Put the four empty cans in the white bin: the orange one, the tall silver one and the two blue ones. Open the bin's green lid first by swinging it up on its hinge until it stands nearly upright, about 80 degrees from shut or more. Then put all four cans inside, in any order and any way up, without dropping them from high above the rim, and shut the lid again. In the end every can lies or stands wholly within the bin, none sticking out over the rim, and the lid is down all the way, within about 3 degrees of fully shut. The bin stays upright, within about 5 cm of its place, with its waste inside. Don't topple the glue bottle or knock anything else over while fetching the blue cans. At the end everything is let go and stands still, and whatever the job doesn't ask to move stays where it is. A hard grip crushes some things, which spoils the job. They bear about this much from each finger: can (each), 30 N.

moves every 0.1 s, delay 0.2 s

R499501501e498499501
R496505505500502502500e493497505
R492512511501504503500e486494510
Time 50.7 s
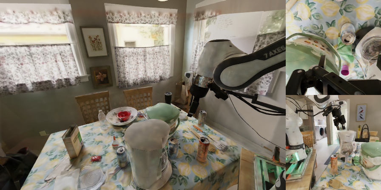C521 R555579383488597522457515411088e642478287

R488520517502506505500e476490517
R485529524502509507500e466487525
R484536529502512508500e458486533
R485542533502514509500e451486540
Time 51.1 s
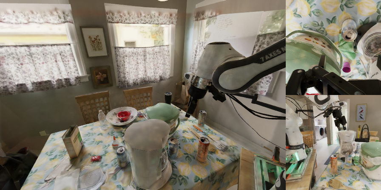C521 R553581385484596524455515412088e639477289

R486546534502515510500e447488547
R489549535502516511500e445492552
R493550534502517512500e445496556
R498550532503518512500e447501558
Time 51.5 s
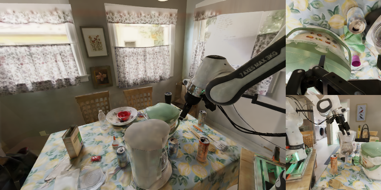C521 R549592393477593530443512419088e628474299

R503548530503518511500e451506559
R506545526503517510500e456510558
R509541522503516510500e462513555
R509536518503515509500e468515550
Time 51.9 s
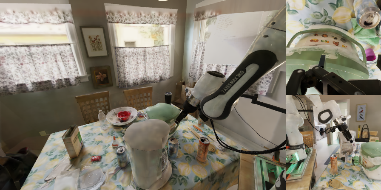C521 R549605402472588538429507430088e615474314

R510530514502513508500e474515543
R508523511502510507500e480513535
R506515508501507505500e487510525
R503509505501505503500e492506515
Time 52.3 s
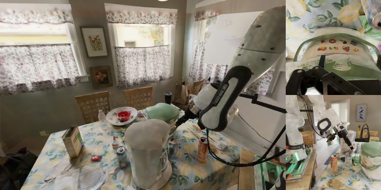C521 R552615407470584544420503441088e606477327

R502504504500503502500
R501500504
R500499504
R499499504
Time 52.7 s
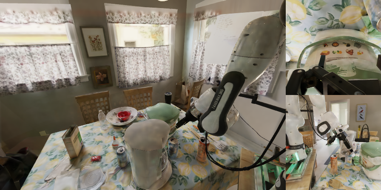C521 R553618407470584546417501444088e603479331

R499499503
R499499503
R499500503
R499500502
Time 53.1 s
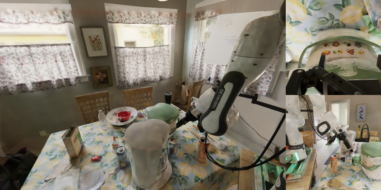C521 R553618408470583546417500445088e603479332

hold
hold
hold
hold
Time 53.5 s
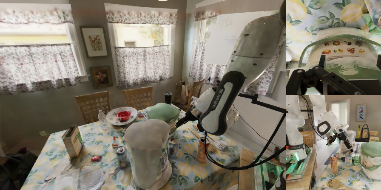C521 R553617408470583547416500445088e603479332

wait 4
R494509508500500500460
R488518516500500500460
R482527523500500500460
R479533527500500500460
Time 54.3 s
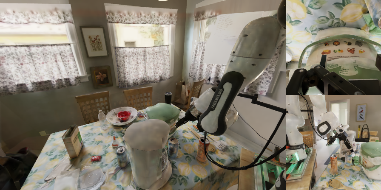C521 R553618409469583547416500445080e602480333

R480533527500501500462
R482530525500501500471
R483526523500501500481
R484522522500501500490
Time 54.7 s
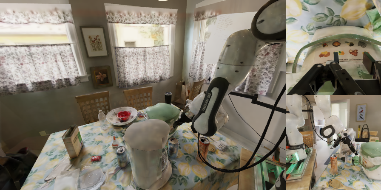C521 R548626415469583546416499445042e597486343

R487515518
R489508515
R493501509
R495495505
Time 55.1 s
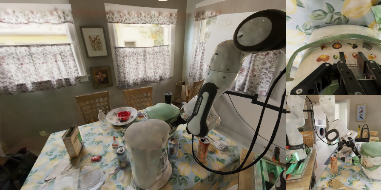C521 R544632421469583546416499445027e593491349

R498488501
R500484498
R502477495
R503471493
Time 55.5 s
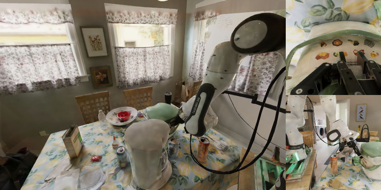C521 R543632423469583547416499445027e592493351

R505463490
R506456488
R506447489
R506440489
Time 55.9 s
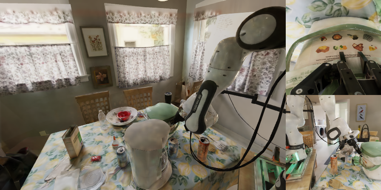C521 R543628424468582547416499445027e593490348

R504434492498501498500
R502430494497501498500
R498428498496500497500
R495429502496499497500
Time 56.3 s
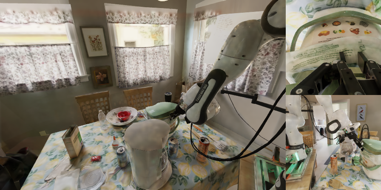C521 R543613424469583547416499446027e600482336

R493431510496499497500
R491435515495500497500
R488440521495500497500
R484445525495500496500
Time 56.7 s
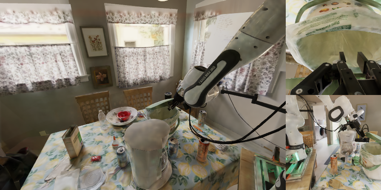C521 R540594427471585544416499446027e608476323

R480450530495500496500
R478454534494500496500
R475460539494500497500
R471466543494500497500
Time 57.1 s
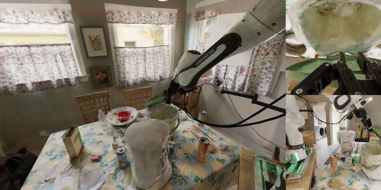C521 R535577435473587541416500446027e610475321

R472476542495500497500
R474484537495500497500
R478490531495500497500
R483494522496500498500
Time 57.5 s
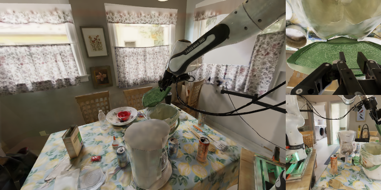C521 R529566446475589539416500446027e606477326

R486494517496500498500
R488495513497500498500
R489494511497500498500
R490494509497500498500
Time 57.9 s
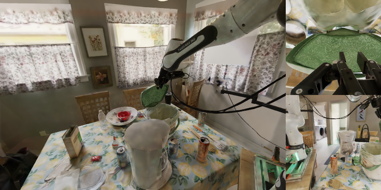C521 R524564453476590537416500446027e602480333

R491495507497500498500
R492495506497500498500
R492495506497500498500
R493495505497500498500
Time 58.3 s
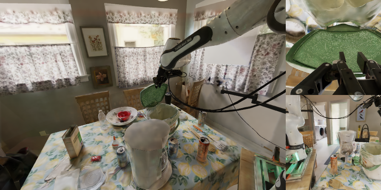C521 R522563457476590536416499446027e600482336

R494495503
R495496500
R497497498
R498497497
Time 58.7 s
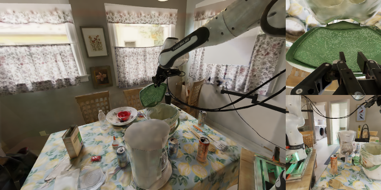C521 R521563459477591535416499446027e599483338

R498497496
R498497496
R498497496
R497498497
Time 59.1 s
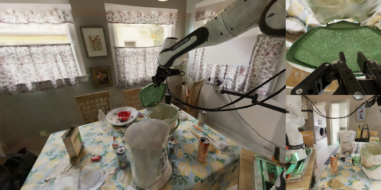C521 R521563459477591535416499446027e599483338

R498500498
R499501499
hold
hold
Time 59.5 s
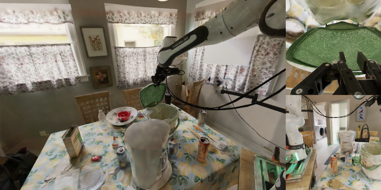C521 R520562458478592534416499446027e598483338

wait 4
R509503489
R519507478
R524509472
R534512473499500500540
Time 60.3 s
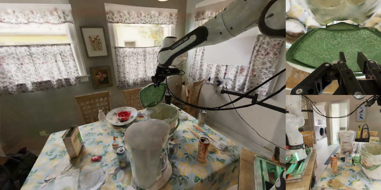C521 R521563458478592533416500446027e599483338

R542514476499499499540
R548516481498499499540
R550519487498498499540
R550520492497498499539
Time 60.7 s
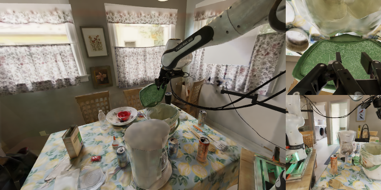C521 R529567453481593531415500448044e601481335

R548521495497498500530
R534515494498498501522
R533515495498498500513
R535515495497497500500
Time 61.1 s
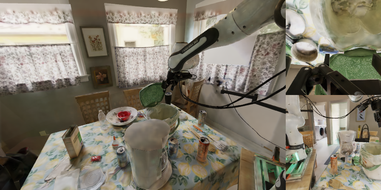C521 R543574453485595527414501448079e604480334

R540518496496497500500
R533514496497498500500
R534516496497498500500
R534519496496498500500
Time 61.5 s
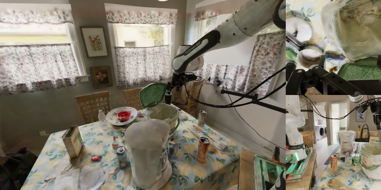C521 R553579454487596525414501448088e606480334

R539523497495497499500
R531518497496498500500
R532519498496498500500
R533520498495498500500
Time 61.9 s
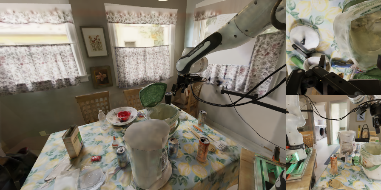C521 R563584455489597521414502449088e607480335

R538523499495498499500
R530518498496498500500
R531519499496498500500
R533520499495497500500
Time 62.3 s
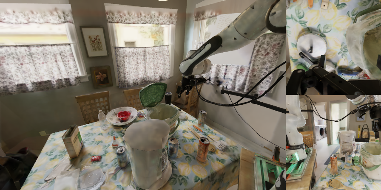C521 R573589456492598518414502449088e608481338

R538523500495497500500
R530518500496498501500
R530519502496498501500
R531519502495498500500
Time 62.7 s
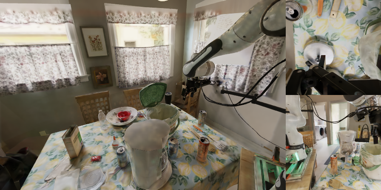C521 R582594456494599514414502449088e609482340

R536521503495498500500
R528516504496498500500
R530518504496498500500
R531519505496498500500
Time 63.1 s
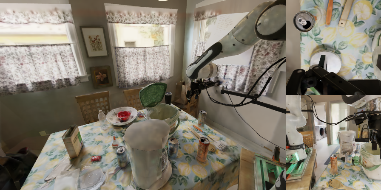C521 R594600457497599510414502449088e610484344

R537522505495498500500
R529517504496498501500
R529520505496498501500
R529523505496498501500
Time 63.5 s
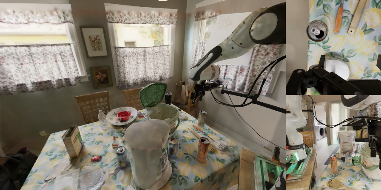C521 R604605458499600506414502449088e611486348

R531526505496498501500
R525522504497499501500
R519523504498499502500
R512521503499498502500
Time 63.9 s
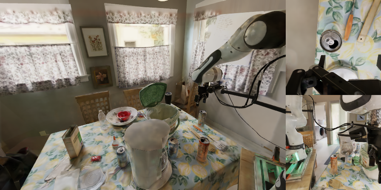C521 R613612459501600502414502449088e612489353

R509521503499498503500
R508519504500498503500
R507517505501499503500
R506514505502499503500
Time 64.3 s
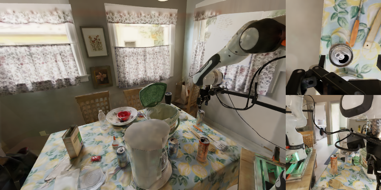C521 R617617459502600499414502449088e612492356

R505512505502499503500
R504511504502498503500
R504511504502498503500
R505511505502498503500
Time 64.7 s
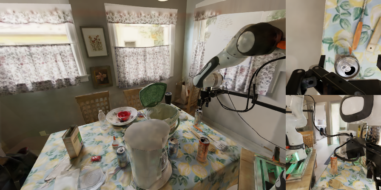C521 R620621459503600498414501449088e612494359

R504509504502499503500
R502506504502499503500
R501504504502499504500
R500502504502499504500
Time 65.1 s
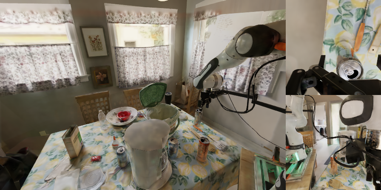C521 R621624459503600498414502449088e612495360

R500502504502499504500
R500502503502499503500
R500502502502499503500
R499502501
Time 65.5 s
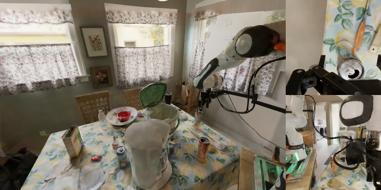C521 R621624460502600498414501449088e612495361

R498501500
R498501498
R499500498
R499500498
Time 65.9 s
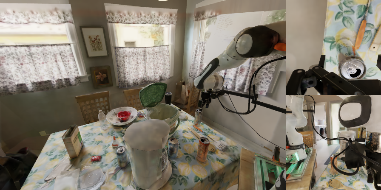C521 R621624461500600500414500448088e613495361

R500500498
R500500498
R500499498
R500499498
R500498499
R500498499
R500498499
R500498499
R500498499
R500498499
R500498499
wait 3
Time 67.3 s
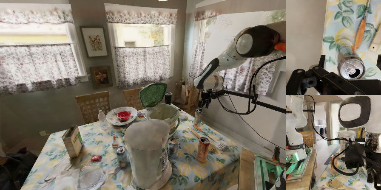C521 R621625461500600500415500448088e613495361

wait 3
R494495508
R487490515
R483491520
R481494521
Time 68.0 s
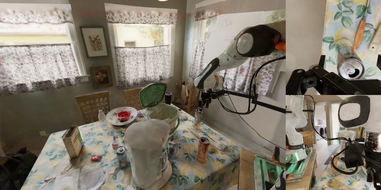C521 R621624460500600500415500448088e613495360

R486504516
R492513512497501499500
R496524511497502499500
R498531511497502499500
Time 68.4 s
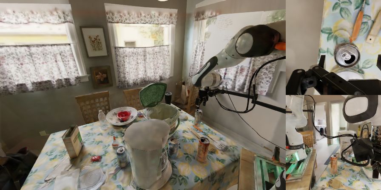C521 R616621465499600502415500447088e612496361

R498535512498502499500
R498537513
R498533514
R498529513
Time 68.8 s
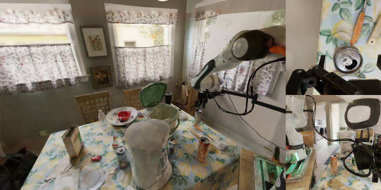C521 R616626464499600500415499447088e612498363

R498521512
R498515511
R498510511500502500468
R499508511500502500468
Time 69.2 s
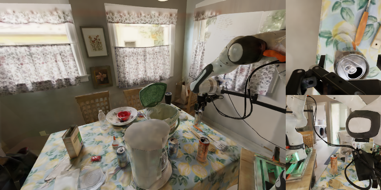C521 R616634465500600499415500447088e611502367

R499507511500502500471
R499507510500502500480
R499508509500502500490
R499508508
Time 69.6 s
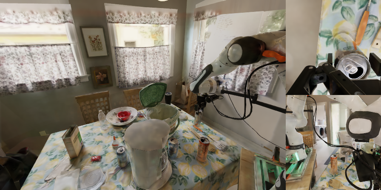C521 R616634466500600500415500447061e611503367

R499508505
R500508502
R501508500
R501508498
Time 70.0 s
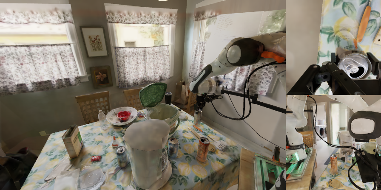C521 R615634468500600501415500448056e611504368

R501508498
R501508497
R501508497
R502498495
R502489493
R501470493
R501452493
R498434492
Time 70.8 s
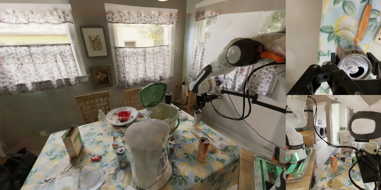C521 R615634468500600501415500448056e611504369

R497423490
R493418486
R488419483
R483421481499499497500
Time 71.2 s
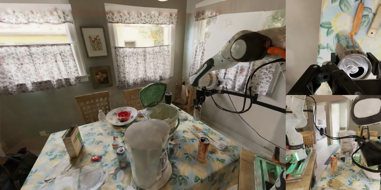C521 R614622470498600501414499449056e612500365

R480423481499499497500
R479425481499499497500
R480426481499499497500
R488446484499500497500
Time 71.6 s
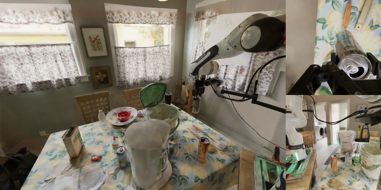C521 R607598468497600501414498448056e612491355

R496466486499500497500
R502484488499500497500
R505494490499500497500
R505496490499500497500
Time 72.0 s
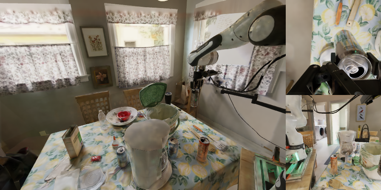C521 R602583466497600501414498448056e612487349

R505496490499500497500
R504495491
R502495492
R501495494
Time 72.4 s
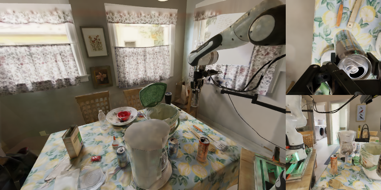C521 R603583465499600500414499448056e612486349

R500496495
R500498497
hold
hold
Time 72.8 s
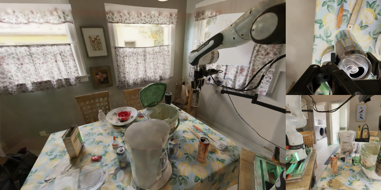C521 R603582464500600500414500448056e611486348

R500502502
R500501502
R500501502
R500501503
R500501503
R500501503
R500501503
R500501503
R500501503
R500501503
R500501503
R500501503
R487494499
R474486496502499501500
R463479493503500502500
R467480492503500502500
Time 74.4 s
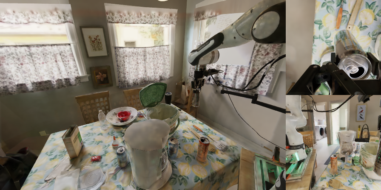C521 R602582463500600500414500448056e611485347

R465477488503500502500
R465476486503500502500
R461474484503500502500
R469479484
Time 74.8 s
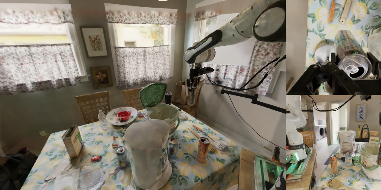C521 R592577463498600503415500448056e610484345

R468482482502500502500
R466484480502500502500
R461485479502500502500
R468487481
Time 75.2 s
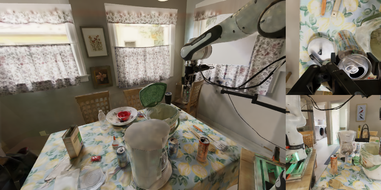C521 R581571461496600506415500448056e608482342

R466491481503500502500
R465494481504501502500
R460496481504501502500
R468497482503500501500
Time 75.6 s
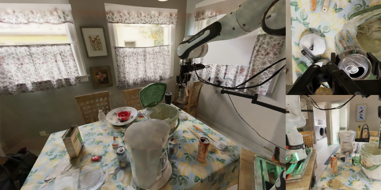C521 R569568458494600508415499448056e607481339

R467501482503500501500
R466505482504500502500
R461509482504500502500
R469507483503500502500
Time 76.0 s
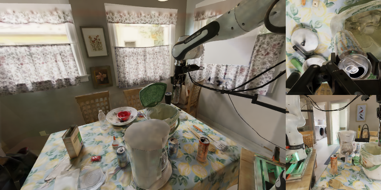C521 R558568455493599511415500448056e605481337

R469511483503500501500
R469515485503500501500
R465520485504500502500
R472517488503500501500
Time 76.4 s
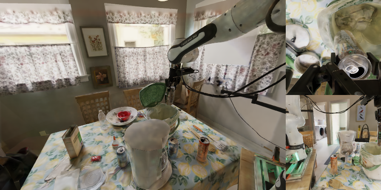C521 R547571451491599514415500448056e604481337

R480527491
R486535495
R489540497501501501500
R492545498
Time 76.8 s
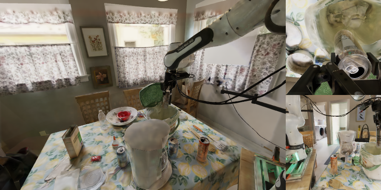C521 R539576449490598516415500447056e602481337

R494548499
R496546499
R496546499
R496547499
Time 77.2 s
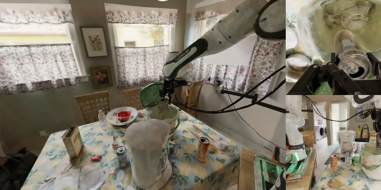C521 R536590449490598517415500448056e598484341

R496544499
R496546499
R496545500
R496543500
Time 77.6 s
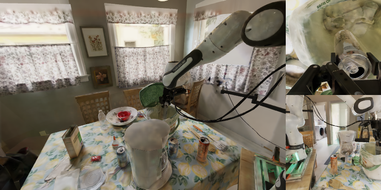C521 R536604450490598517415500448056e595488346

R497531499
R497526499
R497521499
R496518499
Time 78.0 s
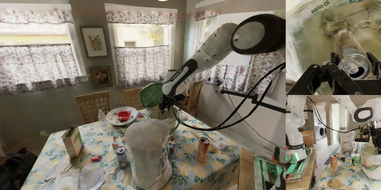C521 R536616450490598517415500448056e592493351

R496517499
R496515499
R496512500
R496510500
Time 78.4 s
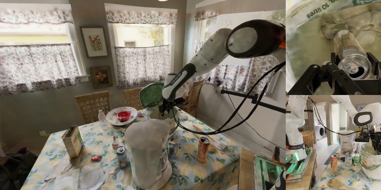C521 R536622450490598517415500448056e591495354

R496509501
R496509501
R496509501
R496506501500500501512
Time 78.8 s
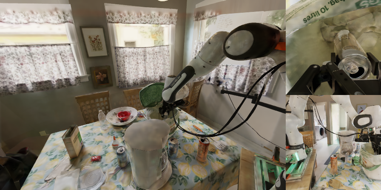C521 R536626450490598517415500448056e590497355

R496503501500500501512
R496501501500500501509
R496500501
R496500500
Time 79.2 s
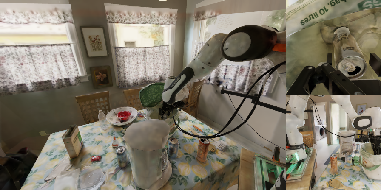C521 R536628450490598517415500448067e590498356

R497500500
hold
hold
hold
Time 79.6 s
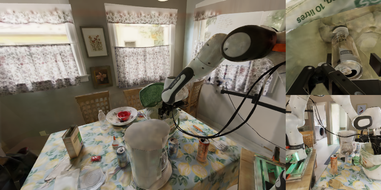C521 R535627450490598517415500447068e589498356

hold
hold
hold
hold
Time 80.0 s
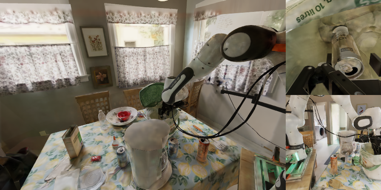C521 R535628450489598517415500448068e590498356

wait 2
R500477500
R500454500
R502433497
R506419491
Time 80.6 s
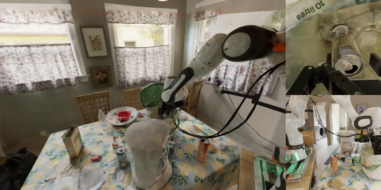C521 R534626451489598518415500448068e590497355

R515430476497500498520
R524447463496500497520
R529466455495500496517
R534486448494500496508
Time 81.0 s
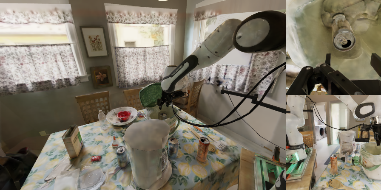C521 R534606452488597519415500448075e594491349

R537497446494500496500
R538503444494500496500
R531502455495500496500
R531501455496500497500
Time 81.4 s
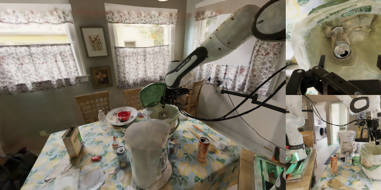C521 R540602442490598515415499448088e599484341

R532501454496500497500
R536503450495500496500
R530500459496499497500
R531500458497499497500
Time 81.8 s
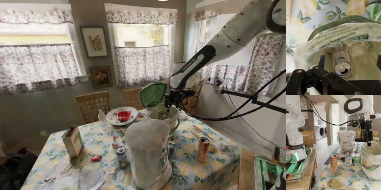C521 R547604431493599510414499448088e602481336

R532500455496499497500
R536502451496499497500
R530500459497499497500
R531500458497499497500
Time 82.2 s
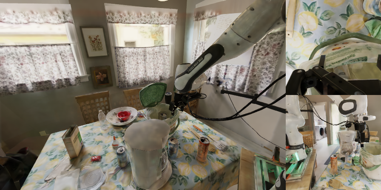C521 R553606422495600507414499449088e605478331

R533501456497498497500
R536503452496498497500
R531501460497499497500
R532501459497498497500
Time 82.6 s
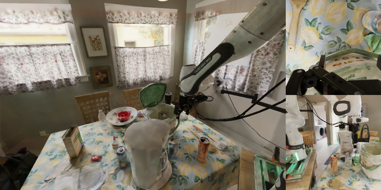C521 R559608412497600503414499449088e608476325

R533501457497498497500
R536503452496498497500
R531501461497498497500
R531502460497498497500
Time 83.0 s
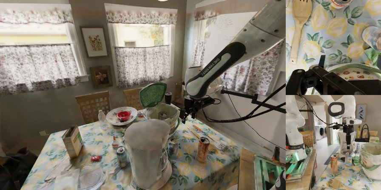C521 R565611403499600500414500449088e612475320

R532504458496498497500
R534507455496499497500
R530505461496499498500
R526508467497498499500
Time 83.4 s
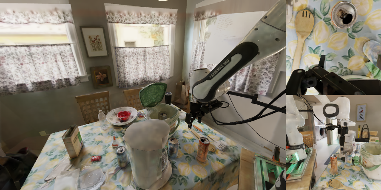C521 R572613393502600497414500449088e615474314

R521511474
R518513478
R516514482
R514512485
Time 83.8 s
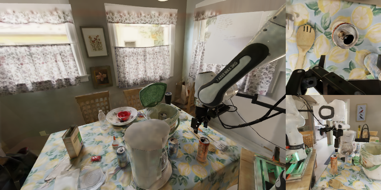C521 R577616386503600494414500450088e617473311

R513511487
R512510489
R512510489
R512510490499497499500
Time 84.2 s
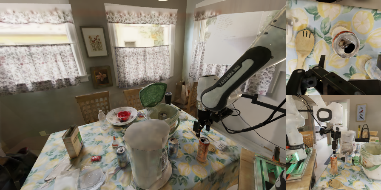C521 R579620383503600494413500450088e617473311

R512511490
R510509492
R509507494
R508505495
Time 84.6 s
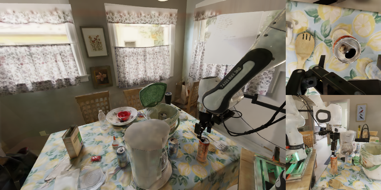C521 R580621381503600494414500449088e617473311

R508504495
R508503495
R508503495
R507503496
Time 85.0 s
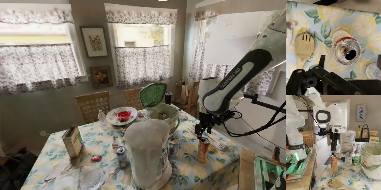C521 R580622381504600494414500449088e616474312

R504501497
R502500498
hold
hold
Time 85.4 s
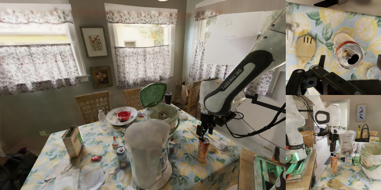C521 R582623380504600493415500448088e617474312

hold
hold
hold
hold
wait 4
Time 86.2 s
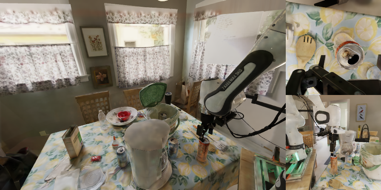C521 R582623380504600494415500448088e617473312

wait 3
R498511502
R497522503
R497531504
R497537504
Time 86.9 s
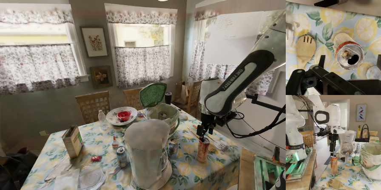C521 R582623379504600494415500448088e617473312

R497536504
R497532504
R497524504
R497517505
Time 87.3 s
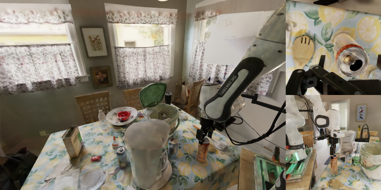C521 R582631379503600495415500447088e613475319

R497511506500501500468
R496508506500501500468
R497506506500501500471
R497506505499501500480
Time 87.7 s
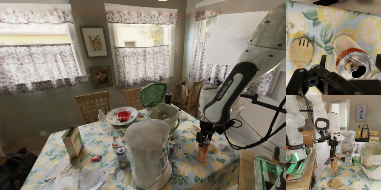C521 R582634379504600494415500447084e611476324

R497506505499501500490
R497506504
R498506502
R499506500
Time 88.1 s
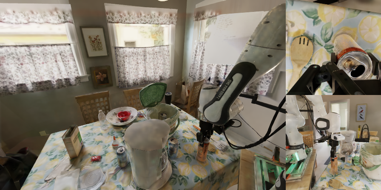C521 R582634380503600495415500448056e610476324

R500506499
R500506498
R500506498
R500506498
R500506497
R501497496
R502487494
R502469494
R502450494
R499434497
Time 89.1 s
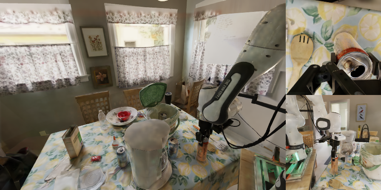C521 R581634381503600495415500448056e611476323

R497424499
R493420502
R490420504
R487422506
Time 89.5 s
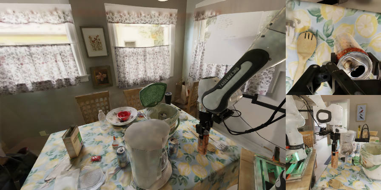C521 R581619383504600494415500448056e617474311

R485425507
R484427508
R483428509
R487448504
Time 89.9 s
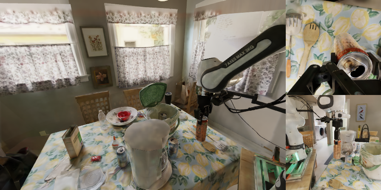C521 R578597387503600495415500447056e624474299

R491468499
R495486493
R497494491
R497496490
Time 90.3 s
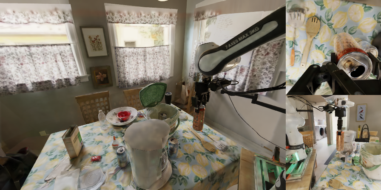C521 R574583391503600496415500447056e626474296

R497496491
R497495493
R499495496
R500496498
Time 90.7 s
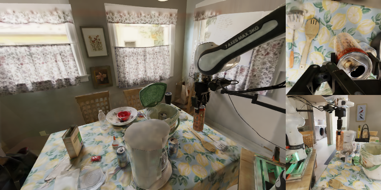C521 R574583390503600494415500447056e626474295

R502498499
R502499500
hold
R502501500
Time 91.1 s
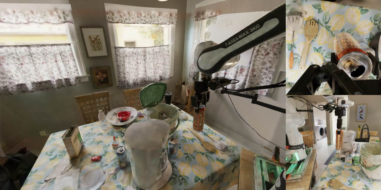C521 R573582389503600493415500448056e626474295

R502501500
R502501500
R502501500
R501501500
R501501499
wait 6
R489495510502499501500
R479490520503499501500
R469485529504500502500
R471488528504500502500
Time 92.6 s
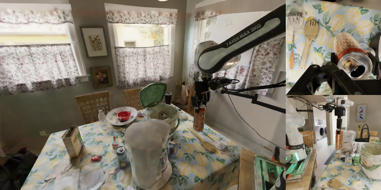C521 R573581389503600494415500448056e626474295

R467492532503501502500
R464496536503501502500
R459496540504501503500
R465499534503501502500
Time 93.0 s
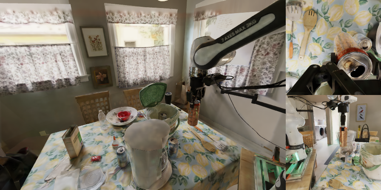C521 R567576395501600499415500447056e624474297

R463500535503501502500
R460501536503500502500
R456500540504500503500
R463501533503500502500
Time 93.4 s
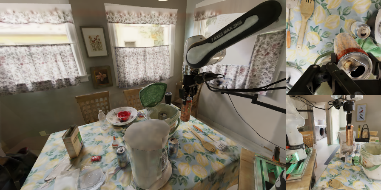C521 R560574402499600502415501448056e620473302

R462503534503501502500
R460504536503501503500
R455504541504501503500
R463505534503500502500
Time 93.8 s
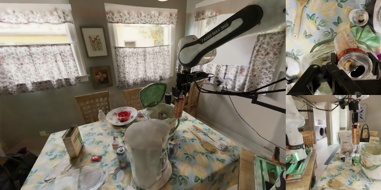C521 R550573411496600506415500448056e615473310

R461507535503500502500
R460507537504500502500
R456506541505501502500
R463506534504501502500
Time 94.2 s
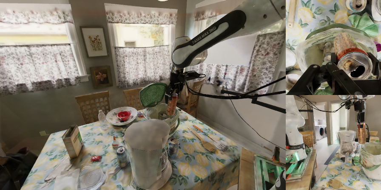C521 R542573417494599509415500447056e611474316

R463511536504500501500
R462516538505500501500
R460519541506500501500
R465532536505500500500
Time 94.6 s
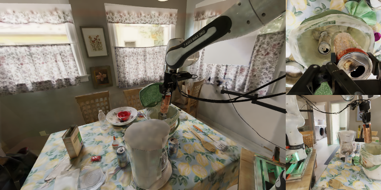C521 R532573426490599512415498448056e606476324

R472543530504500500500
R478547524
R484550519
R487551516
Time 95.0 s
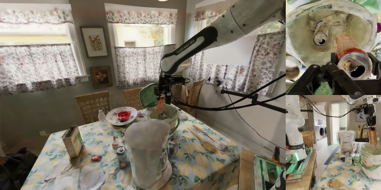C521 R525580433488598516415498448056e601480332

R489549513
R490551511
R492553510
R493551509
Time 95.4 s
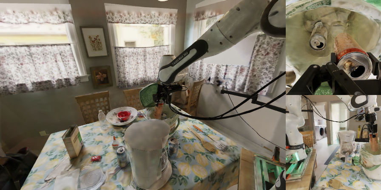C521 R523592435488598516415498448056e598483338

R494553508
R494552509502500498500
R495550509503500498500
R495538508503500498500
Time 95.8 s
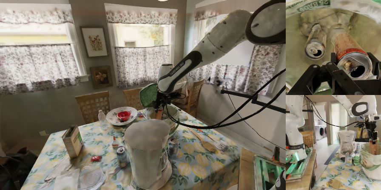C521 R522605436488598515415497448056e594487344

R495533508503500498500
R495529507503499498500
R494527508503499499500
R494525508503499499500
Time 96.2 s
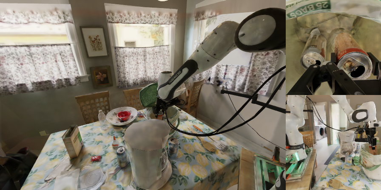C521 R522617437488598515414498449056e591492349

R495524508503499498500
R495521508503499498500
R495520508503499498500
R495519508503500498500
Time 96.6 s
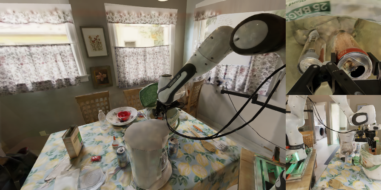C521 R522622437488598515414498448056e589494350

R495520508
R496520508
R496517507502499498512
R496514507502499498512
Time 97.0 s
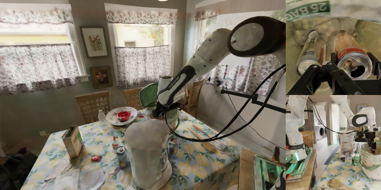C521 R521624437488598516414498449056e589495352

R496511508502499498509
R495509508503499498500
R496509508503499498500
R496509507503499498500
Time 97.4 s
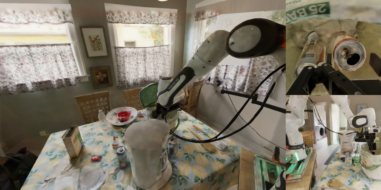C521 R521626437488598515414498449068e588496352

R496509506
R496507504
R497504503
R499501502
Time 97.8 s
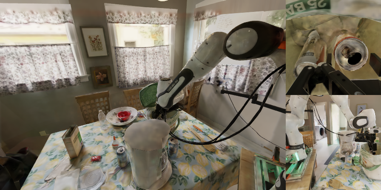C521 R521627438489598517415500448068e587497353

hold
R501498500
R501498499
R501498498
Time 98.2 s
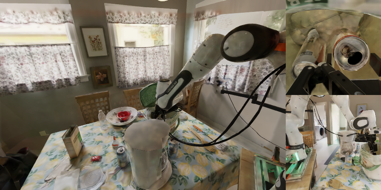C521 R520629439490598518415501448068e585498353

R501498498
R501498498
R501498498
R501498498
R501498498
R501498498
R501498498
R501499498
R501499498
R502500498
R502500497
R502500498
R501500498
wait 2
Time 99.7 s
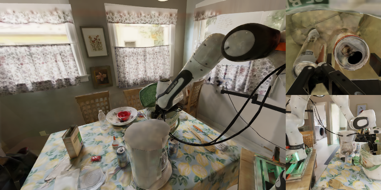C521 R520628439490598518415501448068e586498353

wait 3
R502502498504500503500
R504504496508500506500
R507506494511500508500
R510508492513500508500
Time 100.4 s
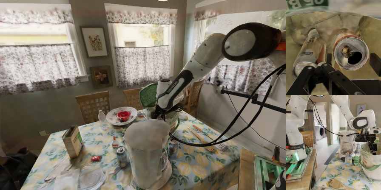C521 R520628439488597520415500448068e586497353

R509505493510500505487
R506501495506500502487
R502497498503500501491
R501495501
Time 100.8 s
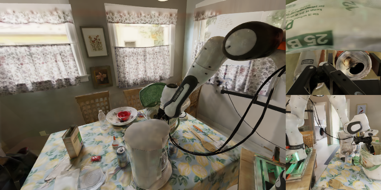C521 R522631437481594530415499448061e586497352

R501496502
R502498502
R501499502
hold
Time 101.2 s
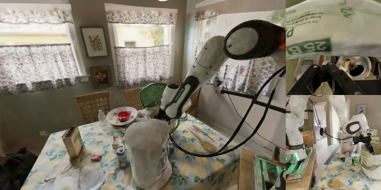C521 R522630436480593531415499448056e586496351

hold
hold
R497500505496500497500
R495499509492500495500
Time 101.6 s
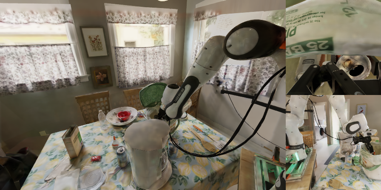C521 R522630437480593532415500448056e585496351

R494498509493500495500
R491498512491500495500
R491501511490499495500
R491503512489499495500
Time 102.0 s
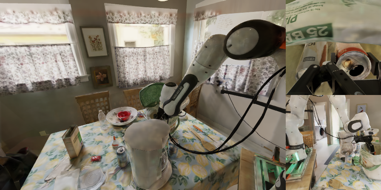C521 R522629438484595528414501449056e586496351

R491505511492499498500
R490508511492498498500
R489510510491498498500
R488510511489498497500
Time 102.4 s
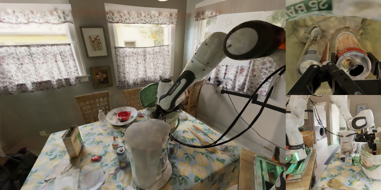C521 R521627440490597522414502450056e586497352

R487508511490498497500
R488508510492498499510
R490508507494498500510
R492509504495498501507
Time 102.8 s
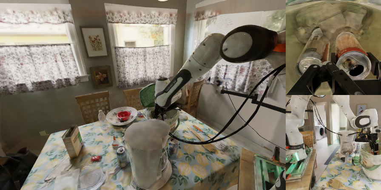C521 R520627442494598517414503450057e585499354

R493509503495497501500
R493508502495497502500
R494506503496498502500
R496504503
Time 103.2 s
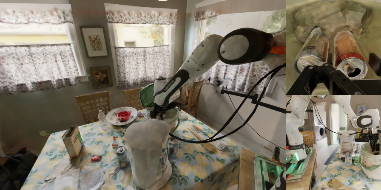C521 R519628442494599514414502449065e584500355

R498502502
hold
R499499498
R500499498
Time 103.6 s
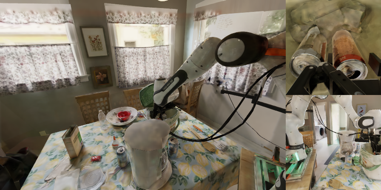C521 R518630443493599511414500448065e584503357

R501499498
R502499499
R502499499
R502499499
R502499499
R502499499
R502499499
R502499499
R502499499
R502499499
R502499499
R501499499
R501498499
R500498499
R500498499
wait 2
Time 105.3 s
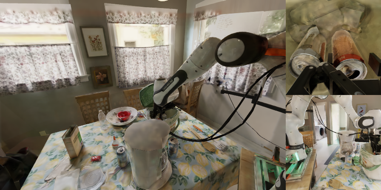C521 R518630443492599511415499448065e584503358

hold
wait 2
R501477497503500501500
R503453495506500503500
R506433489507500504500
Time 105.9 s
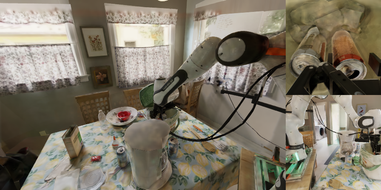C521 R518629443492599511415499448065e585501356

R510421483507500504500
R516426472505494502523
R520435462503489500523
R521459455500482497519
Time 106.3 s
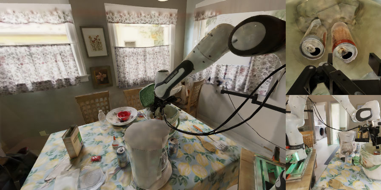C521 R519612442489598517415500447067e590493349

R520479452498477496510
R519493454497474495500
R519500457496472494500
R518501460497472494500
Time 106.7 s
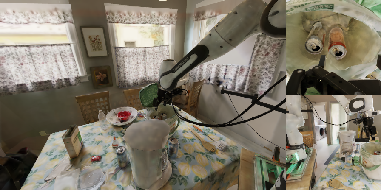C521 R523598430488598517424502435087e597483337

R518500461497471494500
R517500461497471495500
R517501461497471495500
R517507461497472495500
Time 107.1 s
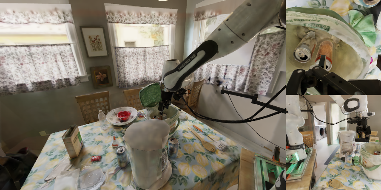C521 R528599419490599511442503419087e601480331

R517513462497472495500
R516523466497474495500
R514530470498476496500
R511533475498479496500
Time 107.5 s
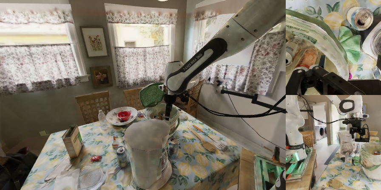C521 R533602406494600504470502405087e603477326

R507536481500482498500
R504540485501484499500
R502543489501486499500
R500537494501488499500
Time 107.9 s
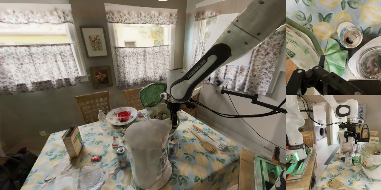C521 R538611396498600499488499401087e603477325

R498534497501491499500
R495530499501493500500
R494527500502494501500
R493524501502495501500
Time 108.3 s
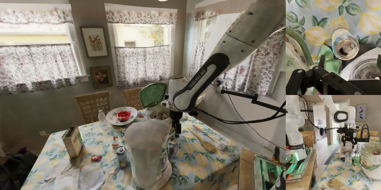C521 R540622391500600498496498400087e601479328

R493521501502495501500
R493518502502496501500
R493516503502496501500
R493514503502497501500
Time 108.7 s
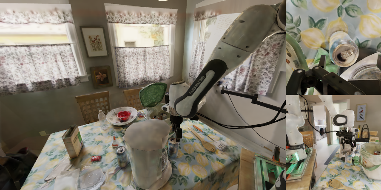C521 R541628389501600498499498400087e599480332

R493514504502497501500
R493514504502497501500
R493512504502498501500
R493509505
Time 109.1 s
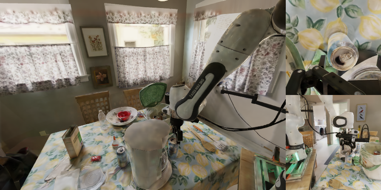C521 R541631388501600498500498400087e598481333

R492507506
R492505506
R492505507
R492505506
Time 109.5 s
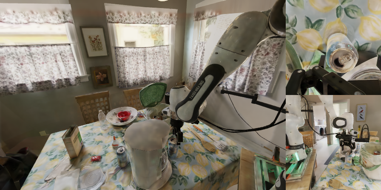C521 R541632388501600498501498400087e597482334

R493505505
R494503504
R496502504
R497500503
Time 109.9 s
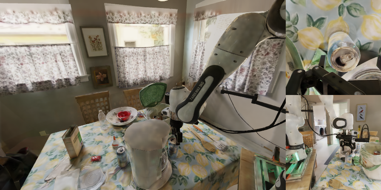C521 R540633389500600500502500400087e597482335

R498499502
hold
hold
hold
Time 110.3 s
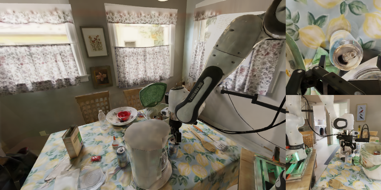C521 R539633390500600500502500400087e596483336

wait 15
R499501503
R497502506
R496509507
R495516508
R496526508
R495533508
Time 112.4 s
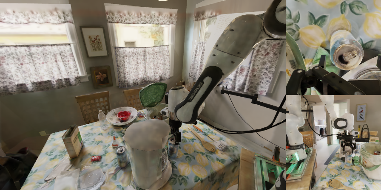C521 R539633390500600500502500400087e596483336

R494533508
R493530507
R493523507
R493516507
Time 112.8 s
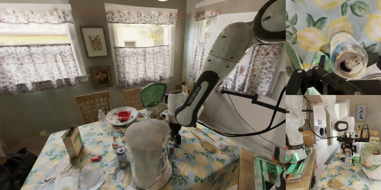C521 R540640390501600499502499400087e593486341

R494510507501500501477
R494507507501500501477
R495506507501500501480
R496506506501500501490
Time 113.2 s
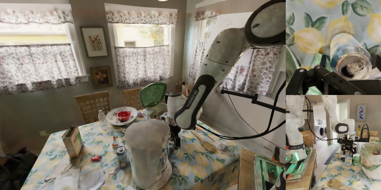C521 R539643390501600499502499400079e591488343

R496506505
R497506504
R497506503
R498506502
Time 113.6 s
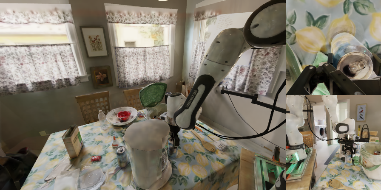C521 R539643391501600499502499400065e591488343

R498506502
R499506502
R499506502
R499506501
R500497499
R502487497
R502468497
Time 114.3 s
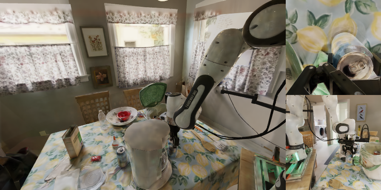C521 R538643392501600500502500400065e591489344

R502450498
R502432498500503501500
R503421498499505500500
R505416501499510500500
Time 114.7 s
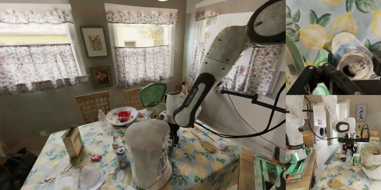C521 R537639393500600500501500400065e593486341

R507416502499514500500
R506419504499519500500
R506423504498522500500
R504425505498524501500
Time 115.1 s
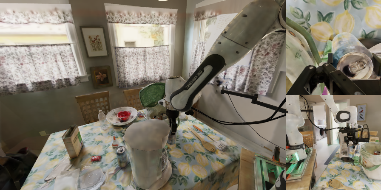C521 R536617396500600501490501400065e600479329

R503426505498525501500
R504447501498518501500
R504467496498510500500
R505485492497505500500
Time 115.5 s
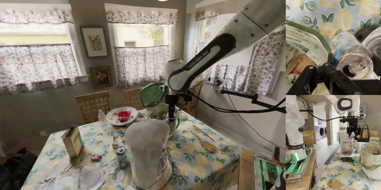C521 R536597400500600502468502405065e606476321

R505493491497502500500
R504495491497501500500
R504495491497501500500
R503494493
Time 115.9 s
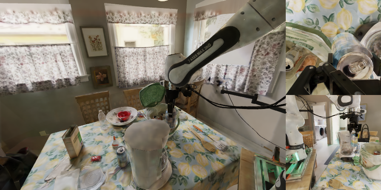C521 R536592401500600503462503407065e607475319

R502494495
R501494497
R501496498
hold
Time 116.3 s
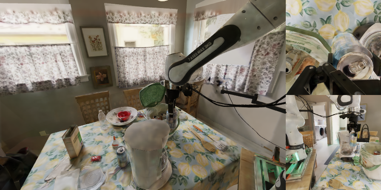C521 R537591399501600500461500408065e608475318

hold
R501502500
R501503500
R501503500
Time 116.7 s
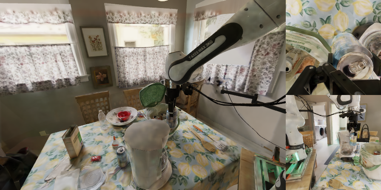C521 R537590399500600500461500408065e608475317

R501502500
R500502500
hold
hold
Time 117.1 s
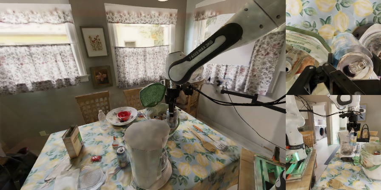C521 R537591399501600500462500408065e608475317

hold
R500487520500508501500
R502473538500516501500
R503470551500521500500
R502474555499523499500
R499484550499522499500
R498495550498522498500
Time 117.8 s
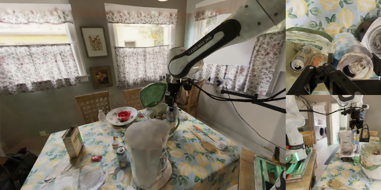C521 R539584407499600501451500413065e608475319

R498501551498522498500
R498503548499520497500
R499503551499521497500
R500503553499522497500
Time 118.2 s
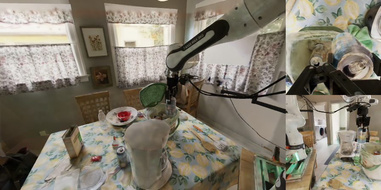C521 R540580420497600500435499424065e606477326

R501502550499520497500
R503516544500518496500
R504529538500516496500
R503529527500512496500
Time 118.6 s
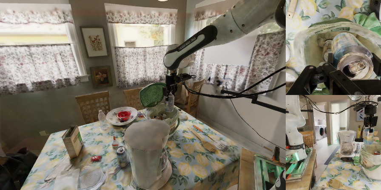C521 R541581433497600500422497438065e603480335

R502536520501508497500
R501541514502505497500
R501533511502504497500
R502538508502503497500
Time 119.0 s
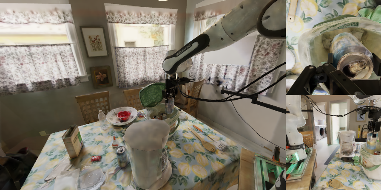C521 R542589438498600498416497445065e601484341

R503541507503503497500
R503540506503503497500
R503544505503503497500
R502546505503502498500
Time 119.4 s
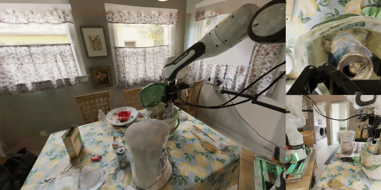C521 R542598439498600497416497446065e599486345

R501545506503502498500
R501535506502502497500
R501530506502502497500
R501525507503502497500
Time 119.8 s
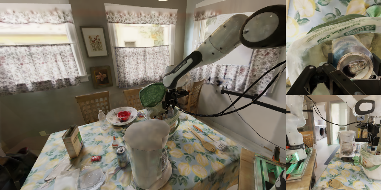C521 R542611439498600498416497447065e597489349

R500523507503502498500
R500521506503502498500
R500519505503502497500
R501517505502502497500
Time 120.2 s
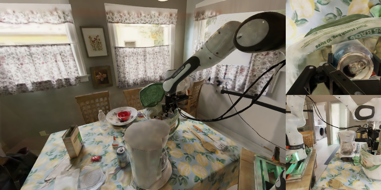C521 R543619439498600498416497447065e596492352

R501516505502502497500
R500515505503502498500
R500515506503502498500
R500514505503502497500
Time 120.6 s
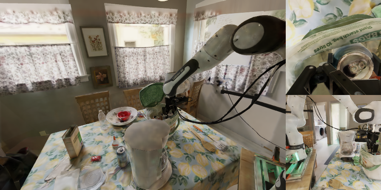C521 R543623439498600497415497447065e595494354

R501511505502502497509
R501508505502502497509
R500505505503502498506
R500504506503502498500
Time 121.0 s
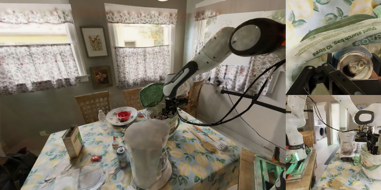C521 R543625439498600497415497447067e595495355

R500504505503501498500
R500505504502501498500
R499504502
R499503502
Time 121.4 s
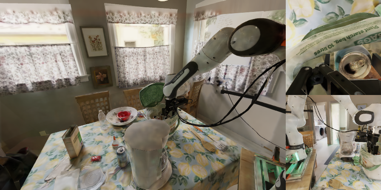C521 R543626440499600499415498447073e594495355

R499501501
R499499502
R499498502
R499498501
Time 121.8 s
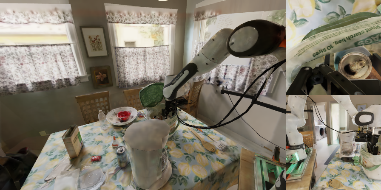C521 R543627440500600500415500448073e594496355

hold
hold
hold
hold
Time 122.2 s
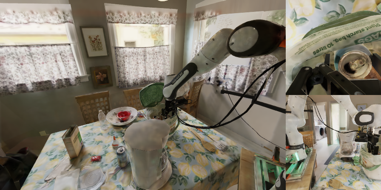C521 R543626440500600500415500448073e594495355

R500477499
R500453499
R498432497500501499500
R497418494
R485429488501506499514
R475446484502510499514
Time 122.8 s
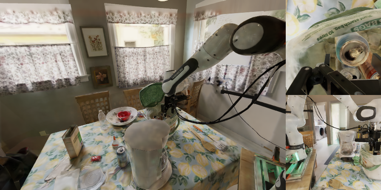C521 R542616442500600501414500448073e595493352

R467465481503512499511
R462482482504514499500
R460492484505515499500
R459497486505516498500
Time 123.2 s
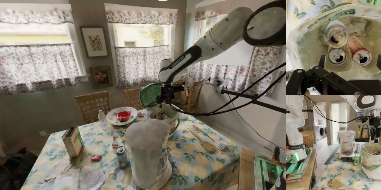C521 R533599440500600505410502456087e595488345

R472499492504512499500
R470501495504512499500
R467502496505513499500
R460502496506515499500
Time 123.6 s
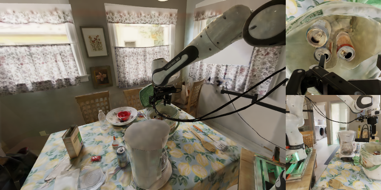C521 R521598435502599510405505470087e591488343

R468502496504511500500
R466502496504512500500
R466502497504513499500
R460501496505515498500
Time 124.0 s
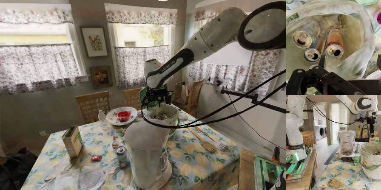C521 R511598433504599515402507481087e587490343

R469502496503511498500
R467502495504512498500
R466502496504514498500
R460501495505516498500
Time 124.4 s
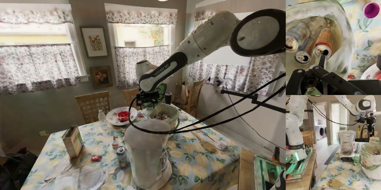C521 R499598430506598520400507496087e580494343

R469501497503511498500
R467502496504512498500
R465503496504513498500
R460502495505516498500
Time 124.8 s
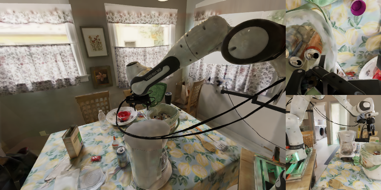C521 R488598428509597523401507509087e573499342

R456505490506517498500
R455508486506517498500
R457510485506517498500
R462514481506516498500
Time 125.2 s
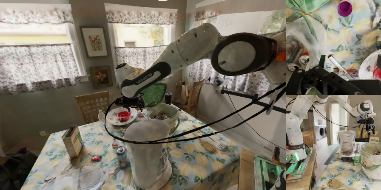C521 R477598424514595527403507525087e565505341

R467516477506516498500
R471518474506516498500
R480513482504512498500
R486515480504511499500
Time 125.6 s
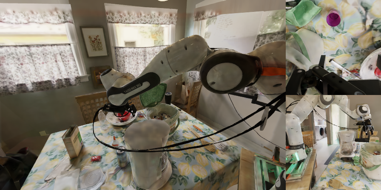C521 R466602416519593531409506540087e556515338

R491517476503511499500
R494521469503511499500
R497516475502508498500
R499517472503508498500
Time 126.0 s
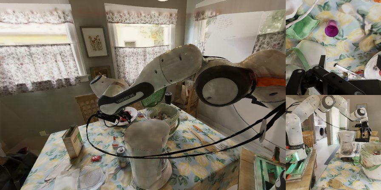C521 R460606409523592533413504550087e551521335

R502519470503509498500
R504522465503510498500
R506518472501507498500
R506521472501507498500
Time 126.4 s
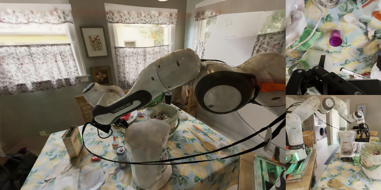C521 R458612399526590534419501558087e548523331

R506524472501508498500
R505526470501508498500
R505523474501507498500
R504524480500505498500
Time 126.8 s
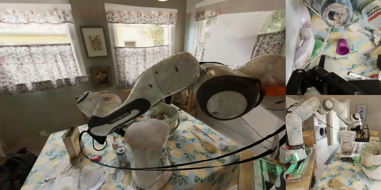C521 R457617390529589535423500563087e546524327

R503523487499503498500
R503522492499503499500
R501520495
R499517496
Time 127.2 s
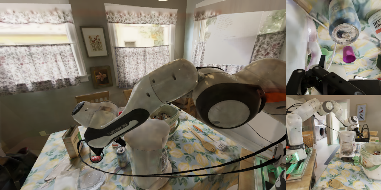C521 R456624383531588536426499567087e544527324

R497514496
R496513497
R496512497
R496513497
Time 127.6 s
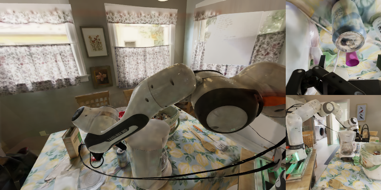C521 R457629381533587536427499568087e543530323

R495513497
R496511498
R496508498
R497506499
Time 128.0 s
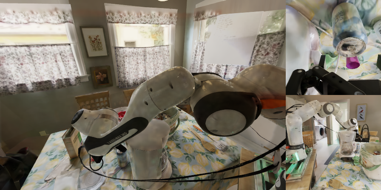C521 R457631380533587536427499568087e543531323

R497505499
R498504500
R498504500
R499504499
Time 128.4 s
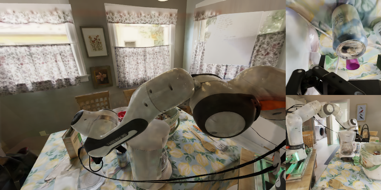C521 R456632380533587536427499568087e542532323

R499504499
R499503500
hold
hold
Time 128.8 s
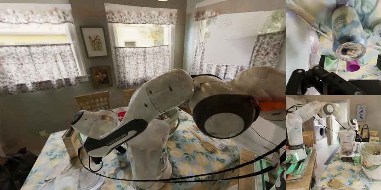C521 R456633380532588535427499569087e542533323

hold
hold
hold
hold
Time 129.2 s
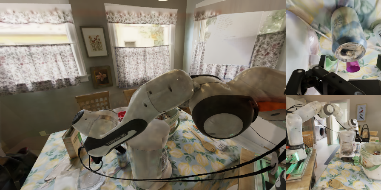C521 R456633380532588534428499569087e542533323

hold
hold
R498508498
R496517497
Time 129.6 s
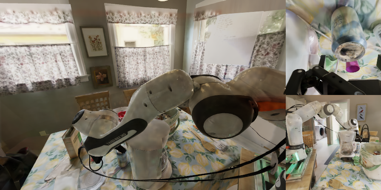C521 R456633380532588534427500569087e542534324

R495525498
R495530499
R496528500
R496523501
R497514501
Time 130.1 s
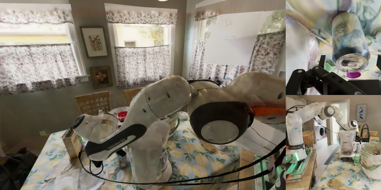C521 R455640379533588534427501568087e541538324

R497507501
R497502500501502501477
R498499500501502501477
R499499500501502500480
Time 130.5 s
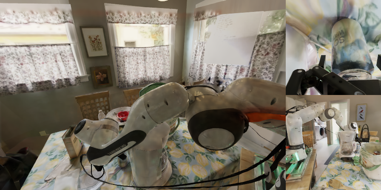C521 R455645380532588534426501568086e540542324

R500499500501502500490
hold
hold
R502500499
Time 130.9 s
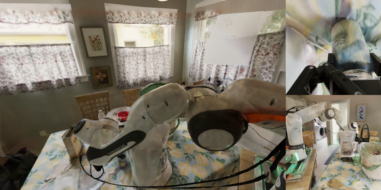C521 R454645380532588534426500568065e540542324

R502500499
R502500499
hold
hold
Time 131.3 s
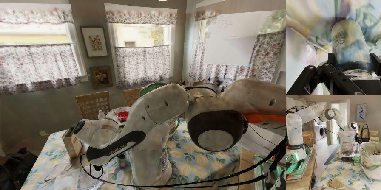C521 R454645380532588534427500569065e540543324

R503490499
R504481498
R504463498
R504446498
R505433497
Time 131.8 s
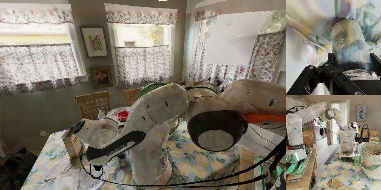C521 R454645380533588534428500569065e540543324

R507428496
R509426496
R510426496499497498500
R511427497499497498500
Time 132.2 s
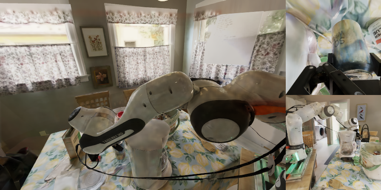C521 R453627380532588534429498571065e542535324

R511427497499497498500
R510427498499497498500
R508427498499497498500
R506448499499497498500
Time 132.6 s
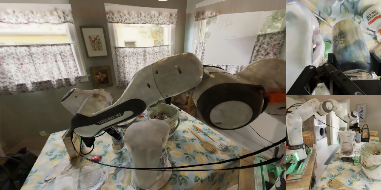C521 R453607380532588534430499571065e544526323

R504469499499496499500
R503487500500496499500
R504496500500497498500
R504497500500497498500
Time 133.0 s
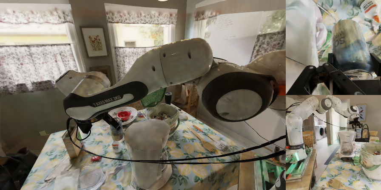C521 R454592379532589533430499571065e546521322

R504497501500497498500
R503498500
R503498500
R502498499
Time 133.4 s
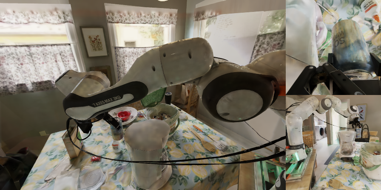C521 R454591379533588534428500570065e546521322

R502498500
R501498500
R501498500
hold
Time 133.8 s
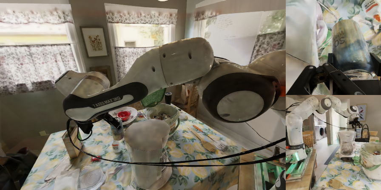C521 R455591379533588534428501569065e546521321

hold
hold
R498501500
R498501500
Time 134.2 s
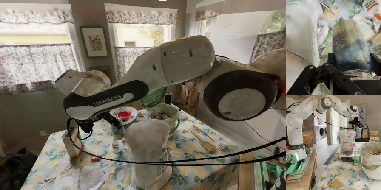C521 R456591379533588534428501569065e547520321

R498501500
R498501500
hold
hold
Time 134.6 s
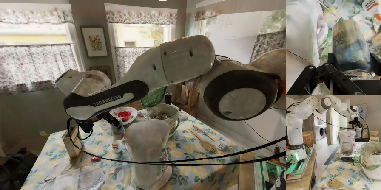C521 R455591379533588534428501569065e547520321

hold
R503496513499495501500
R508491526498490501500
R514485539497486500500
R516485535498489499500
R520484536499487499500
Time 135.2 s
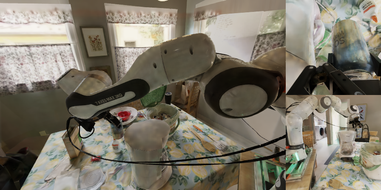C521 R455590382530589534424500565065e548518322

R522486536499485499500
R523487535499484499500
R530488537498482499500
R534488537498480499500
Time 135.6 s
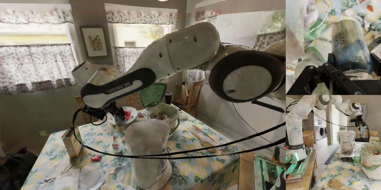C521 R458586393524590536416501554065e553511325

R533490531498482499500
R537491528498481499500
R540492525498480499500
R537494520498482499500
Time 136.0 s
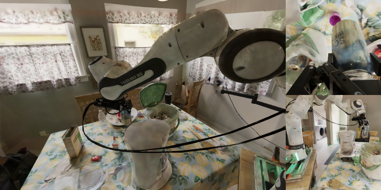C521 R465584404518591537409502541065e560503328

R540495519498481499500
R542496518498480499500
R539497515498481499500
R542497515498481499500
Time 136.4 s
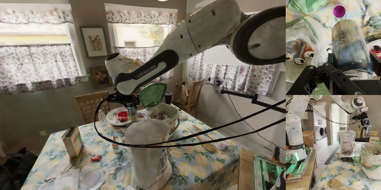C521 R474582412511592537403503524065e569495329

R544497515498480499500
R540498513498482499500
R541498513497481500500
R542498513497480500500
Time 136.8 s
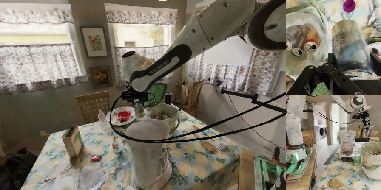C521 R487582419504593536400503503065e579488330

R537498511497482500500
R539498513497481500500
R540498514496480500500
R535498512497482501500
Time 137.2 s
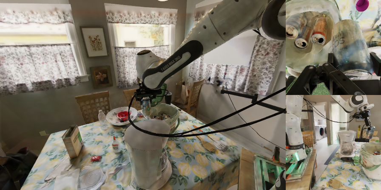C521 R499582424498594534401503485065e587484330

R537499514497482501500
R538500515497480500500
R534500513497482500500
R532511512498483500500
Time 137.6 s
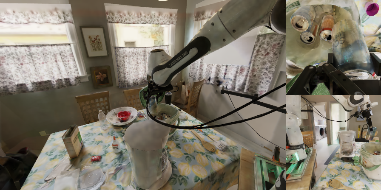C521 R510582429492595529405502467065e594481330

R529522509498484501500
R519521505498488500500
R511529501499492500500
R503535498500495500500
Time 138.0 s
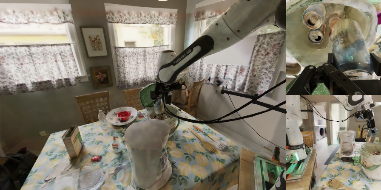C521 R519584433487596525411500454065e597480330

R498530498
R497537500
R497541503
R497538505
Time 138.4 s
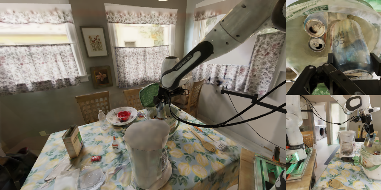C521 R523593431486596523414500449065e597481332

R497543506
R496544507
R496544506
R496534506
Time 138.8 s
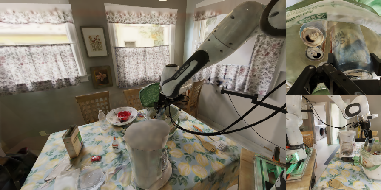C521 R524605430486596523414500448065e593483335

R496529507
R496525507
R495522507
R495521506
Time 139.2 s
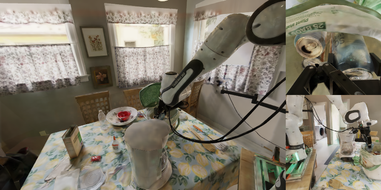C521 R524614430486596523414500448065e590486339

R495519506
R495517506
R496515507
R496515507
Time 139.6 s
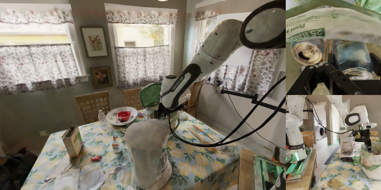C521 R524619430486596523414500448065e588489341

R496515507
R495513507
R495510506500499500509
R495507506500499500509
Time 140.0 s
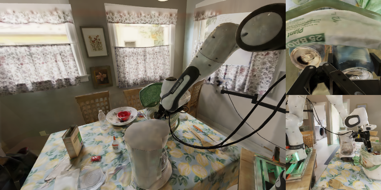C521 R524622430486596523414500448065e587490343

R494505507500499500506
R494505507
R494505507
R495505507
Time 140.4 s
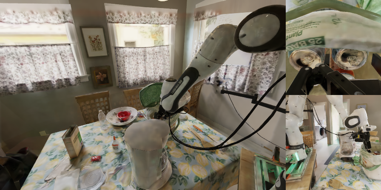C521 R524624430486596523414500448074e586490343

R496504506
R498502504
R499501502
hold
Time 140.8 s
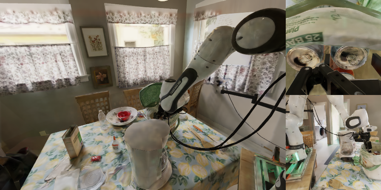C521 R523625432486596523415500448073e585491344

hold
R501499499
R501499499
R501499499
R501499499
R501499499
R501499499
R501499499
R501499499
R501499499
R501499499
R501499499
R501499499
R501499499
R501499499
R501499499
R501499499
R501499499
R501499499
R501499498
hold
R501500498
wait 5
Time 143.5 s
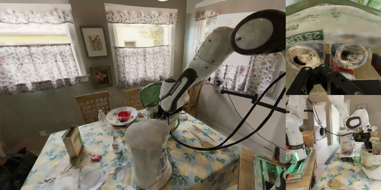C521 R523625432486596523415500448073e586491344

hold
R500477500
R500455500
R501435501501496499514
R503424502502491498514
R506430503503484496512
R508440504503480495500
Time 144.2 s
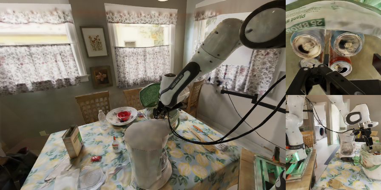C521 R522614432485596523416500446081e589488340

R510452507504477494500
R509459509504476493500
R507461510504476493500
R506461510504475493500
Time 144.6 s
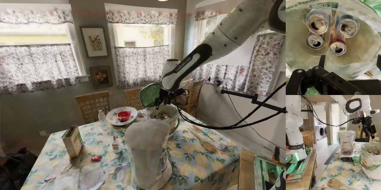C521 R525595432484596523428505430087e598481333

R505460510504475493500
R506459510505475493500
R506458511505475493500
R506458511505475493500
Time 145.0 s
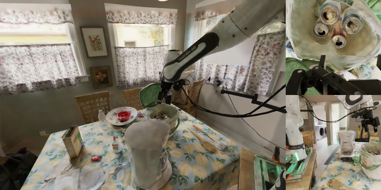C521 R527584433485596522446510416087e601479329

R505459512504476493500
R505459513504476494500
R502462516504476494500
R499464519504475494500
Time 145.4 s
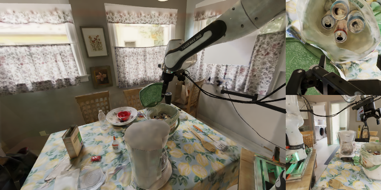C521 R529570434485596522473517405087e605477326

R494467523504475494500
R490470526504476494500
R485475533504476494500
R480480540503476494500
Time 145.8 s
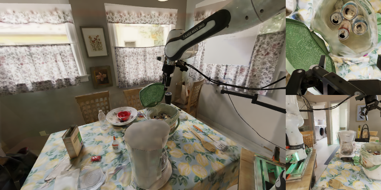C521 R531558437485596522500522402087e606477325

R474487548503476494500
R469492554503477495500
R472498546502483496500
R470504548502484496500
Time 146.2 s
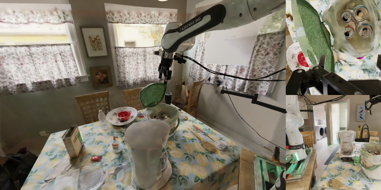C521 R528550443486596522526525407087e604478329

R469507550502483496500
R473506543502487497500
R477516538501491499500
R481523532500495499500
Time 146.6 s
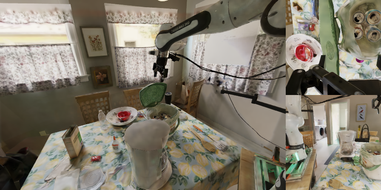C521 R523549452486597522542525413087e598483337

R484527527500497500500
R486521522
R487519519
R488516518
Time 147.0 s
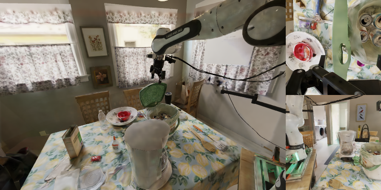C521 R519555458487597520550524417087e593488344

R488515518
R488515518502500502500
R488515518502500502500
R488515518502500502500
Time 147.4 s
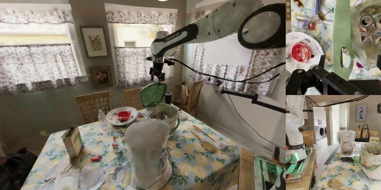C521 R518558459488597519551523417087e592489346

R488515518502501503500
R488514518502501503500
R489512517502501503500
R490509515502501502500
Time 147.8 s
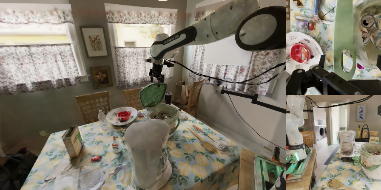C521 R518561460488597519551523417087e591490347

R490507514502501502500
R490505514502501502500
R490505514502501502500
R491505514502501502500
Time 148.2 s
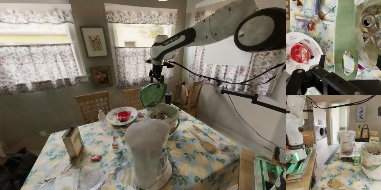C521 R518563461488597519551523417087e591491347

R492506513
R494505510
R496503506
R498500502
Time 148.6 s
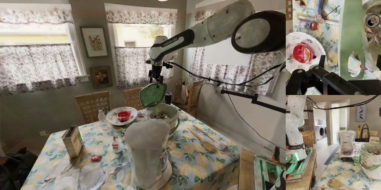C521 R516563463487597520551524417087e590492349

R499498500
R500497498
R501498498
R501499497
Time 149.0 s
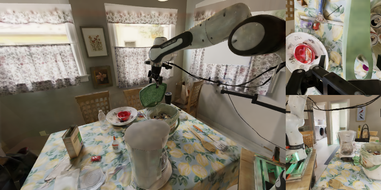C521 R515564465486597521550525418087e589493350

R502500497
R502500497
R502500497
R502500497
R502500497
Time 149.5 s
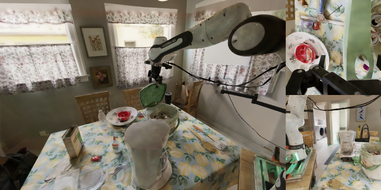C521 R515564465486597521550526417087e589493350

R502500497
R502500497
R502500497
R502500497
R502500497
R502499497
R501499498
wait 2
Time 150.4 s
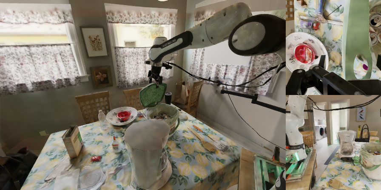C521 R515564464486597521550525417087e590493350

hold
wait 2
R507504489503500502500
R515508476505500503500
R518509472506500504500
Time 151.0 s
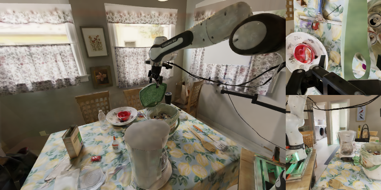C521 R515564464486597521550525417087e590492349

R523510463507500505500
R525510459508500506500
R524509461508500505500
R525513459508500505500
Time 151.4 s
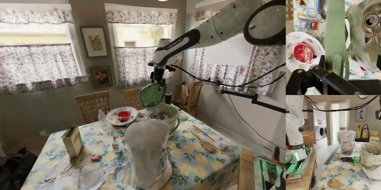C521 R519567458483595525549530418087e595486342

R526516459509500506500
R523515464508500505500
R523521466508500505500
R521525468509500506500
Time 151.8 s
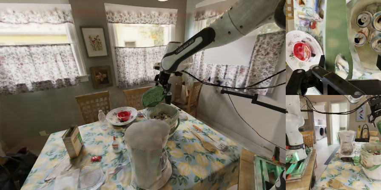C521 R525571447478592532547538421087e602480332

R517523474508500505500
R516528475508500506500
R514530478509500506500
R511524483508500505500
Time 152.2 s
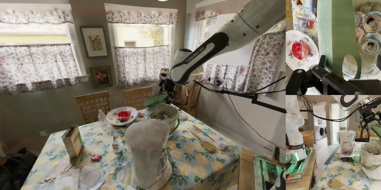C521 R531580438474589538546545423087e606477325

R510527485508499505500
R508528487508499506500
R507531490509499506500
R507534493509499504500
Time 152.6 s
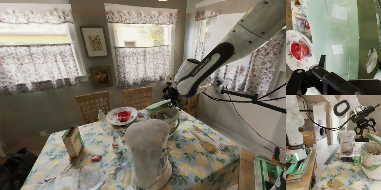C521 R535589431470585543543552426087e607476325

R507534498508498503500
R507532502506499502500
R505527504504499502500
R501522503503500502500
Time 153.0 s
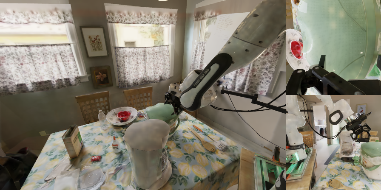C521 R536598426467581548541558429087e605477327

R500502501503499502500
R502484498503499502500
R503457497503499501500
R507437495
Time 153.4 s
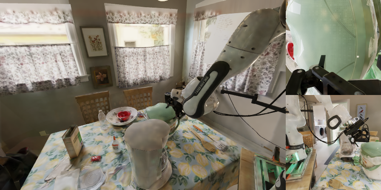C521 R539605425466580549540559430087e604479331

R509445495
R508460495e522489463
R503478493
R500492495
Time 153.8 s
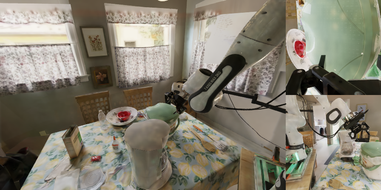C521 R540593425466579551541561432087e608476323

R499498498
hold
R499498503
R499497503
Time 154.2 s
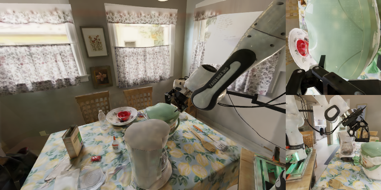C521 R541590423465579551540561432087e612475319

R498497503
R498497503
R498497502
R499498502
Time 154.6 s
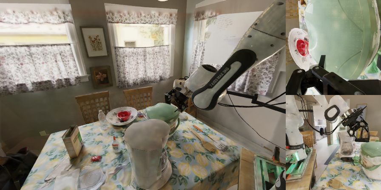C521 R541590423465579551540561432087e612475319

hold
hold
hold
hold
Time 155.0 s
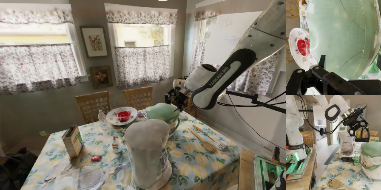C521 R540589423465579551540561432087e612475319

hold
hold
hold
hold
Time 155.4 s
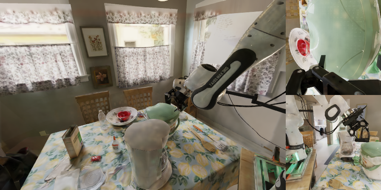C521 R540589423465579551540561432087e612475319

hold
hold
hold
hold
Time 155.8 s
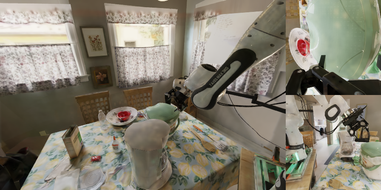C521 R540589423465579551540561432087e612475319

hold
hold
hold
hold
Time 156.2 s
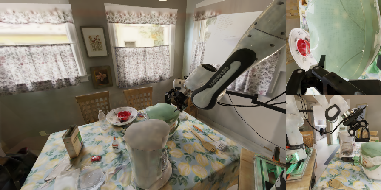C521 R540589423465579551540561432087e612475319

done
